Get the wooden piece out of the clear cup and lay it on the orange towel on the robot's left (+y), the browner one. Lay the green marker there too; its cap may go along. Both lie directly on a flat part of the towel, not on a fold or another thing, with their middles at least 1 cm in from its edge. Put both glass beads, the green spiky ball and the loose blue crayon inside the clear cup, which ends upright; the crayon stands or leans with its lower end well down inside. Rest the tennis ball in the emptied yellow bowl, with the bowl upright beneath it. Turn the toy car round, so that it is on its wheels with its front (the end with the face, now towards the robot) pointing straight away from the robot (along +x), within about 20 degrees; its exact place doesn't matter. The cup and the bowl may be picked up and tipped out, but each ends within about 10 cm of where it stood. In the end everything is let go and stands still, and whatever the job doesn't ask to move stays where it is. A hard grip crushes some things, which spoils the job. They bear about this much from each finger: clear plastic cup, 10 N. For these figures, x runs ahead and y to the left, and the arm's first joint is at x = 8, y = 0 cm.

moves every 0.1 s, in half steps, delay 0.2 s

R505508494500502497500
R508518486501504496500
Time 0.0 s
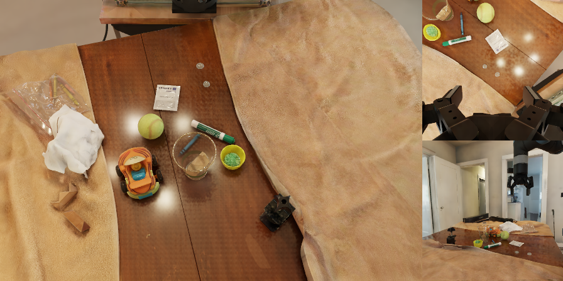C563 R488621396498600499424499565085

R518544469500516497460
R526562455499524502460
R539586437494546508460
R545598429493558510464
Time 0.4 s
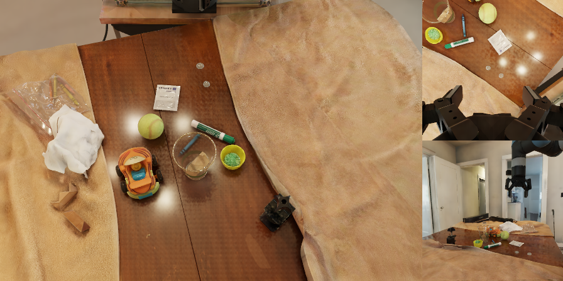C563 R489626392499600499428500569077

R546604427492572514478
R543600432494576515489
R540598435495580516500
R540598435498580516500
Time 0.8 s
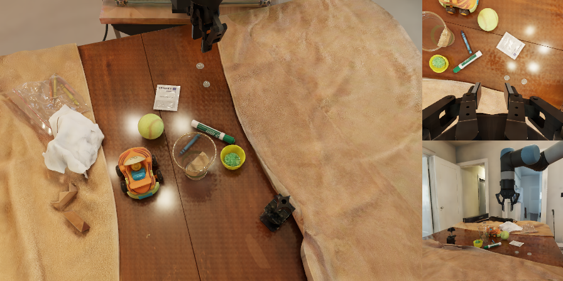C563 R497642378490599495458500591033

R542600434500578517500
R542602429501578518500
R540598433504568515500
R536592437504556511500
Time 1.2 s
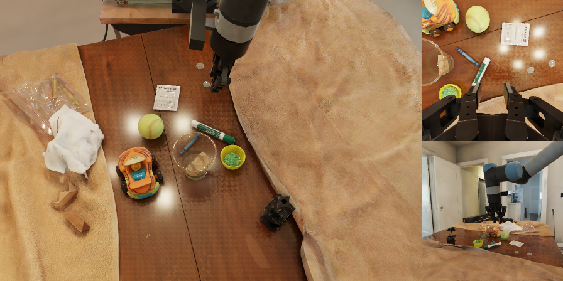C563 R504660365479598502508500600033

R527576453504536508500
R521566465504526505500
R512544481502514504500
R508532489502508501500
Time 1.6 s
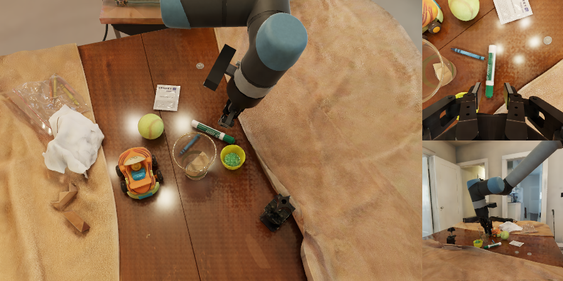C563 R510675354474596511540500592033

R504514498
R503508500
hold
hold
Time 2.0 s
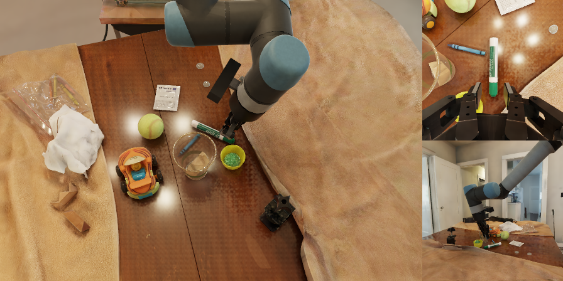C563 R511680352474596513545500589033

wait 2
R498512503
R496520505
R488542509
R482558511
R479566512
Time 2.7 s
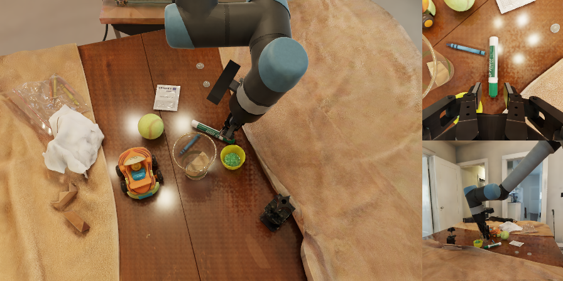C563 R511683352474596513545500589033

R480560510
R486542509
R490528507
R494512505502500501467
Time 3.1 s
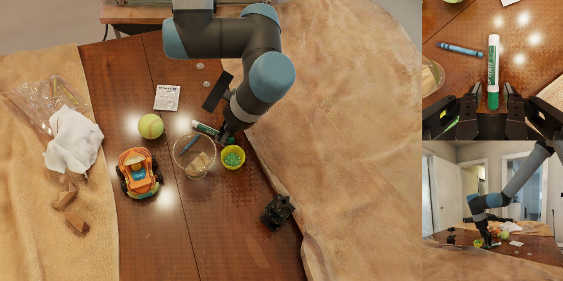C563 R508693354474596513545500589033

R495506504502500501467
R495502504500500500468
R498504503500500500482
R498504503500500500483
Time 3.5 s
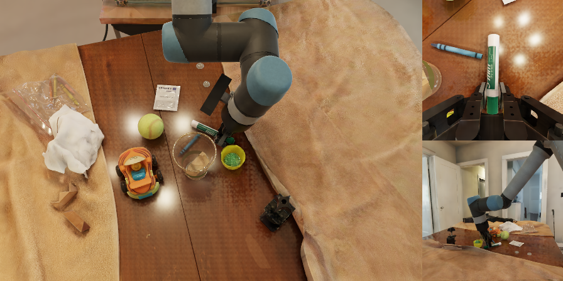C563 R507695354473595513545500589017

R498502503502500501483
R498502503
R498502503
R499504504
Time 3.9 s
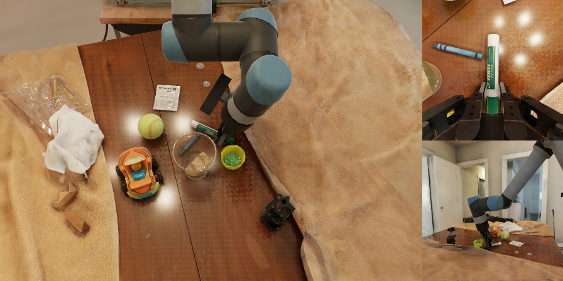C563 R507695354473596513545501590017

R499502504
R500502503
R499502504
R499502504
R500502503
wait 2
R499492504
R499482504
R519466514
R537456525
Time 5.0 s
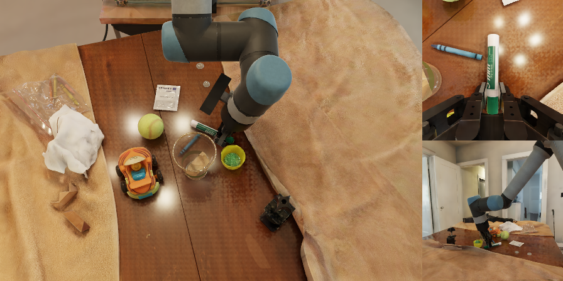C563 R507695355473595513545500589017

R571454545
R592460558
R610474569
R614482572
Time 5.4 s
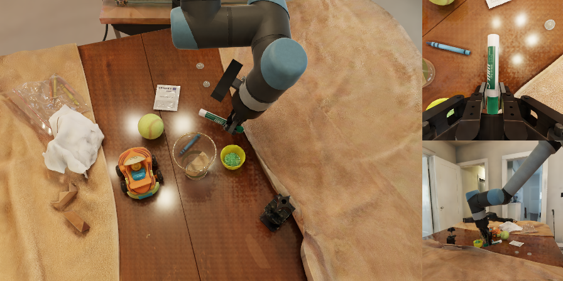C563 R515688360473595513545500589017

R602504568
R589518558
R561536542
R543540529
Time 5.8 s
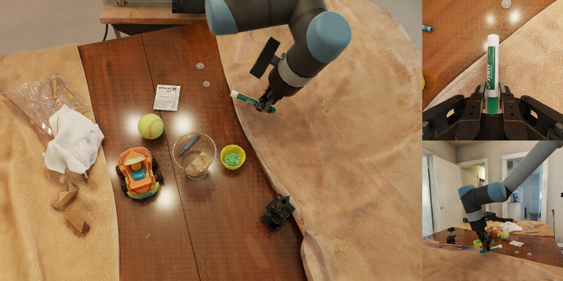C563 R536687373473595513545500589017

R519536514
R510526507
R502514504
R502506504
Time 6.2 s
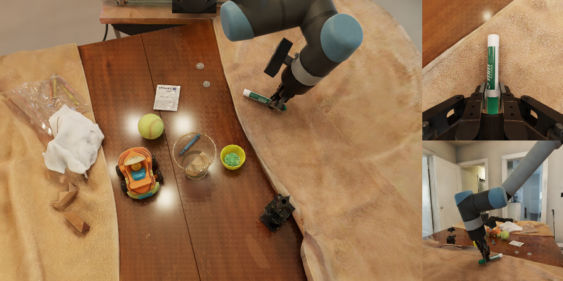C563 R541693377473595513545500589017

R500502503501500498519
R500500503501500498519
R500500503500500500519
R502500501500500500511
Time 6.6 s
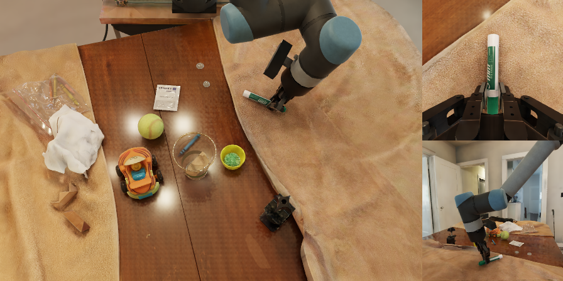C563 R541694377473595513545500589021

hold
hold
hold
hold
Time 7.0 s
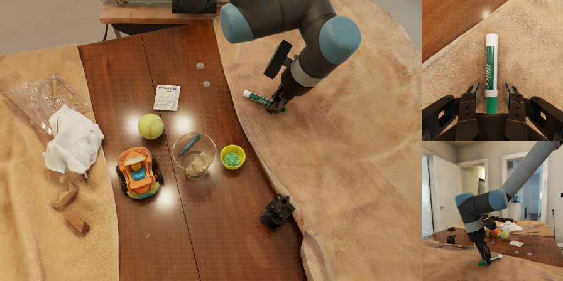C563 R542694377474596514545500589036

R502486497
R505474496
R496450485498504499500
R488438476498506499500
R449428455498514496500
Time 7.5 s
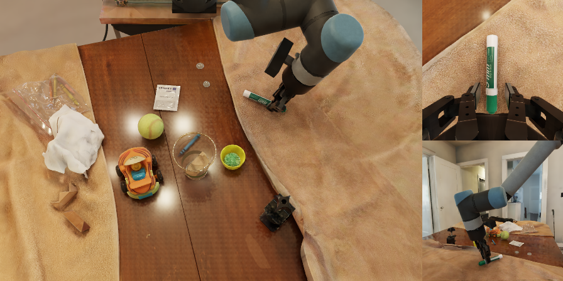C563 R542690377474595514545499589036

R419428445496518495500
R388432432494526491540
R382438430492530491540
R378444427491538488540
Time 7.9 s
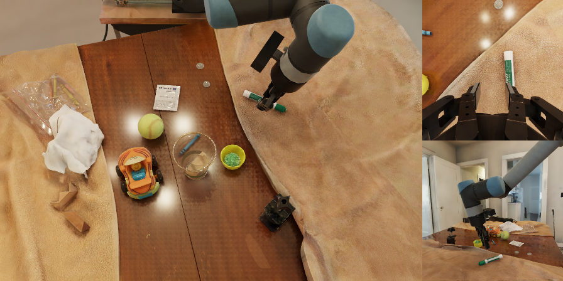C563 R531679369477596515553499585036

R376448428488540489536
R374454424487542488524
R373458426486542489513
R371464422487542490500
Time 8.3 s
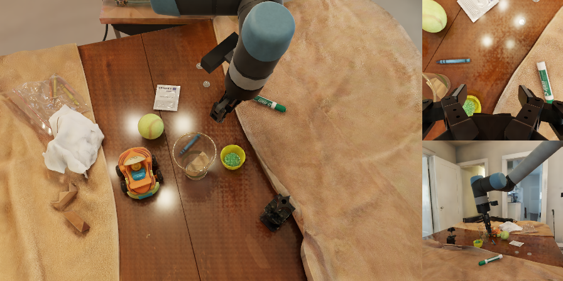C563 R509670356487598513571500571078

R371472422487542490500
R371490419488538493500
R374504419488536493500
R386528425491528496500
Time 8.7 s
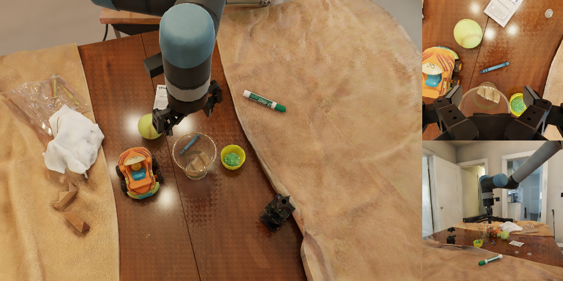C563 R486664343496600507587500550085

R400544433492524497500
R425552450494516498500
R441548459496512499500
R463534473497506498500
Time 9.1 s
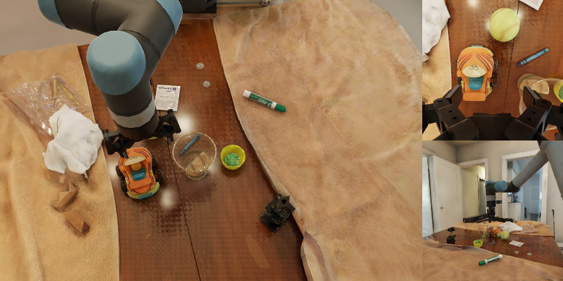C563 R464670329499600502595500532085

R473522480
R487508490
R494504495
hold
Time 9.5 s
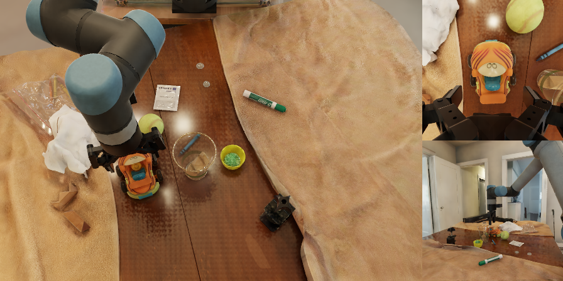C563 R459675325501600501595499530085

hold
R500510497
R501520498500498500500
R503542500500496500500
R506560502500494500500
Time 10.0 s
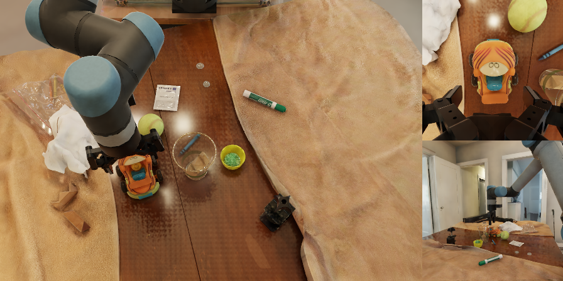C563 R459676325500600500595500530085

R506566502
R504562501
R504544501
R504532501
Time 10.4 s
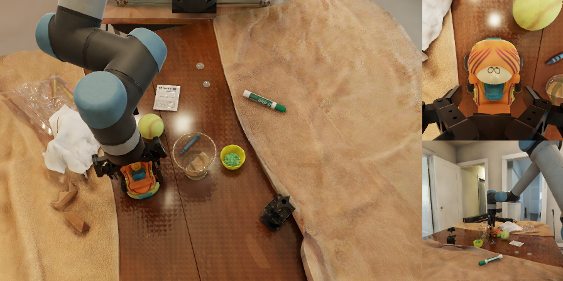C563 R459686325500600500595500532085

R503514502
R502508501
R503502502500498500460
R503500500500500500460
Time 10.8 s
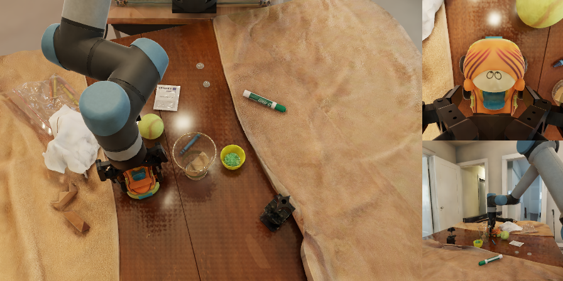C563 R459690325500600500595500532085

R502498501500500500460
R503498500500500500460
R502500501500498500460
R503500500500500500460
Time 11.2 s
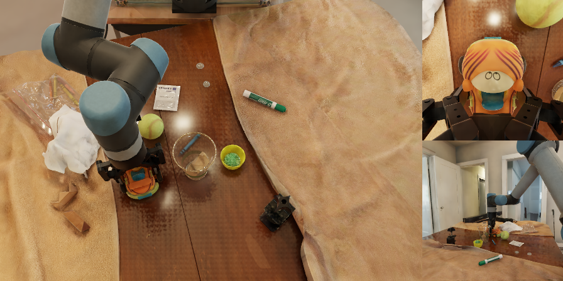C563 R459690325500600500595500532070

hold
R504490495
R503480492
R503472490500496500490
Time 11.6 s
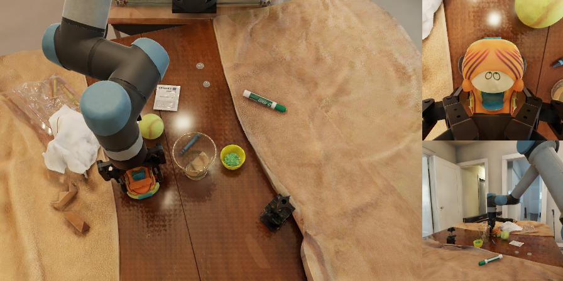C563 R460690325500600500595500532070

R503472492500492500490
R504474491499474502490
R504474491499456502490
R504476485499428502490
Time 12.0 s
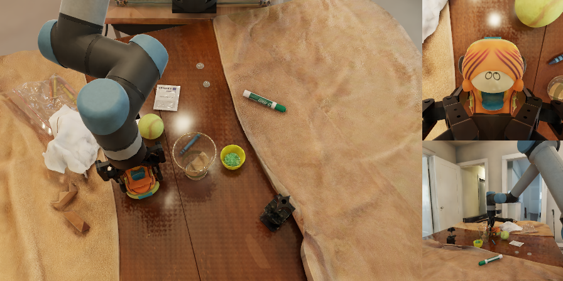C563 R460686324500600501593499538070

R504478481500412500490
R505484476500396500490
R507490478500394500490
R507496478500392500490
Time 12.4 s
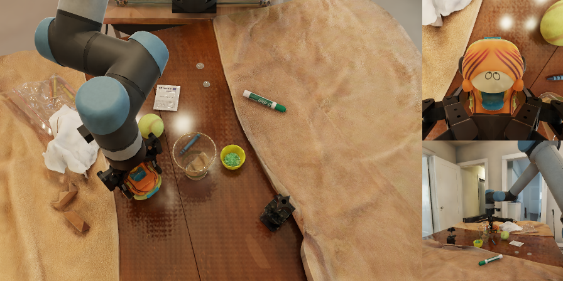C563 R461683321500600500562500579070

R505500479500392500490
R505504479500392500490
R507506480500392500490
R507506480500396500490
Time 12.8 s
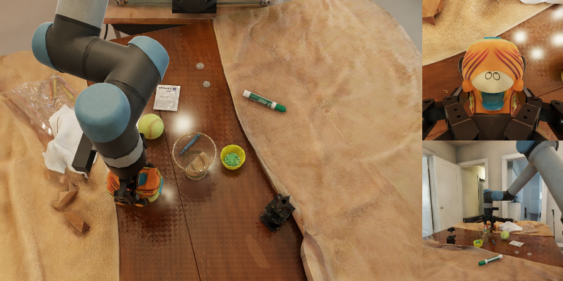C563 R462682317500600500497500600070

R506506482500400500490
R505506484500408500490
R505506484500412500490
R506508485500418500490
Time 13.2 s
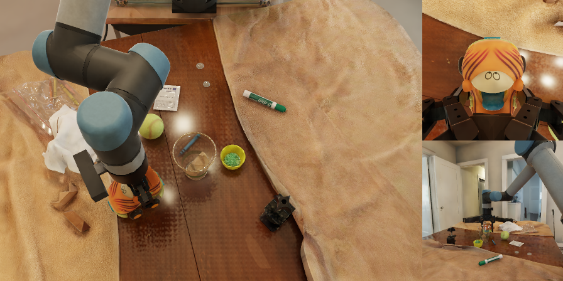C563 R462683315500600500443500582070

R506508485500422500490
R508510486500430500490
R506508485500434500490
R508512486500442500490
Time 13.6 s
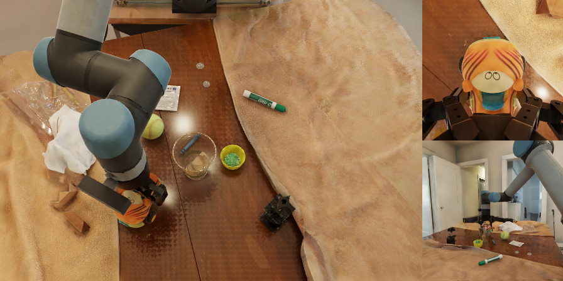C563 R463685312500600500408500538070

R505512486500446500490
R506516489500460500490
R504514488500472500490
R504516488500488500490
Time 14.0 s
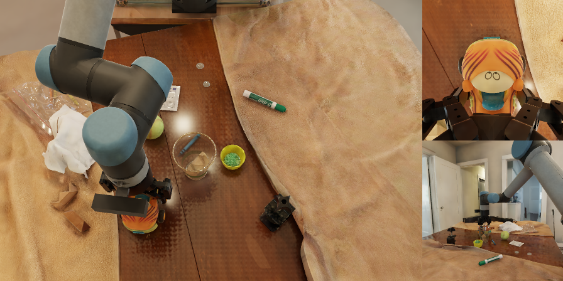C563 R464687310500600500400500505070

R504518488
R503514492
R502506494
R501500496500500500515
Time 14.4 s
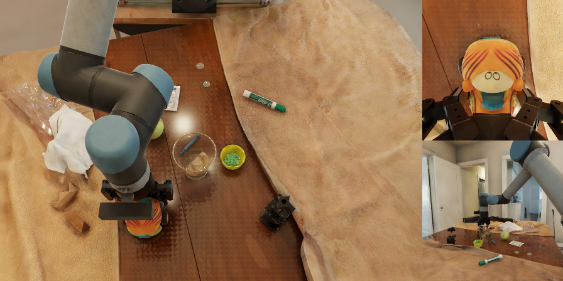C563 R465690309500600500400500500070

R501498496500500500515
R501500498500500500515
R501500498500500500512
hold
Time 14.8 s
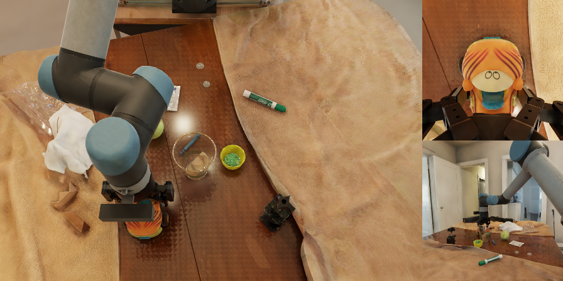C563 R465690309500600500400500500079

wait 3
R500488500
R500474500
R500454500497498500500
R500444500
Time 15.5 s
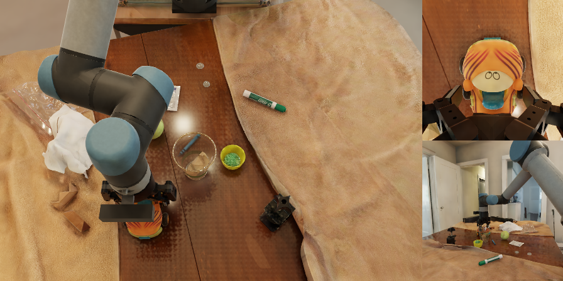C563 R465689308500600501400500500085

R497428518486492499500
R494422535476486499500
R492426568455472497500
R490440587443464493500
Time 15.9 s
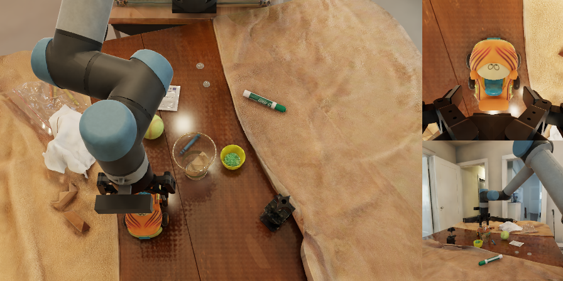C563 R465679310500600496400500497085

R497464602435458487500
R502480598435458484500
R520504594435458480500
R530514590438458476500
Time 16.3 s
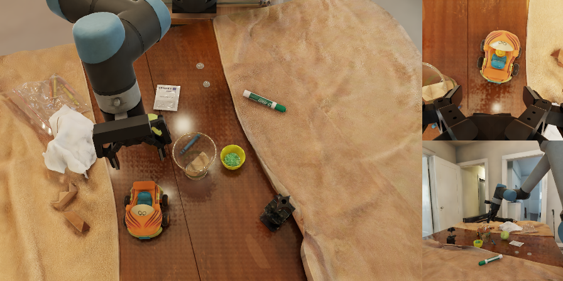C563 R465670328514590459404501471085

R556530569445462474500
R570538550449466475500
R575538520465476479500
R565530506476482485500
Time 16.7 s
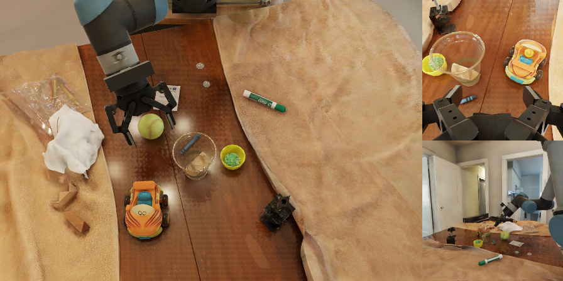C563 R472674340537569438414501450085

R547518497490492493500
R533512502495496496500
R516504502
R506502502
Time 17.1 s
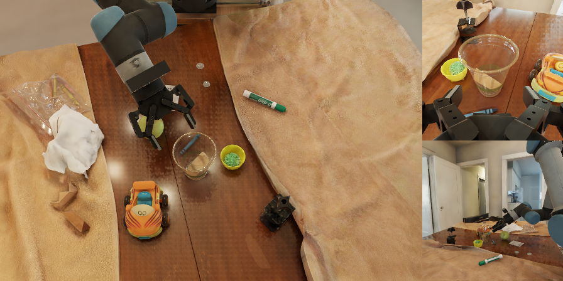C563 R483679342549556433419500441085

hold
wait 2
R506508495
R510516487
R521532471
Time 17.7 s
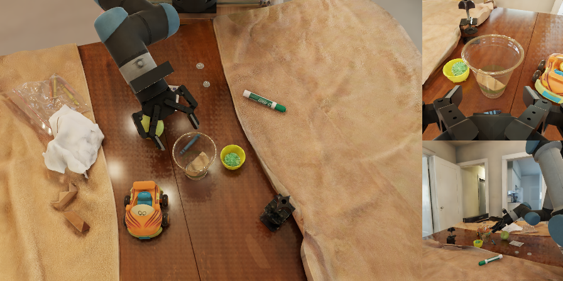C563 R485680342549556433419500441085

R528544459
R533546452
R531540455
R522526467
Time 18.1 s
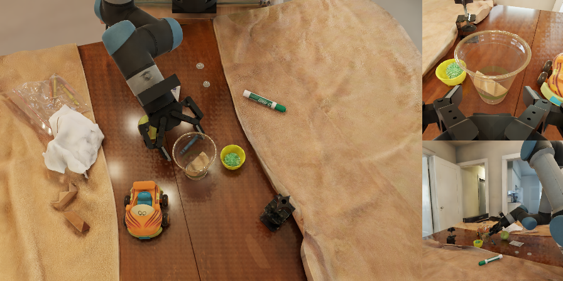C563 R488686336549556433419500441085

R517518478
R507508490
R504502495
hold
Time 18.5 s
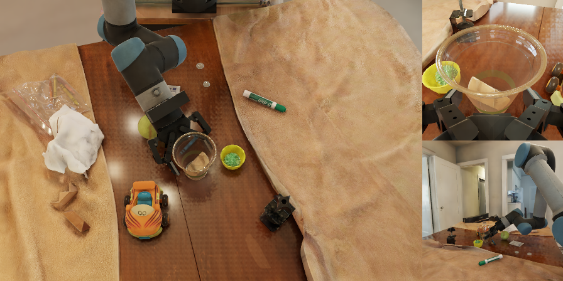C563 R492690331549556433419500441085

hold
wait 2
R498500499500500500485
R498498499500500500485
R500500500500500500485
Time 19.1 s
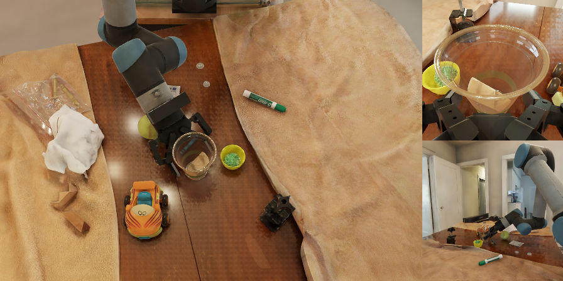C563 R493691331549556433419500441084

hold
R500494500
R500488500
R500490500
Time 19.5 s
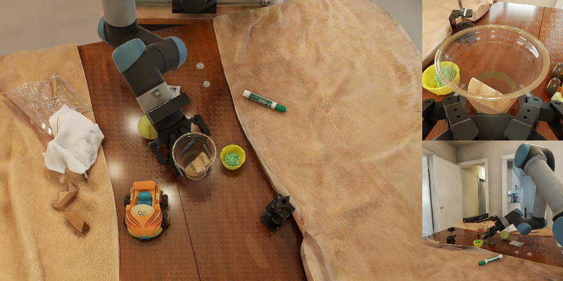C563 R493690330549556433419500441069

hold
hold
hold
hold
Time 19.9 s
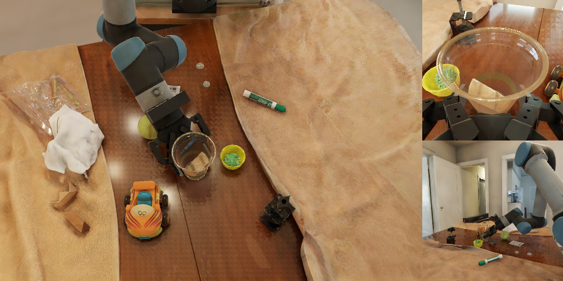C563 R492689330549556433419500441069

hold
R500500503500500500512
R499500502500500500512
R500500500500500500511
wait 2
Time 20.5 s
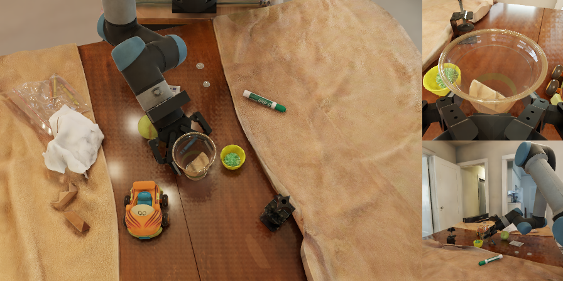C563 R493689331549556433420501441081

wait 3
R498500499500500500489
R500500500500500500489
R500500500500500500489
hold
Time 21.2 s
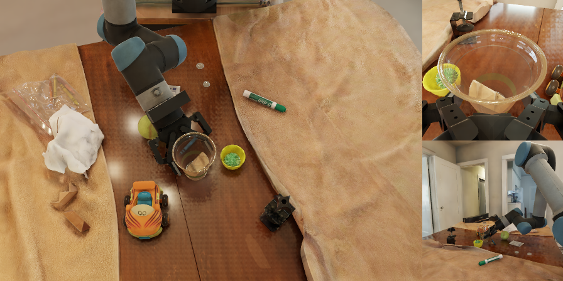C563 R493689330549556433420501441071

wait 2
R500492500
R500486500
R503466500
R507452500
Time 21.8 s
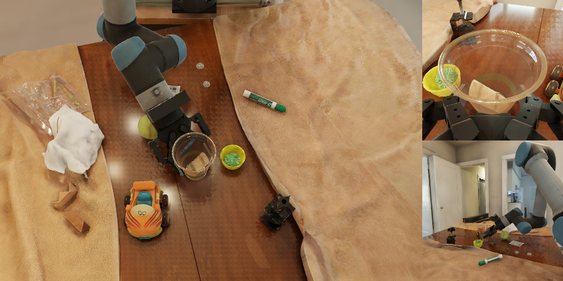C563 R493688330549556433420500441070

R532434501
R554430501500502500500
R590444502500504500500
R609462504500506500500
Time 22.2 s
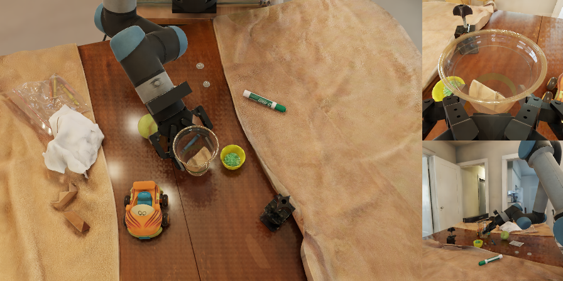C563 R495679330549556433419500441070

R623486509500506500500
R622496511500506500500
R622510516500506500500
R622514516500506500500
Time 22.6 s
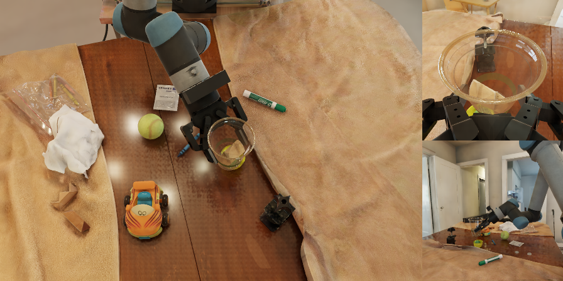C563 R514673331547556431417500444070

R621520518500506500500
R621520518501506498500
R616518519502506497500
R612514516505508494500
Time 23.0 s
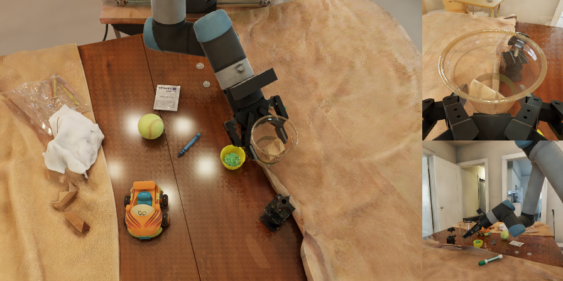C563 R536675333544555429415499447070

R596512512508512489500
R586512509512516481500
R565512506516522472500
R555510506519526467500
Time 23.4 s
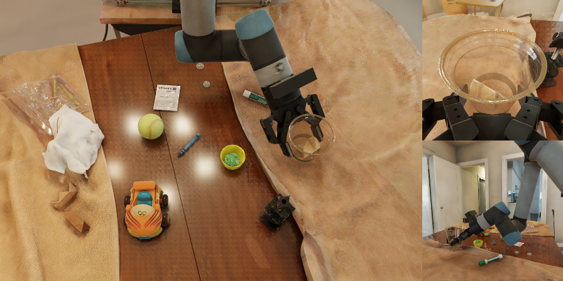C563 R557677336542556428411508454070

R536508505525534459500
R525506503529538451500
R512506501533542445500
R507504500533544442500
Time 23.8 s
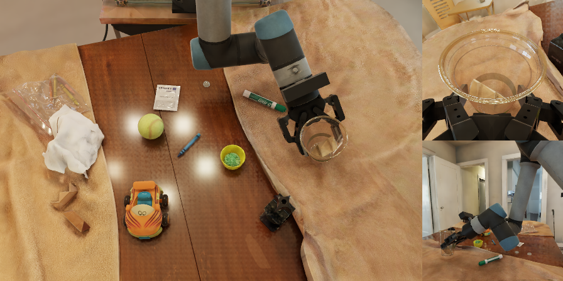C563 R565679337541556428410536476070

R504502501534546441500
R502502501535546439500
R502502501537546440500
R502502501537546440500
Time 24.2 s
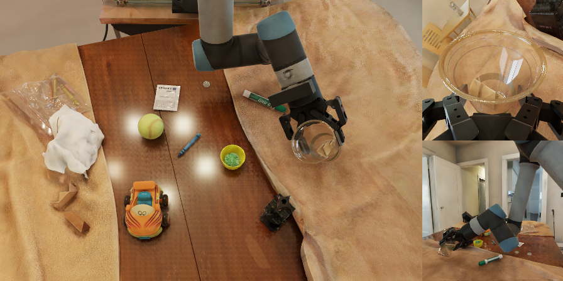C563 R565679337542556428428569511070

R502500501534548441500
R502500501534546441500
R502500501534546441500
R502502501537546440500
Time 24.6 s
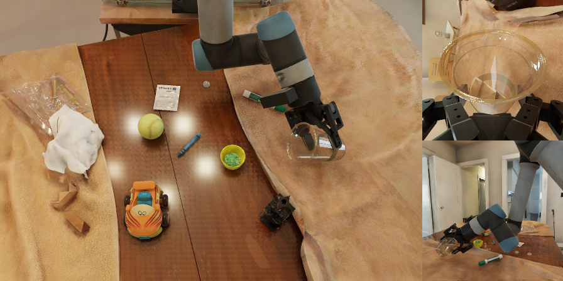C563 R565679337542556428461582541070

R500500500535548439500
R500500500535546439500
R500500500532544444500
R502502501532542447500
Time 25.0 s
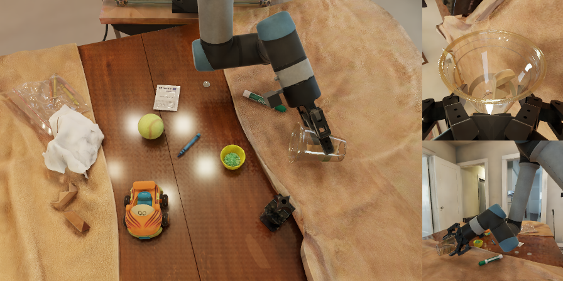C563 R565679337542556428515574566070

R502502501529536454500
R502502501525532459500
R502500501518524469500
R500500500515520474500
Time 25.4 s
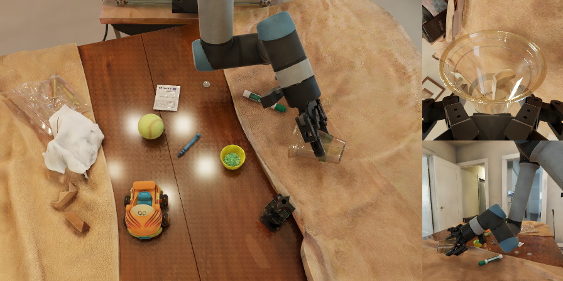C563 R565679337542556429548553570070

R502500501509512484500
R500502500507508490500
R500502500504504495500
hold
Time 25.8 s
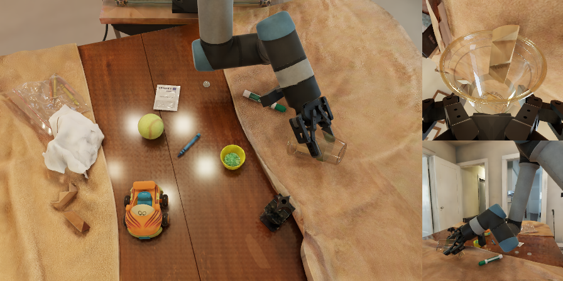C563 R565679337542556429562539567070

hold
hold
hold
R504498498
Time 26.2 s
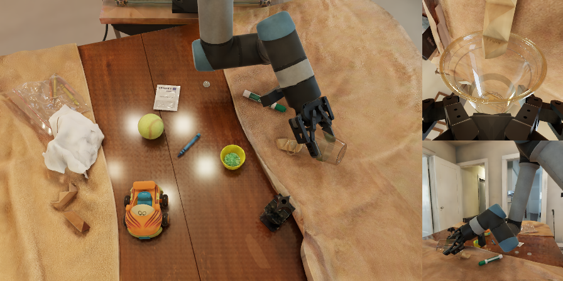C563 R565679337542556429564537567070

R509498494
R520494487498498503500
R527490480496496505500
R534488478493490512500
R534490478490486517500
R523486475485480526500
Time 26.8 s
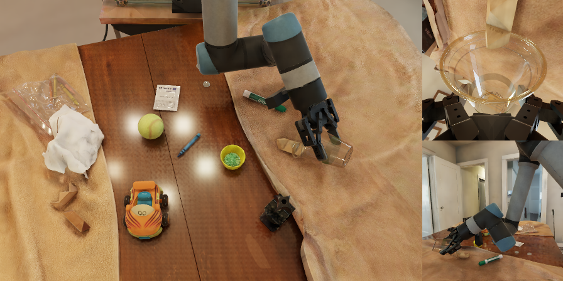C563 R569678334542556428562540567070

R511484471482476531500
R492484474477468541500
R478486476474464545500
R463486480468458553500
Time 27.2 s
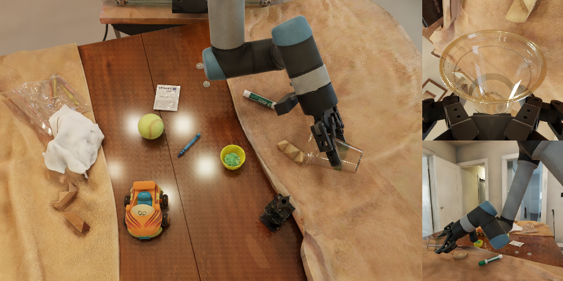C563 R572675329542556429541558570070

R459488482465456557500
R445486484462452561500
R432486484464452563500
R410484488462448564500
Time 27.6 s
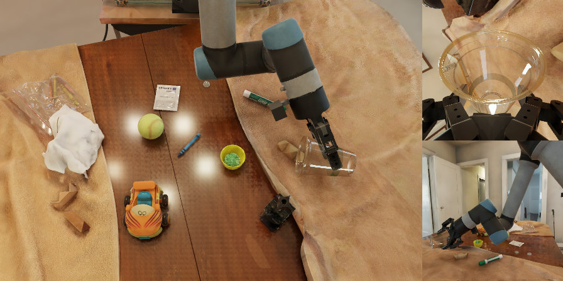C563 R566674325542556428504578563070

R397486491464448563500
R380488498462446561500
R372490502462446561500
R364496512461444563500
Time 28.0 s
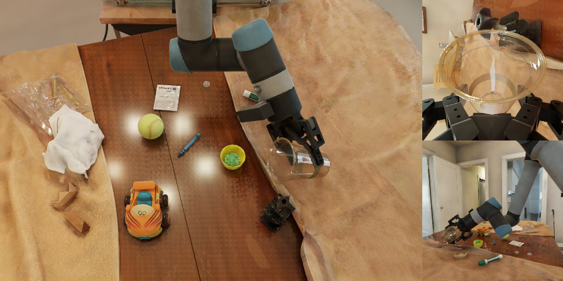C563 R546671323543556429449580532070

R365500514461444563500
R366508520460446560500
R366512520462446559500
R368526519463450553500
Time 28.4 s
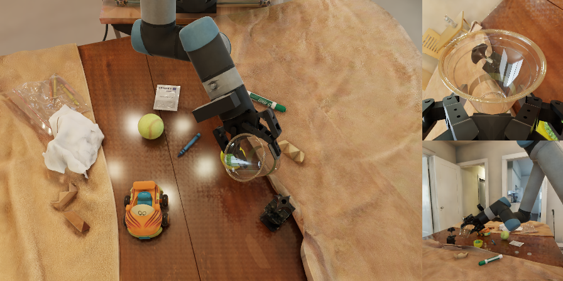C563 R525671325545556431420559495070

R371534516466454549500
R392550512470462540500
R407558508474466535500
R442564504480474527500
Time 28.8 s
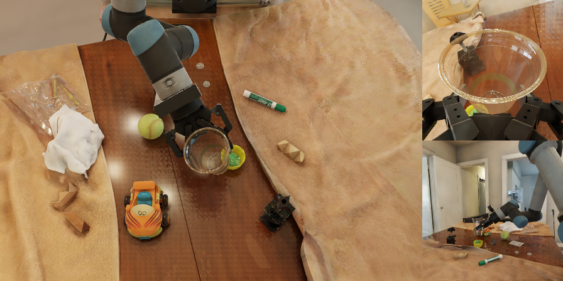C563 R501676328548556432413525458070

R463560503483480522500
R489546502489488514500
R494532501493492510500
R500516500496496505500
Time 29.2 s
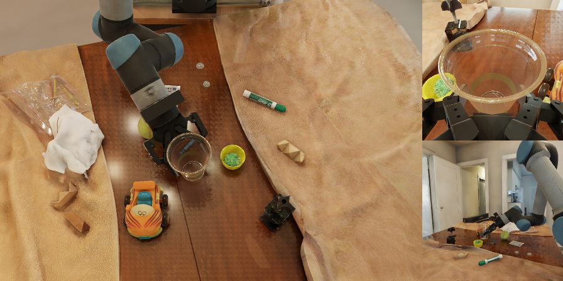C563 R490686329549556433418504443070

R500508500
R500500500500500500515
R500500500500500500515
R500500500500500500515
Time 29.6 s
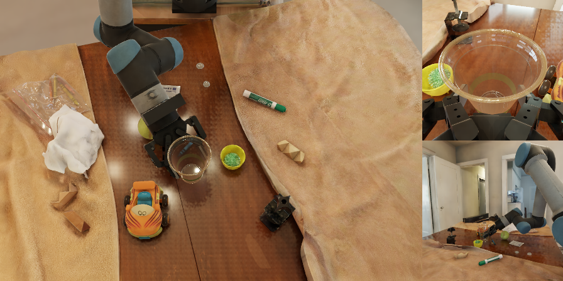C563 R490689329549556433419500441070

hold
hold
hold
R494492508
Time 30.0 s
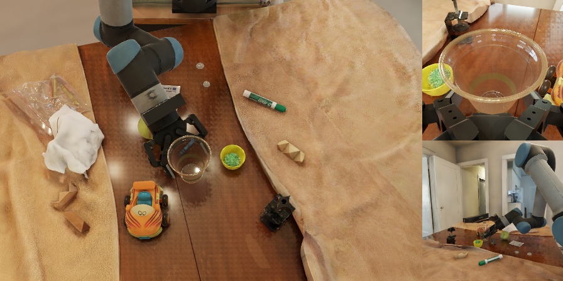C563 R490689329549556433419500441085

R487486518
R477474531
R473468537
R477470538502506501500
R483478537502514501500
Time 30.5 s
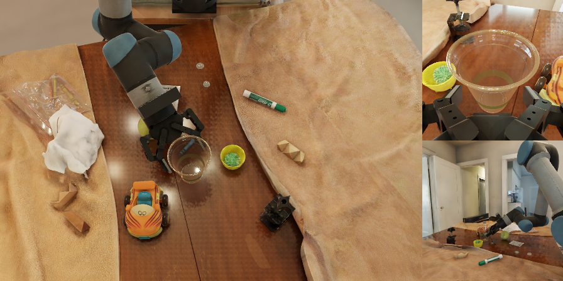C563 R487686332549556433419500441085

R495488546506538502500
R500490557508560503500
R513490560510580503500
R519490554510586503500
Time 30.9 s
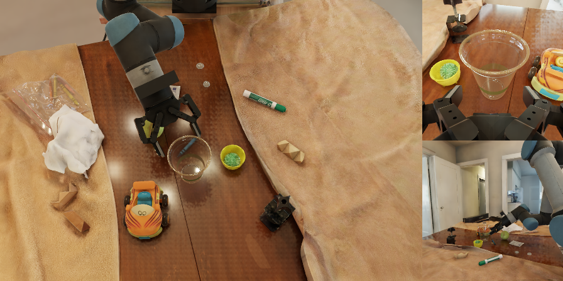C563 R485683340538558428412500453085

R530492547513586500460
R535494541513584500460
R541500535512582497460
R545504533510582497460
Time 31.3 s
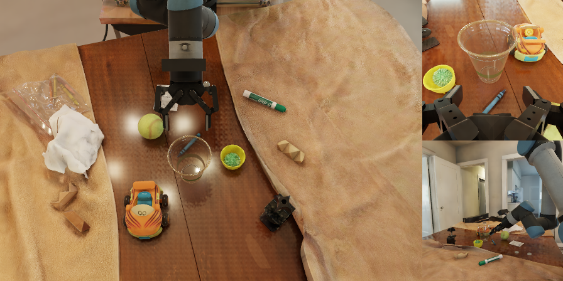C563 R488681349496564423400500505077

R541512535508572496472
R537516537508562496483
R523518532505540496500
R515514524501524498500
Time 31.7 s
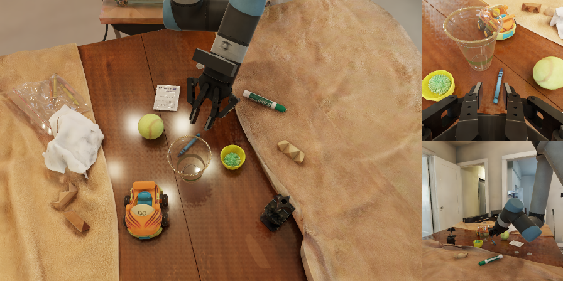C563 R496684357460570441417500556026

R504508511500506500500
R504504505
hold
hold
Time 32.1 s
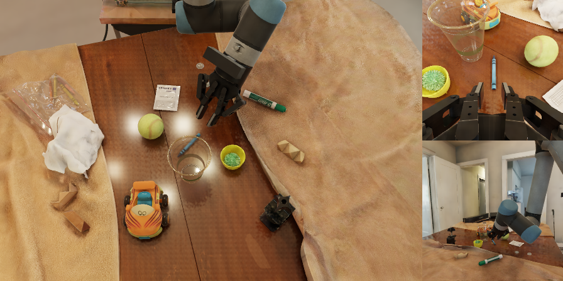C563 R497685359454570446423500564026

hold
R495510494
R488520486500502500500
R477538473
R469548465
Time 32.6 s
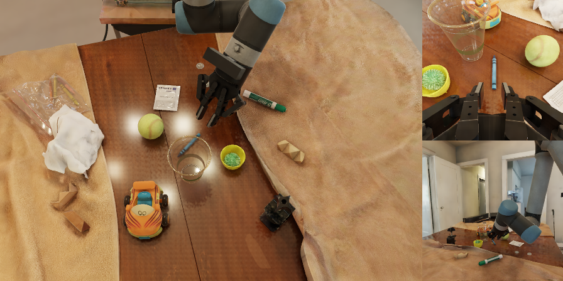C563 R497687359454571446423500564026

R474542468
R479528477
R491512488
R495506494
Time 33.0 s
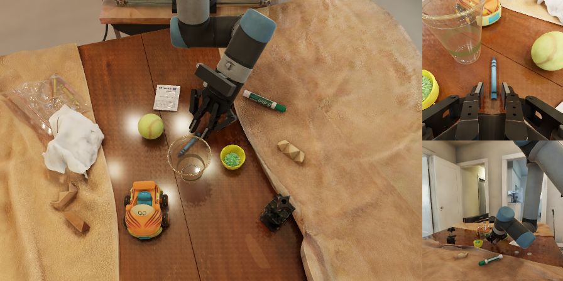C563 R493694354454571446424500565026

hold
hold
hold
R498500499500500500474
R498500499500500500474
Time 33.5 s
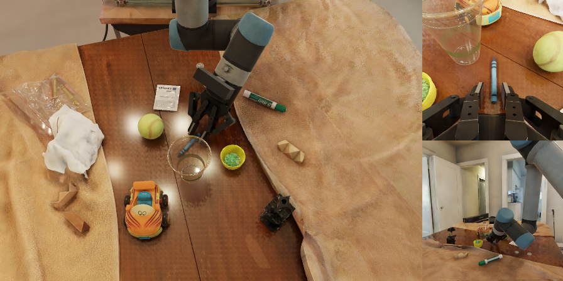C563 R492695353454571446424500565026

R500500500500500500475
R500500500500500500489
R500500500500500500493
R500500500500500500493
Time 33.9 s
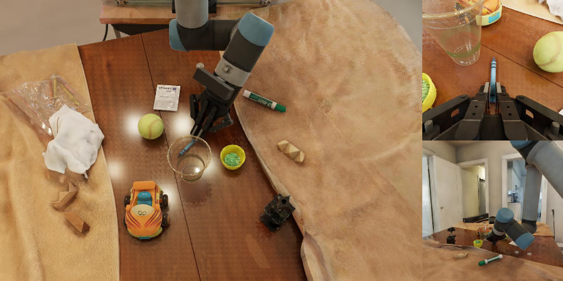C563 R492695353454571446424500565008

R500490500500500500493
R500480500
R496452505508500493493
R494434511514500488493
R494412515523500479493
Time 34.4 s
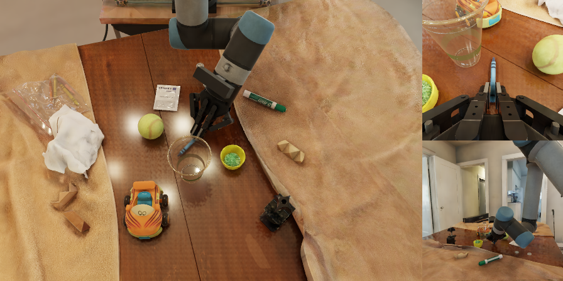C563 R492692353454571447424500565008

R494408515528500476493
R493406512534502471493
R494408508535502469493
R496410502539500464493
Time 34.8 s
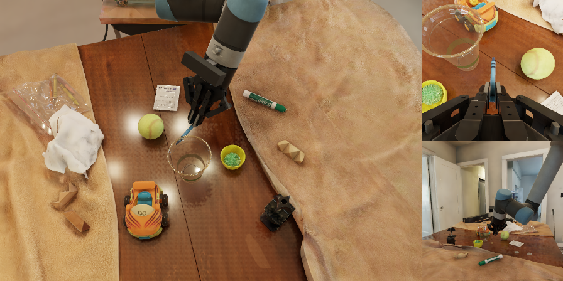C563 R491678355464584459424499564008

R495408496540500463493
R499408474544500461493
R501408456547500460493
R504436424547500460493
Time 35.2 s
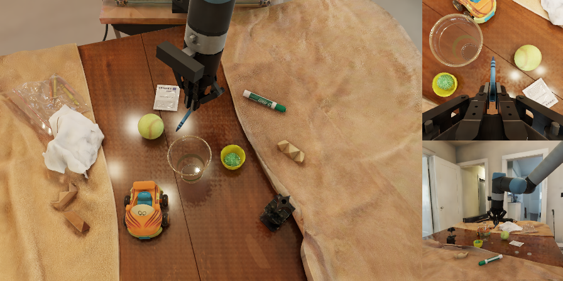C563 R490662355485597483424500565008

R506464405546500462493
R508498406534500471493
R505508419523500479493
R501514448510500490493
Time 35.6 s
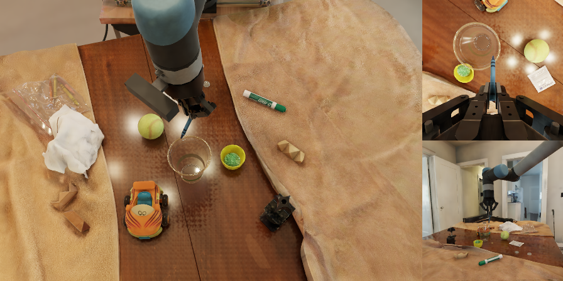C563 R491651339512598515424500565008

R499510464506500495493
R500506487
R499504494
hold
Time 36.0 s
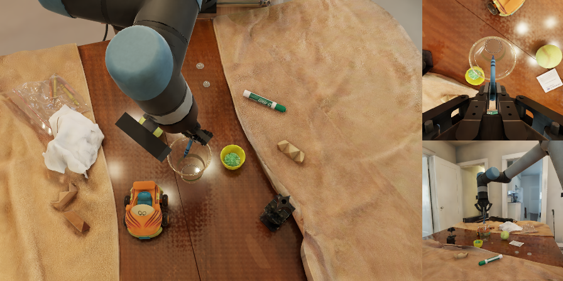C563 R491653331517597520424500565008

hold
R500512500
R497524498
R493552492
R488574489
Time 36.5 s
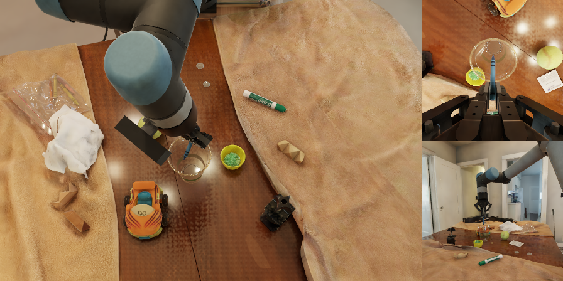C563 R491655331517597519424500565008

R494588495
R500586503
R506578512
R509570514
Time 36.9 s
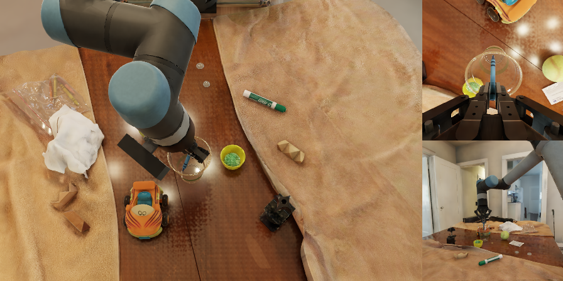C563 R490668330517597519424500565008

R510550513
R508534509
R506516505
R505510504
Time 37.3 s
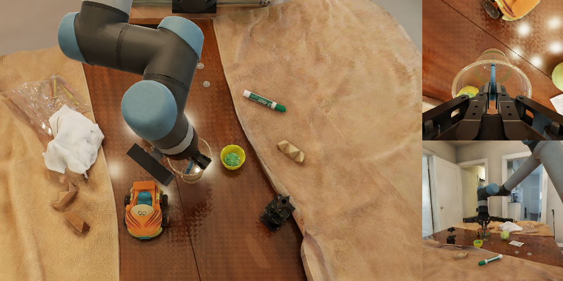C563 R491678331517597519424500565008

R503504502500500500514
R503502502500500500507
R502500501500500500507
hold
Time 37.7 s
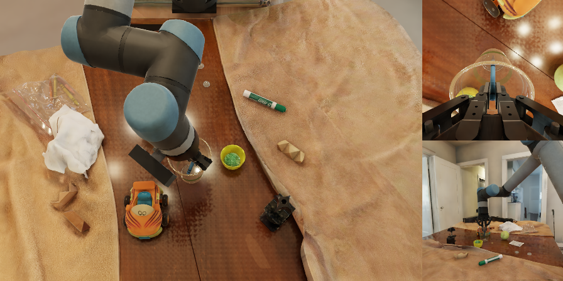C563 R491679332517597519424500565012

hold
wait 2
R500486500
R500472500
R500446500
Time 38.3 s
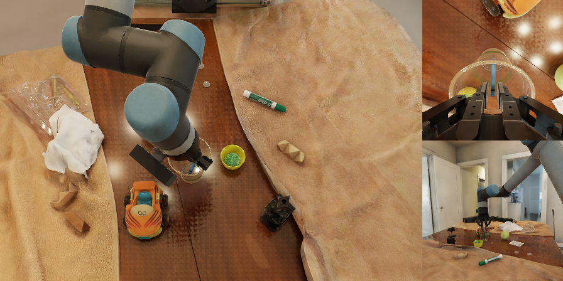C563 R492679332517597520424500565015

R500430500
R504426525
R506432552496500502500
R509460599492500507519
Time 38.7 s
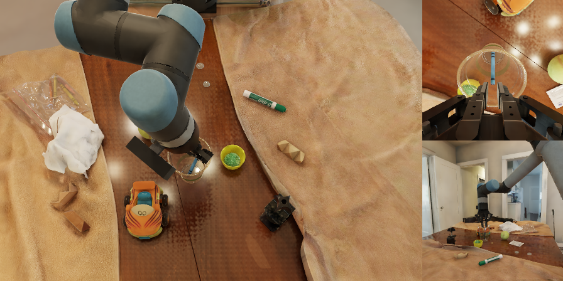C563 R492670333517597520424500565015

R510482627487500510519
R510518644486500512519
R509538639485500514507
R507558635485500514500
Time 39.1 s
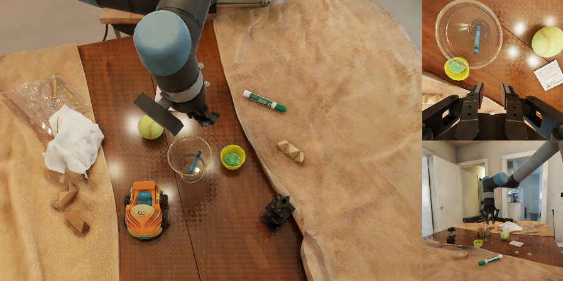C563 R494664351513598515424500564030

R508562633484502515500
R507558625486502512500
R506550616487500510500
R505540594492500507500
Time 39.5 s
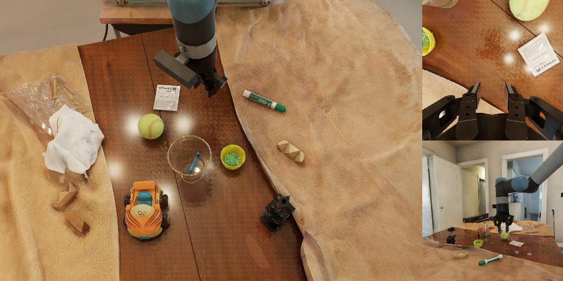C563 R497676379503600504424500565034

R504536575494500505500
R501528546
R499522532
R497510510
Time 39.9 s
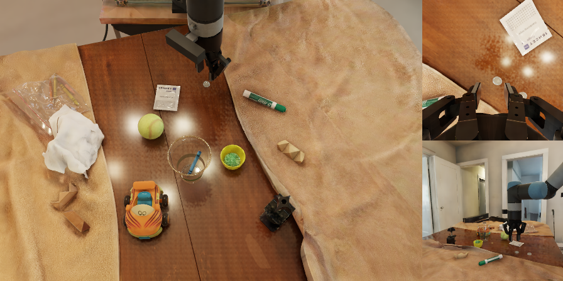C563 R498682393500600500424500565034

R496504505
hold
hold
hold
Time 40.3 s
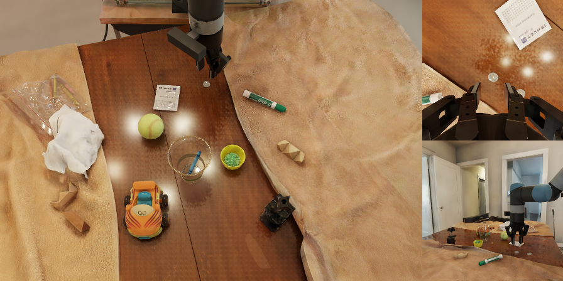C563 R498684395500600500424500565034

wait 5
R500512500
R500526500
R500550500
R500566500
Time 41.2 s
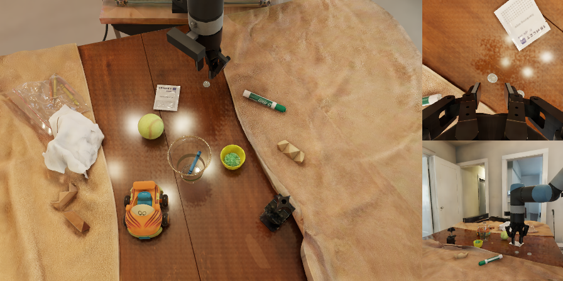C563 R498685395500600500424500565034

R500558500
R500540500
R500516500
R500508503
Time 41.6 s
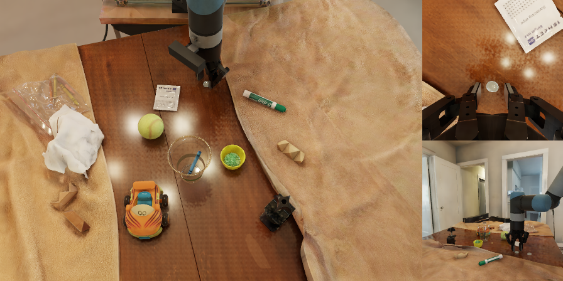C563 R498695395500600500424500565034

R502500501500500500466
R502500501500500500466
R500500500500500500467
R500500500500500500481
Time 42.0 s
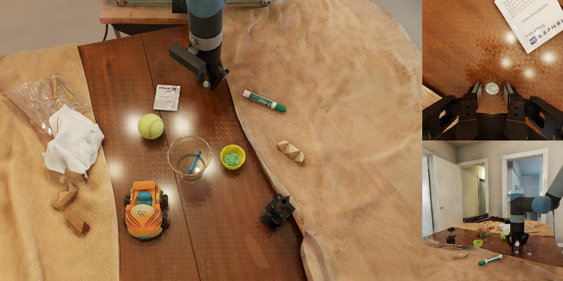C563 R498696395500600500424500565019

R500500500500500500482
R500500500500500500482
R501488498500500500482
R500474497
R495446469
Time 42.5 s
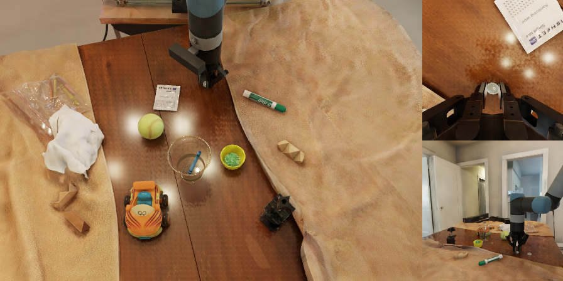C563 R498696395500600500424500565018

R493428442
R488414402
R487414383
R485416366
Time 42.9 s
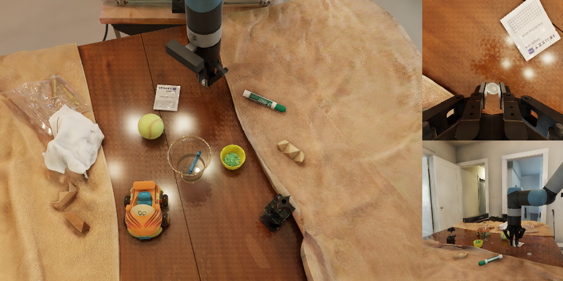C563 R497686389500600500424500565018

R486422365
R485430359
R484436356
R485452362
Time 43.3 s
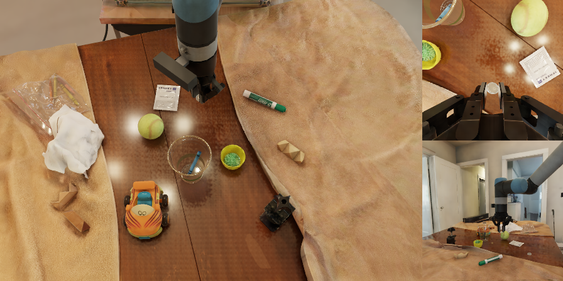C563 R494671365500600500424500565018

R487468370
R490492393
R491506411
R495514444
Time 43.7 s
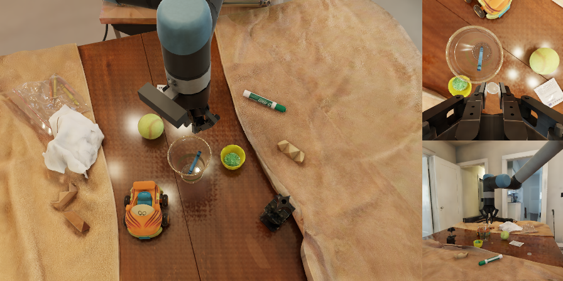C563 R490663338500600499424500565018

R499512462
R502506484
R502502491
hold
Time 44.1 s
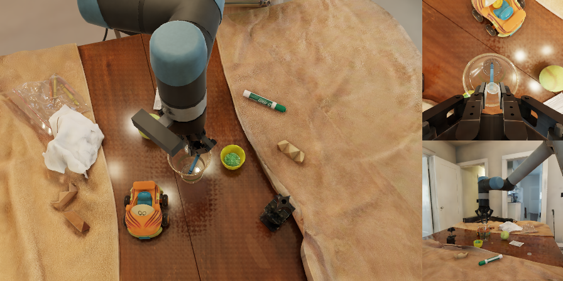C563 R489665330500600500424500565018

hold
R501508498
R501516498
R500540497
R498558499
R500564500
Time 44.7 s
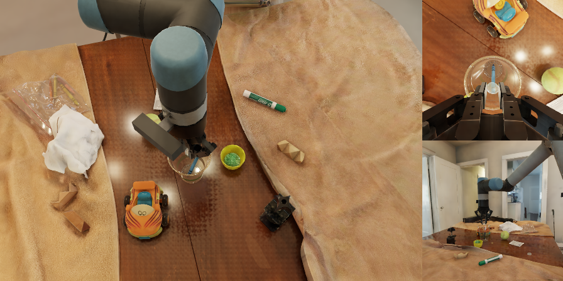C563 R489667329500600499424500565018

R500558503
R500540503
R500530503
R499514502
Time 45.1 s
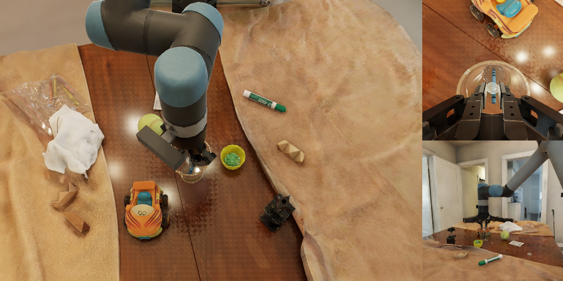C563 R489677329500600499424500565018

R500510503
R500502503501500498514
R500502503501500498507
R499502502501500498507
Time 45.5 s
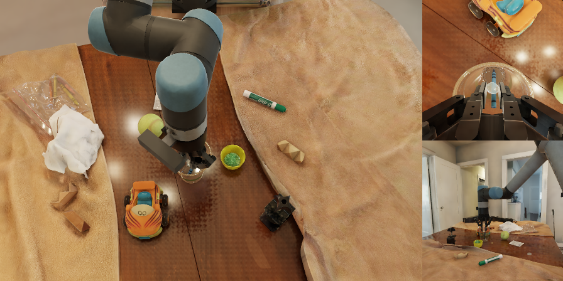C563 R490679329500600499424500565018

hold
hold
hold
hold
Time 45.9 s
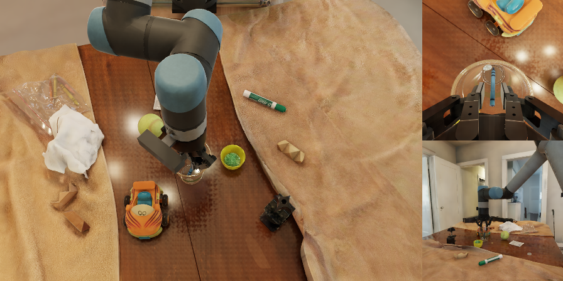C563 R490679329500600500424500565025

hold
R500486500
R500474500
R499444502
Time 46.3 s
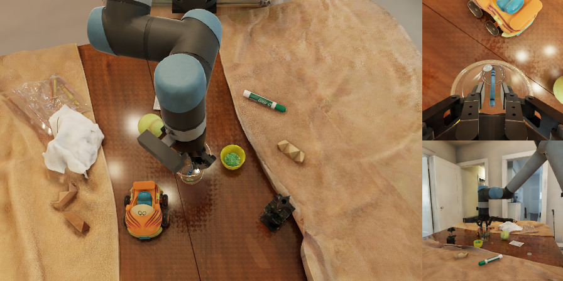C563 R489679329500600500424500565025

R500424503
R502422531
R503434560
R504462605499500502509
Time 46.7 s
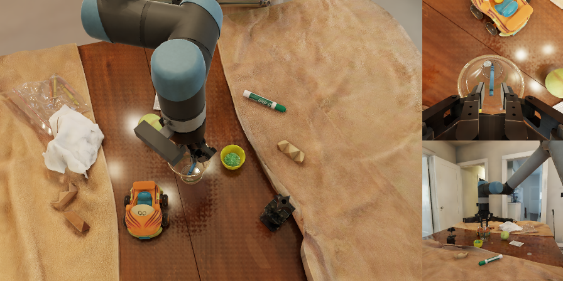C563 R490670331500600501424500565025

R505478631499500502509
R505504651499500502509
R505512651
R506528649
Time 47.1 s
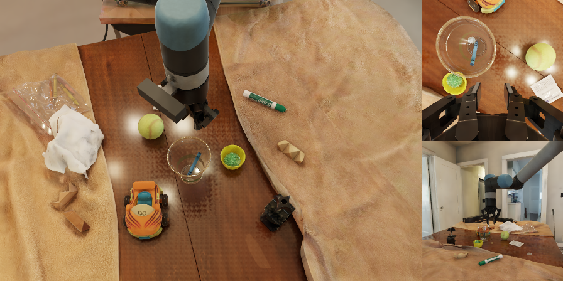C563 R490664350500600501424500565034

R506532646
R506544644
R504550642
R504550632
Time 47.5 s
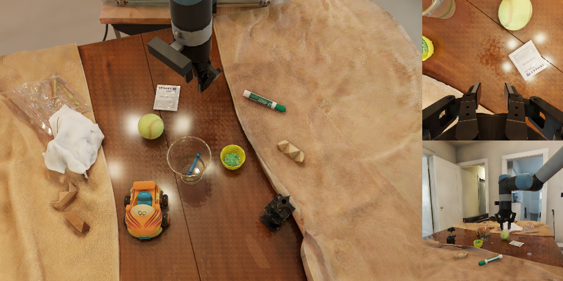C563 R492670378500600500424500565034

R504546622
R503538597
R503534580
R501524548
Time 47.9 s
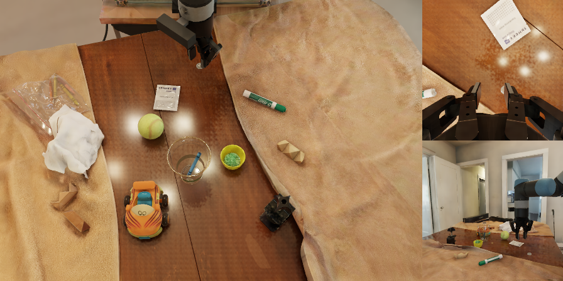C563 R493679402500600500424500565034

R501518533
R499508512
R499504504
hold
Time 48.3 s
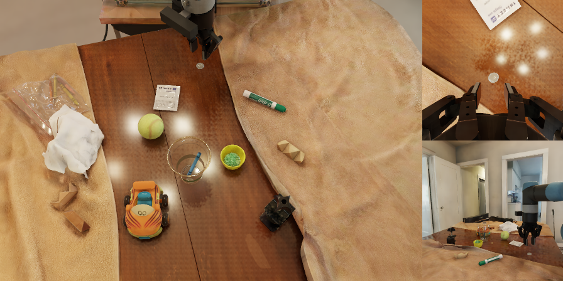C563 R493684411500600500424500565034

hold
hold
hold
R498512499
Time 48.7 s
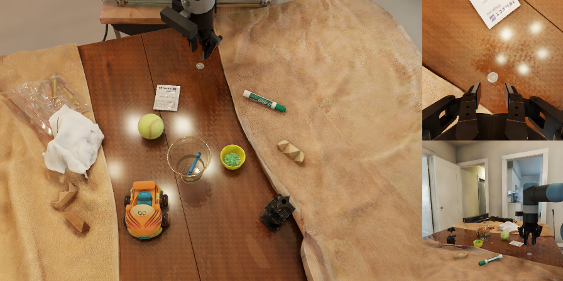C563 R493684411500600500424500565034

R498526499
R498550499
R498564499
R500556500
R500540500
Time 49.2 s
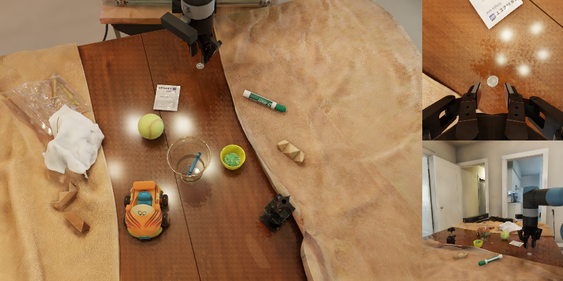C563 R493690411500600500424500565034

R499516502
R499508502
R500500500500500500466
R500500500500500500466
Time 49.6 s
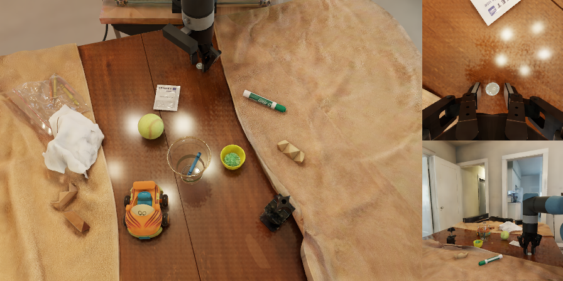C563 R493696411500600500424500565034

R500500500500500500467
R500500500500500500481
R500500500500500500482
R500500500500500500482
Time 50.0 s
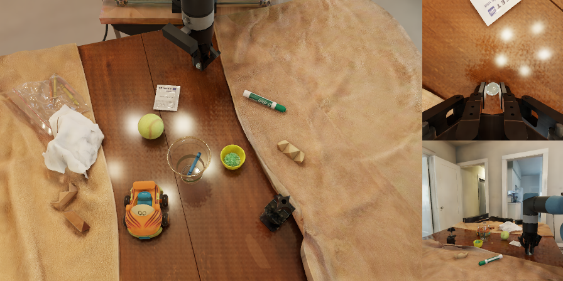C563 R493696411500600500424500565019

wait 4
R501486498
R501472496
R499450464
R496438435
R494428394
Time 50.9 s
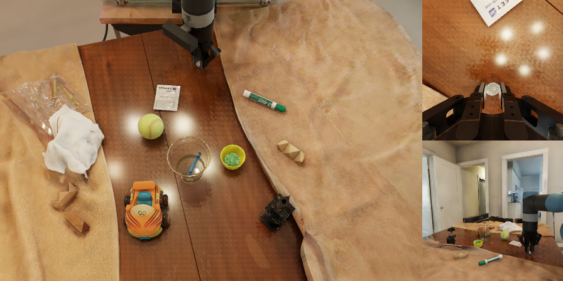C563 R493693410500600500424500565019

R494428374
R495432359
R495436359
R494438356
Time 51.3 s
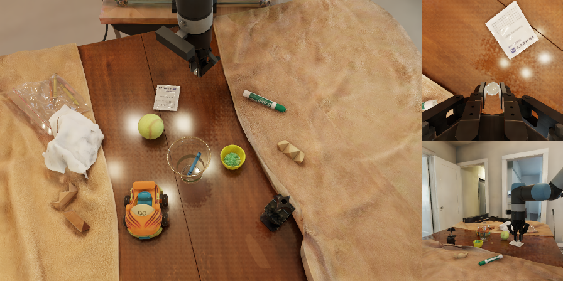C563 R492681391500600500424500565019

R493440355
R494444354
R494450354
R496464360
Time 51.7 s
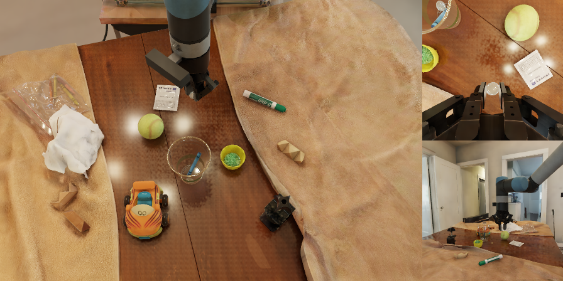C563 R491670365500600500424500565019

R496478368
R498496392
R500504410
R502510444
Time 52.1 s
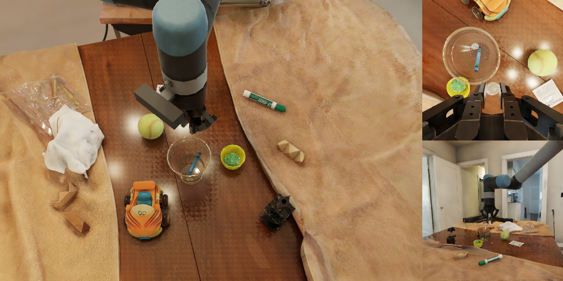C563 R489663337500600500424500565019

R501510461
R502506484
R502502491
hold
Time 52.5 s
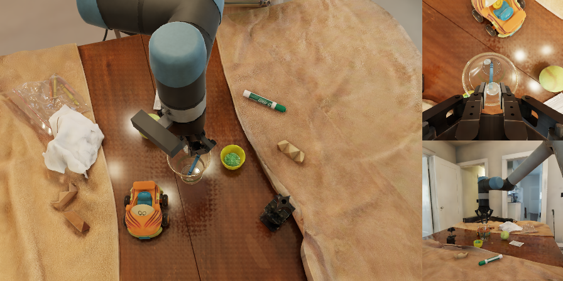C563 R489665330500600500424500565019

hold
R501508498
R500516497
R500540497
R500556497
R500564500
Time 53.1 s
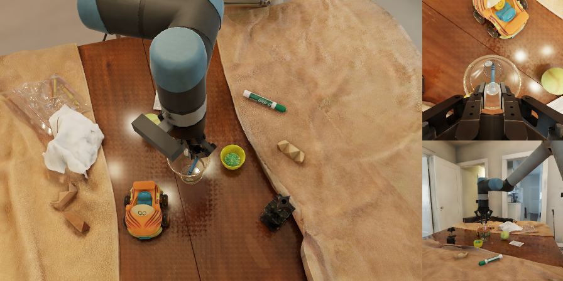C563 R489667329500600500424500565019

R500558500
R500542503
R500528503
R500514503
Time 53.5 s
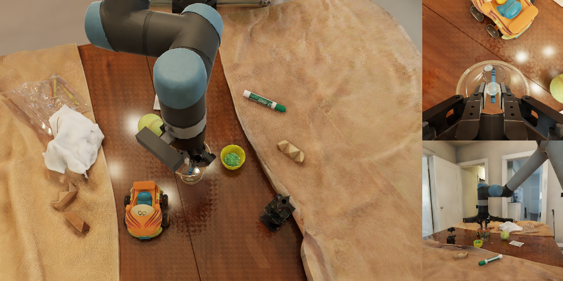C563 R489677328500600500424500565019

R500508503
R500504503501500498514
R500502503500500500507
R499502502500500500507
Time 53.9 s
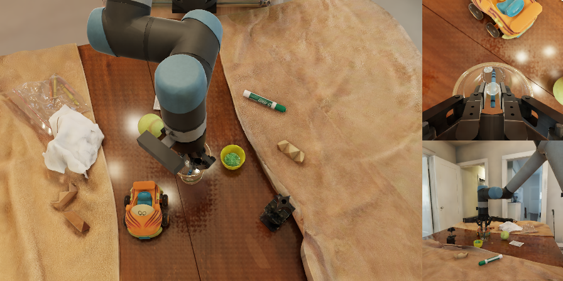C563 R489679329500600500424500565019

hold
hold
hold
hold
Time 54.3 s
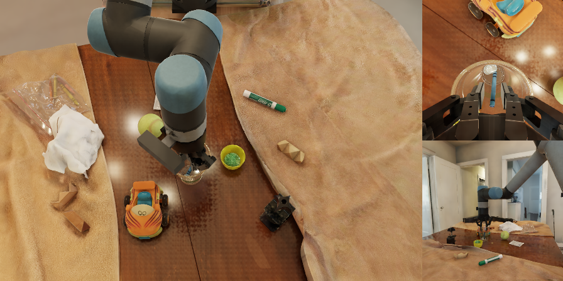C563 R489679329500600500424500565025

R500486500
R500474500
R500452500
R498440499
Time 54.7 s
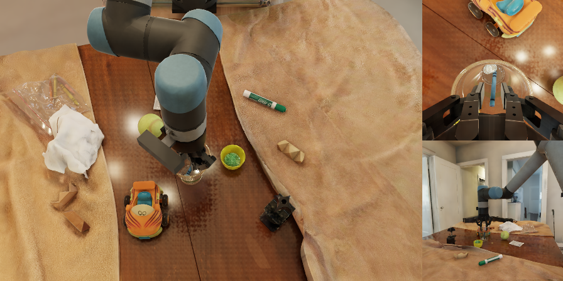C563 R489678329500600500424500565025

R516434505492506507500
R532436511486512512500
R567460524473526527500
R586482532461534539500
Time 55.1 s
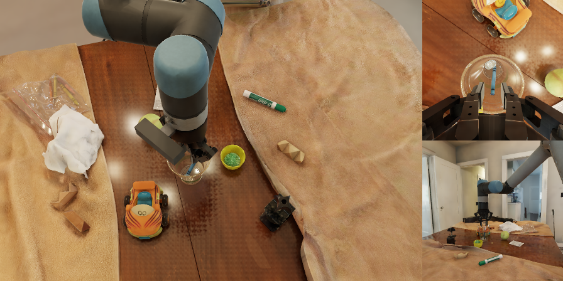C563 R492667330496600497426499567025

R597518534457542551540
R587536530458542553540
R578554526465540554540
R573558526469538552540
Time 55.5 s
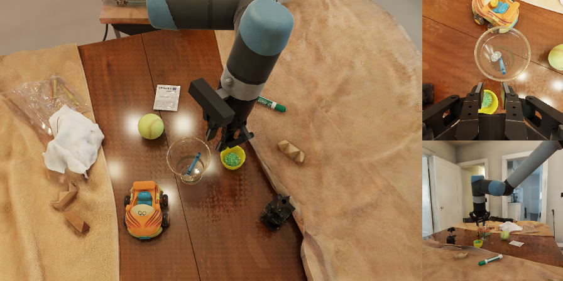C563 R505667335470593479442499581032

R562558524480530540530
R556554519485522531518
R538540513492512517506
R527528507496506509500
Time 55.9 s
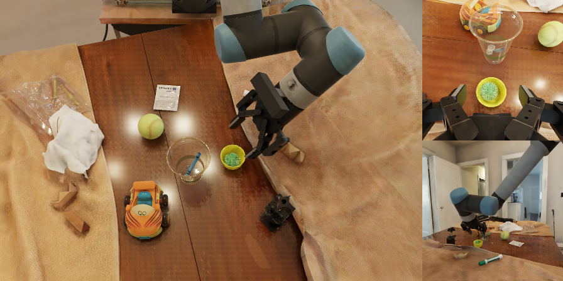C563 R518678340439575475461500592077

R510512503
R506506499
hold
hold
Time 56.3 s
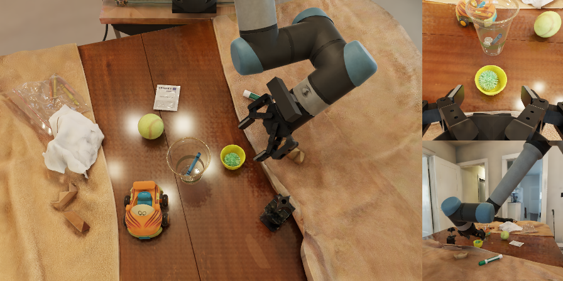C563 R522682341434571475465500594080

R498506496
R492512494
R478528486
R466540482
R460546483
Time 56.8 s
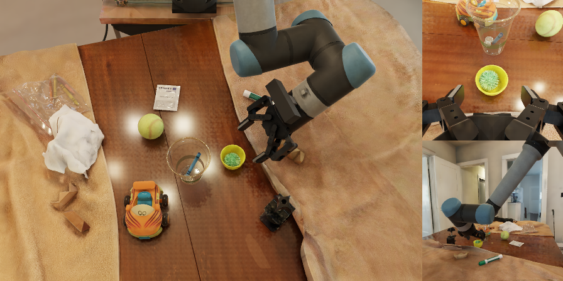C563 R520684340434571475465500594080

R464540488
R473528493
R482520494
R491510498
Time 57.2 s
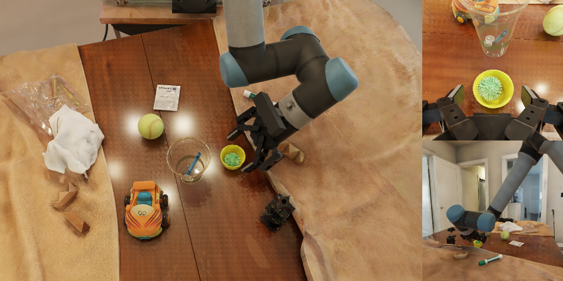C563 R515691337434571475465500594080

R496506502
R499500502500500500460
R499498502500500500460
R500498500500500500460
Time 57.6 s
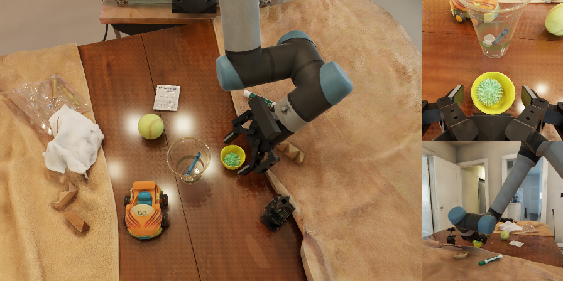C563 R513693337434571475465500594079

R500498500500500500460
R500498500500500500460
R500498500500500500460
R500488500500500500460
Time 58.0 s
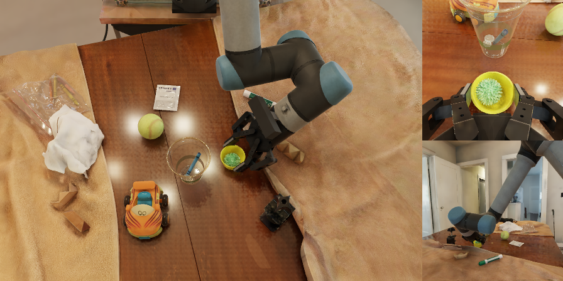C563 R513692337434571475465500594056

R499478502
R500450500503500492490
R500428500506500482490
R490398497512500464490
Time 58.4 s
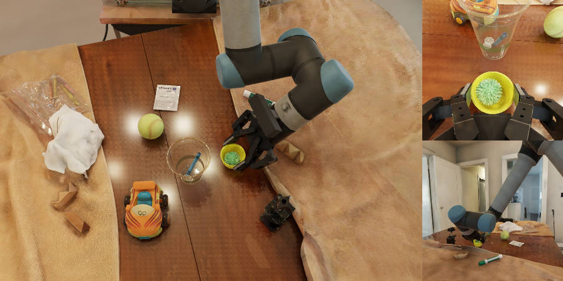C563 R513690337434571476465500594056

R479382495517500450490
R462386487521500441490
R452400481522500439490
R438430476522500437490
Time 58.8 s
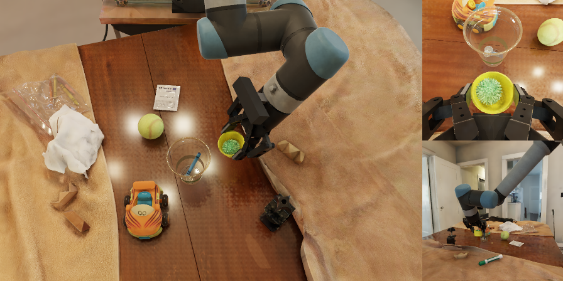C563 R511673337453587483465500594056

R433446476522500437490
R436474475523502435490
R441488476522500437490
R451510479522500437490
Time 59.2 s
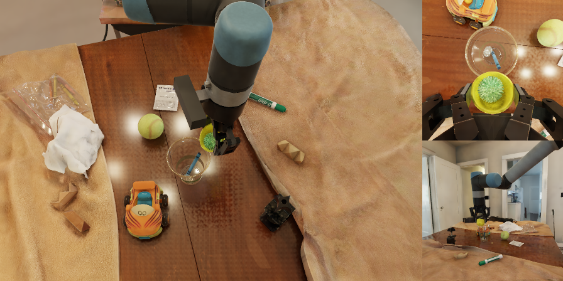C563 R500661333491600497465500594056

R459520485522500437490
R474528488525500436490
R482530491525500436490
R490526493524500438490
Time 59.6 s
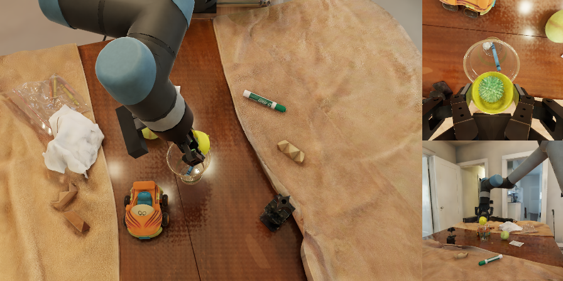C563 R492662330531594512465500594056

R494522495522502437490
R496514495520500443490
R497510498519500447490
R497506498515500459490
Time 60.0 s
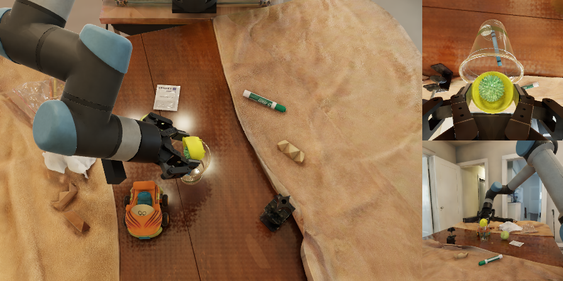C563 R491667329566571525465500594056

R497504498512502467490
R498502496505500479490
R498500499504500485490
R498500499502500494490
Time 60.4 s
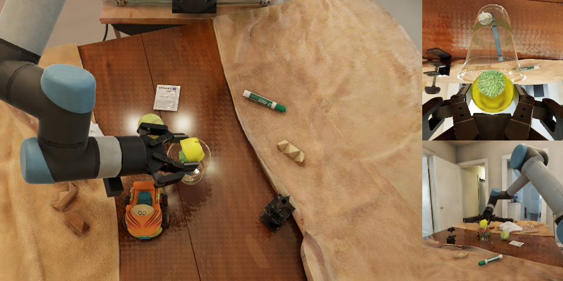C563 R490667329582548531465500594056

hold
hold
hold
hold
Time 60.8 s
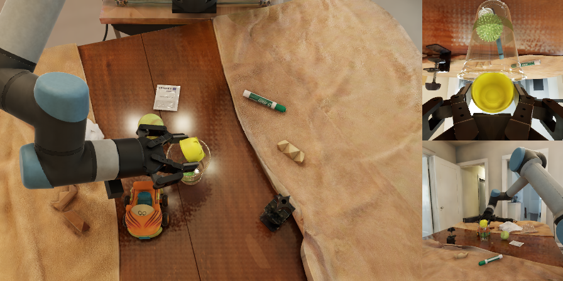C563 R490667329583546531465500594056

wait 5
R500502500499500504490
R500502500496500509490
R500500500491500523490
R502498501487500535490
R503492502482500551490
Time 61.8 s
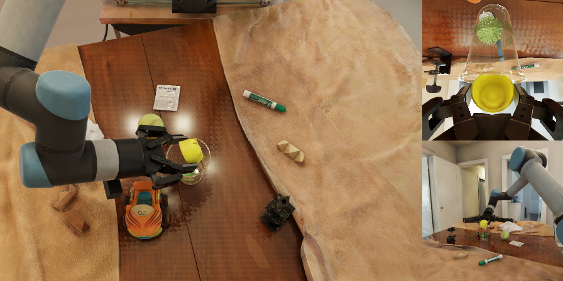C563 R490668329581549530465500594056

R505488504479500559490
R508478503477500565490
R509474504478498563490
R516468505477498565490
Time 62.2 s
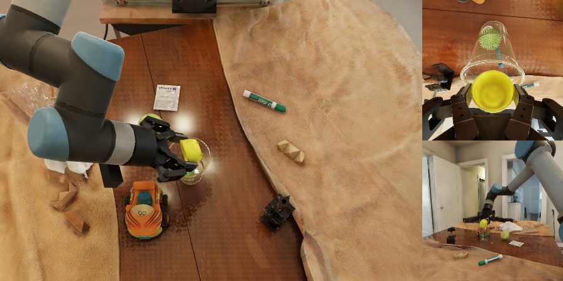C563 R490667329561576522466500594056

R522466504475498564490
R538470503475500564490
R548476503476500562490
R562494506477500565490
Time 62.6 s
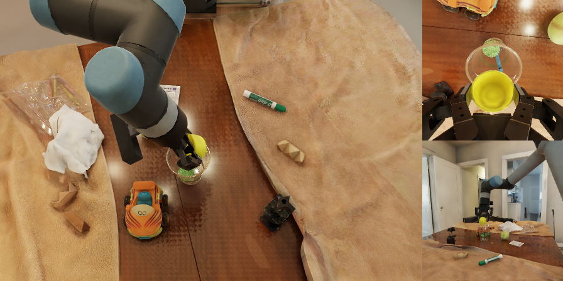C563 R492662329525596510465500594056

R567504507475500564490
R572530511475500564490
R572546514476500562490
R563576522478500563490
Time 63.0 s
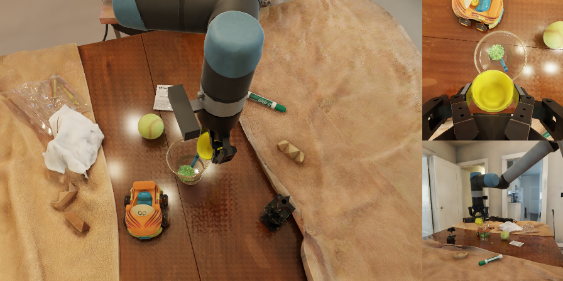C563 R504662329480598492465500594056

R551594528478500563490
R529604531481500553490
R515600531485498544490
R501582526490498527490
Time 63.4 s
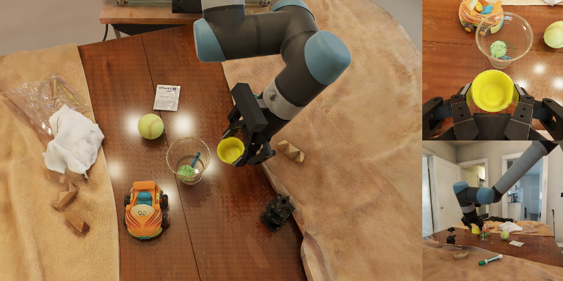C563 R513677333444580480466500594056

R497568520493500520490
R496544512497500508490
R500532507
R502514504
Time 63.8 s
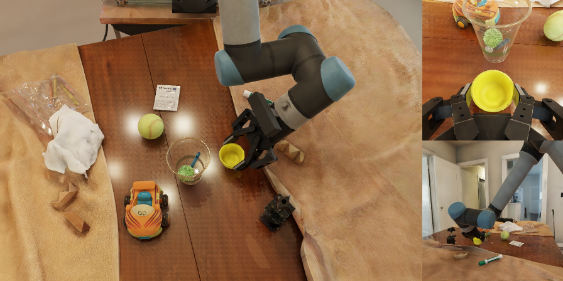C563 R513689336434571476465500594056

R502508504
R502502504500500500524
R502502504500500500524
R503500502500500500524
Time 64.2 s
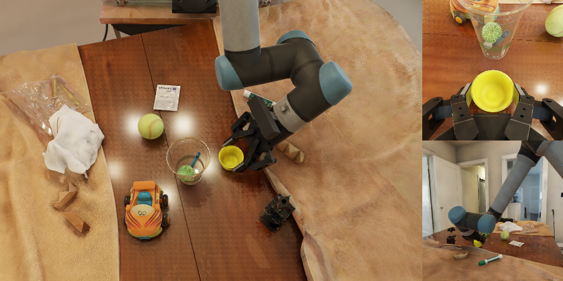C563 R513692337434571475465500594056

R502500501500500500519
R502500501500500500507
hold
hold
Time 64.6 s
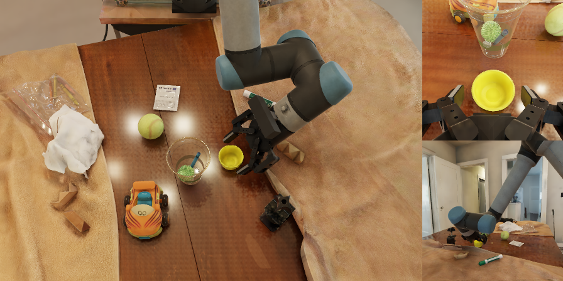C563 R513692337434571475465500594080

R508490503
R517482508
R529466511
R536456512
R515440524502500494500
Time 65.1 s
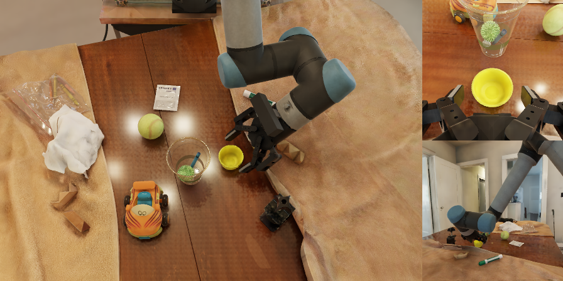C563 R515691338434571476465500594080

R491432536504500488500
R442428554509500472505
R415432564513500462505
R382446565518500449500
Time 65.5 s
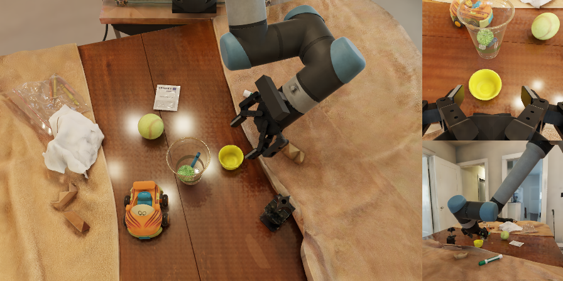C563 R516681344438575477465499594080

R376460560521500445500
R363484543521500441500
R361498534520500443500
R366514513517500450500
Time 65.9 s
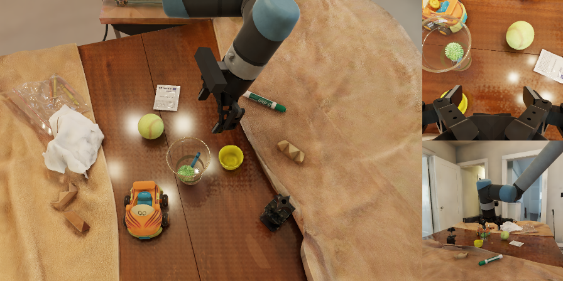C563 R496672355464593487465499594085

R379520502514500461500
R406524492509500474500
R422524494506500482500
R451520499503500490500
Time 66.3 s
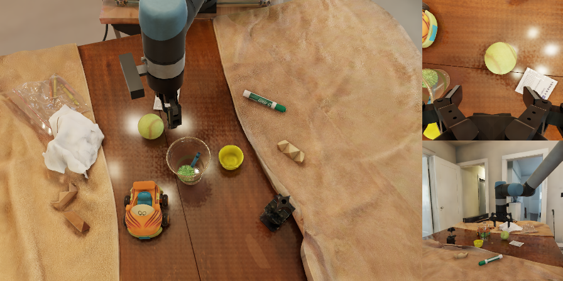C563 R471675357495600499465500594085

R464514501
R484506501
R492502501
hold
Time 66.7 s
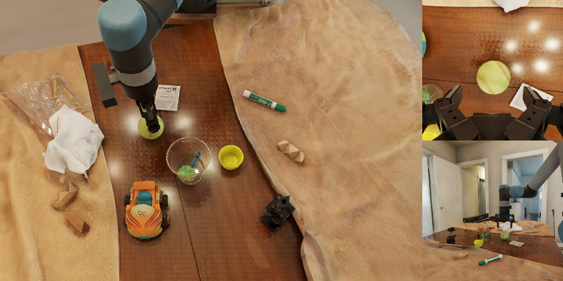C563 R464678357500600500465500594085

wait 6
R498508499
R498518499
R500540500
R502556501
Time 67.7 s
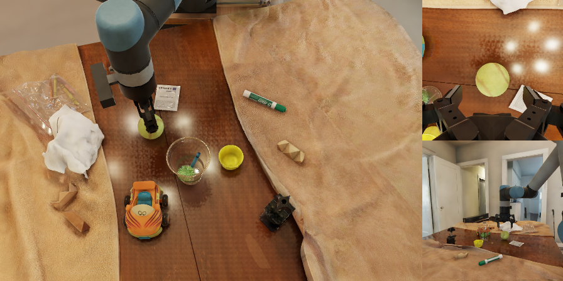C563 R463679357500600500465500594085

R502564501
R502560501
R502544501
R503530502
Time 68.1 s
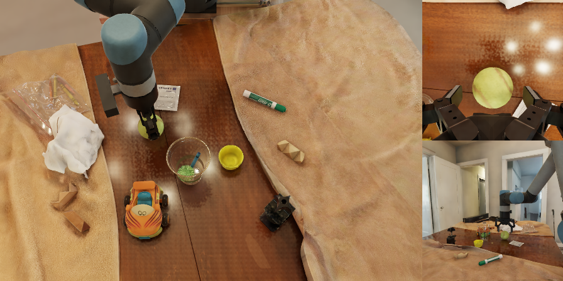C563 R463688357500600499465500594085

R503514502
R503508502
R502500501501500498460
R502496501501500498460
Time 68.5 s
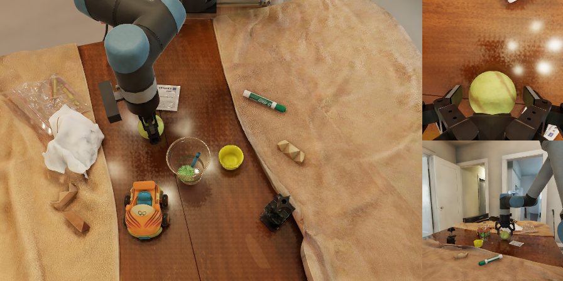C563 R463693357500600499465500594085

R502492501500500500460
R500490500500500500460
R500490500500500500460
R500490500500500500460
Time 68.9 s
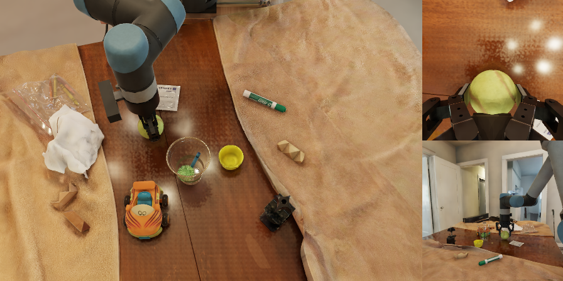C563 R464692358500600500465500594060

R501492498499500502460
R501496498
hold
hold
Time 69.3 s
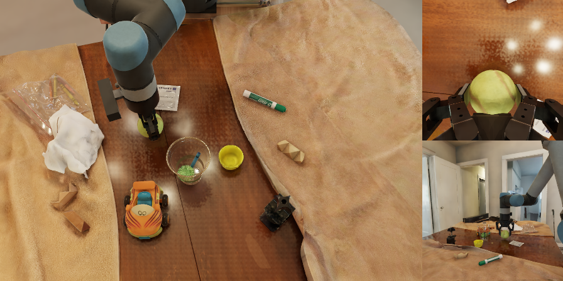C563 R464691358500600500465500594060

hold
R500488500
R502476501
R523456502
R543446502
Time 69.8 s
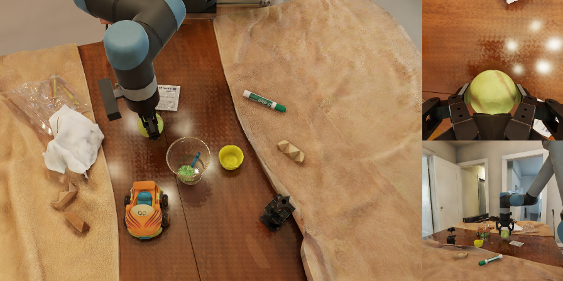C563 R464690358500600500465500594060

R583442502
R607448500
R628452488
R631456478
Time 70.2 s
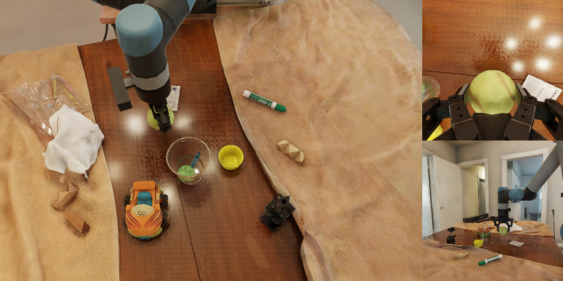C563 R474681358500600500465500594060

R628462455
R621468441
R599480424
R580492420
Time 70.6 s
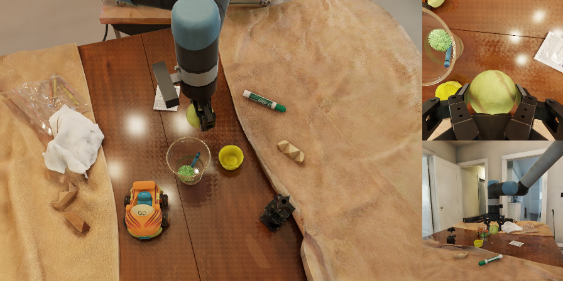C563 R497674354500600500465500594060

R555506429
R544514441
R527514463
R519512477
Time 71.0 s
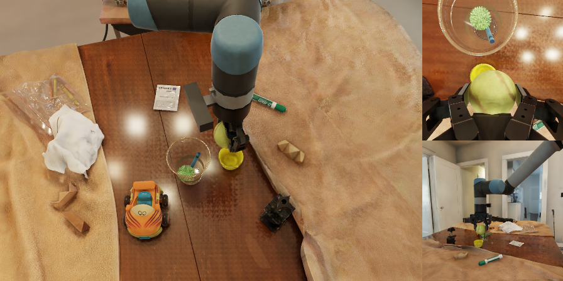C563 R511673340500600499465500594060

R509508492
R506504495
hold
hold
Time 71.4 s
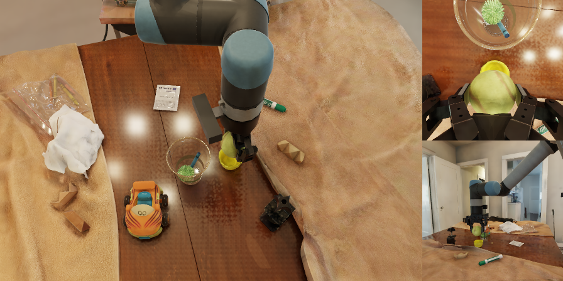C563 R514675337500600500465500594060

hold
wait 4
R494514501
R490526503
R489550504
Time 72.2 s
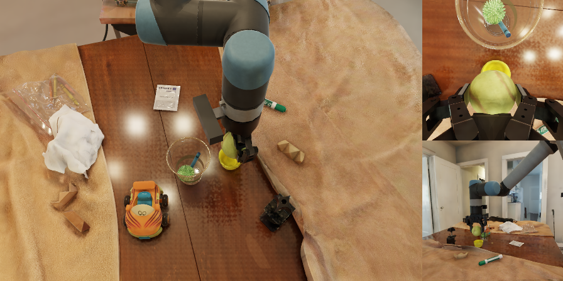C563 R514675336500600499465500594060

R489562504
R492556504
R495540504
R498520503
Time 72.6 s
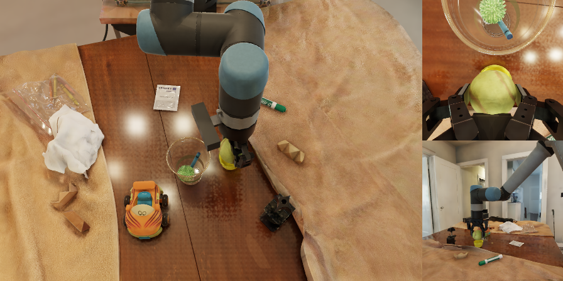C563 R513683336500600499465501594060

R498512503
R498502503503500500518
R498502503503500500518
R499500502500500500518
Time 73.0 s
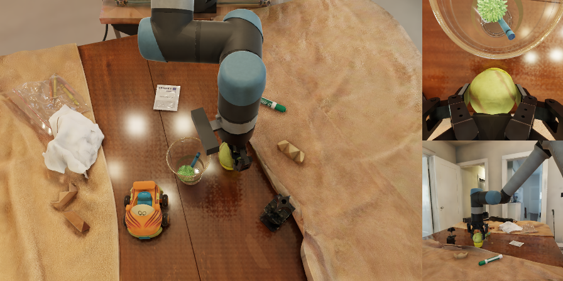C563 R513687337500600500465500594060

R497500500500500500513
hold
hold
hold
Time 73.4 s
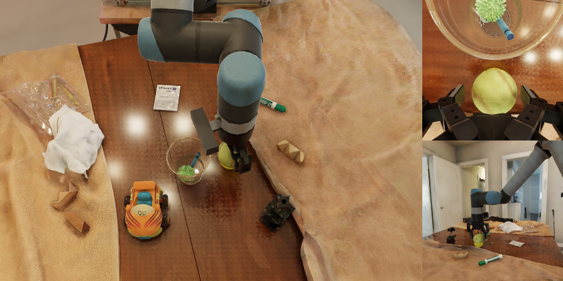C563 R513687337500600500465500594078

hold
R501486498
R501472498
R502436504
R501408508
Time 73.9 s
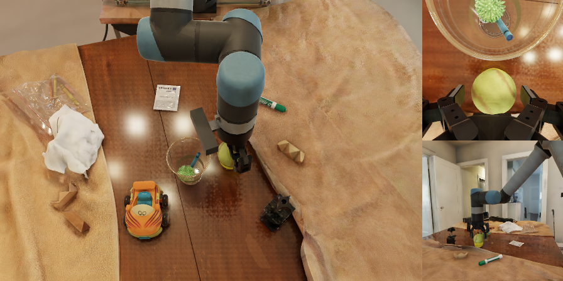C563 R513686337500600500465499594078

R507386525498500499507
R510384540498500499507
R513402550499500502506
R513422547
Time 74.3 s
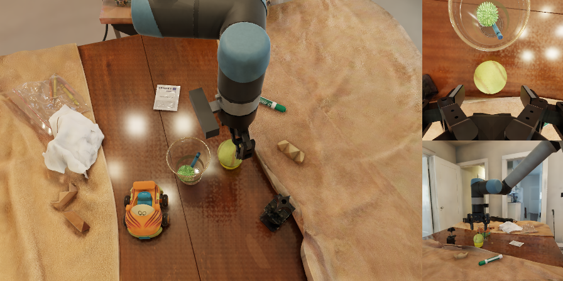C563 R513670340500600500465500594082

R509452534
R508466523
R506486512
R505494506
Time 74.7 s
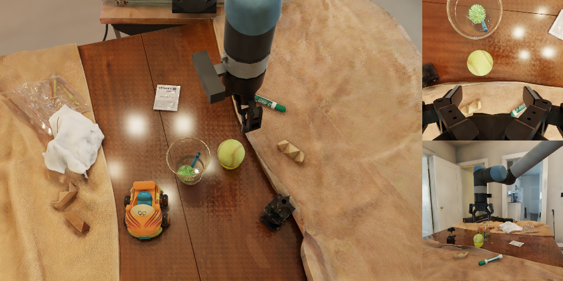C563 R515657347499600500465500594085

hold
hold
hold
hold
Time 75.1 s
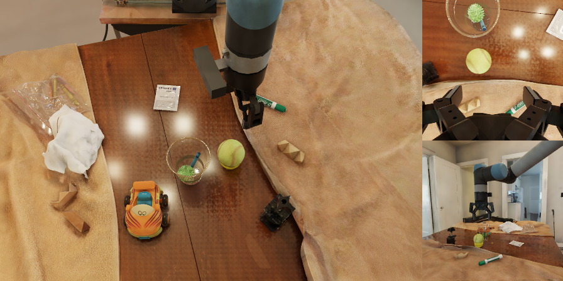C563 R515656348499600500465500594085

hold
hold
hold
hold
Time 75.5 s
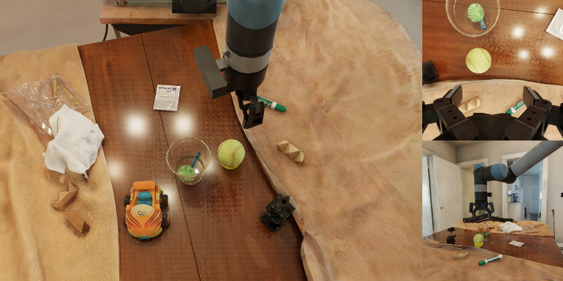C563 R515656348499600500465500594085

hold
hold
hold
hold
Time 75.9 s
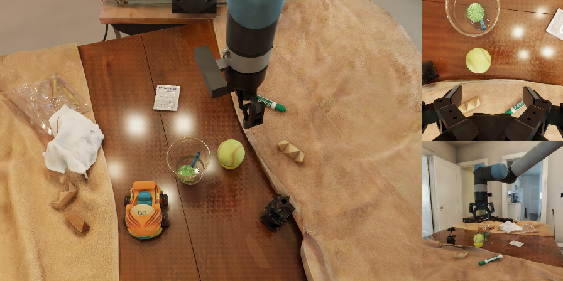C563 R515656348499600500465500594085

hold
hold
hold
hold
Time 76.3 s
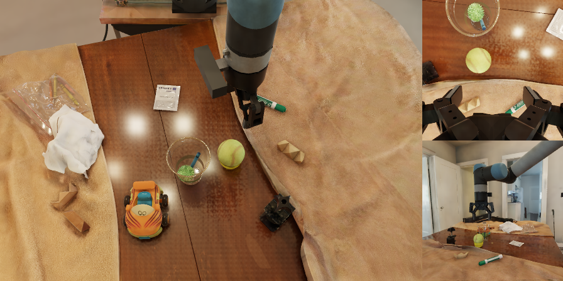C563 R515656348499600500465500594085

done
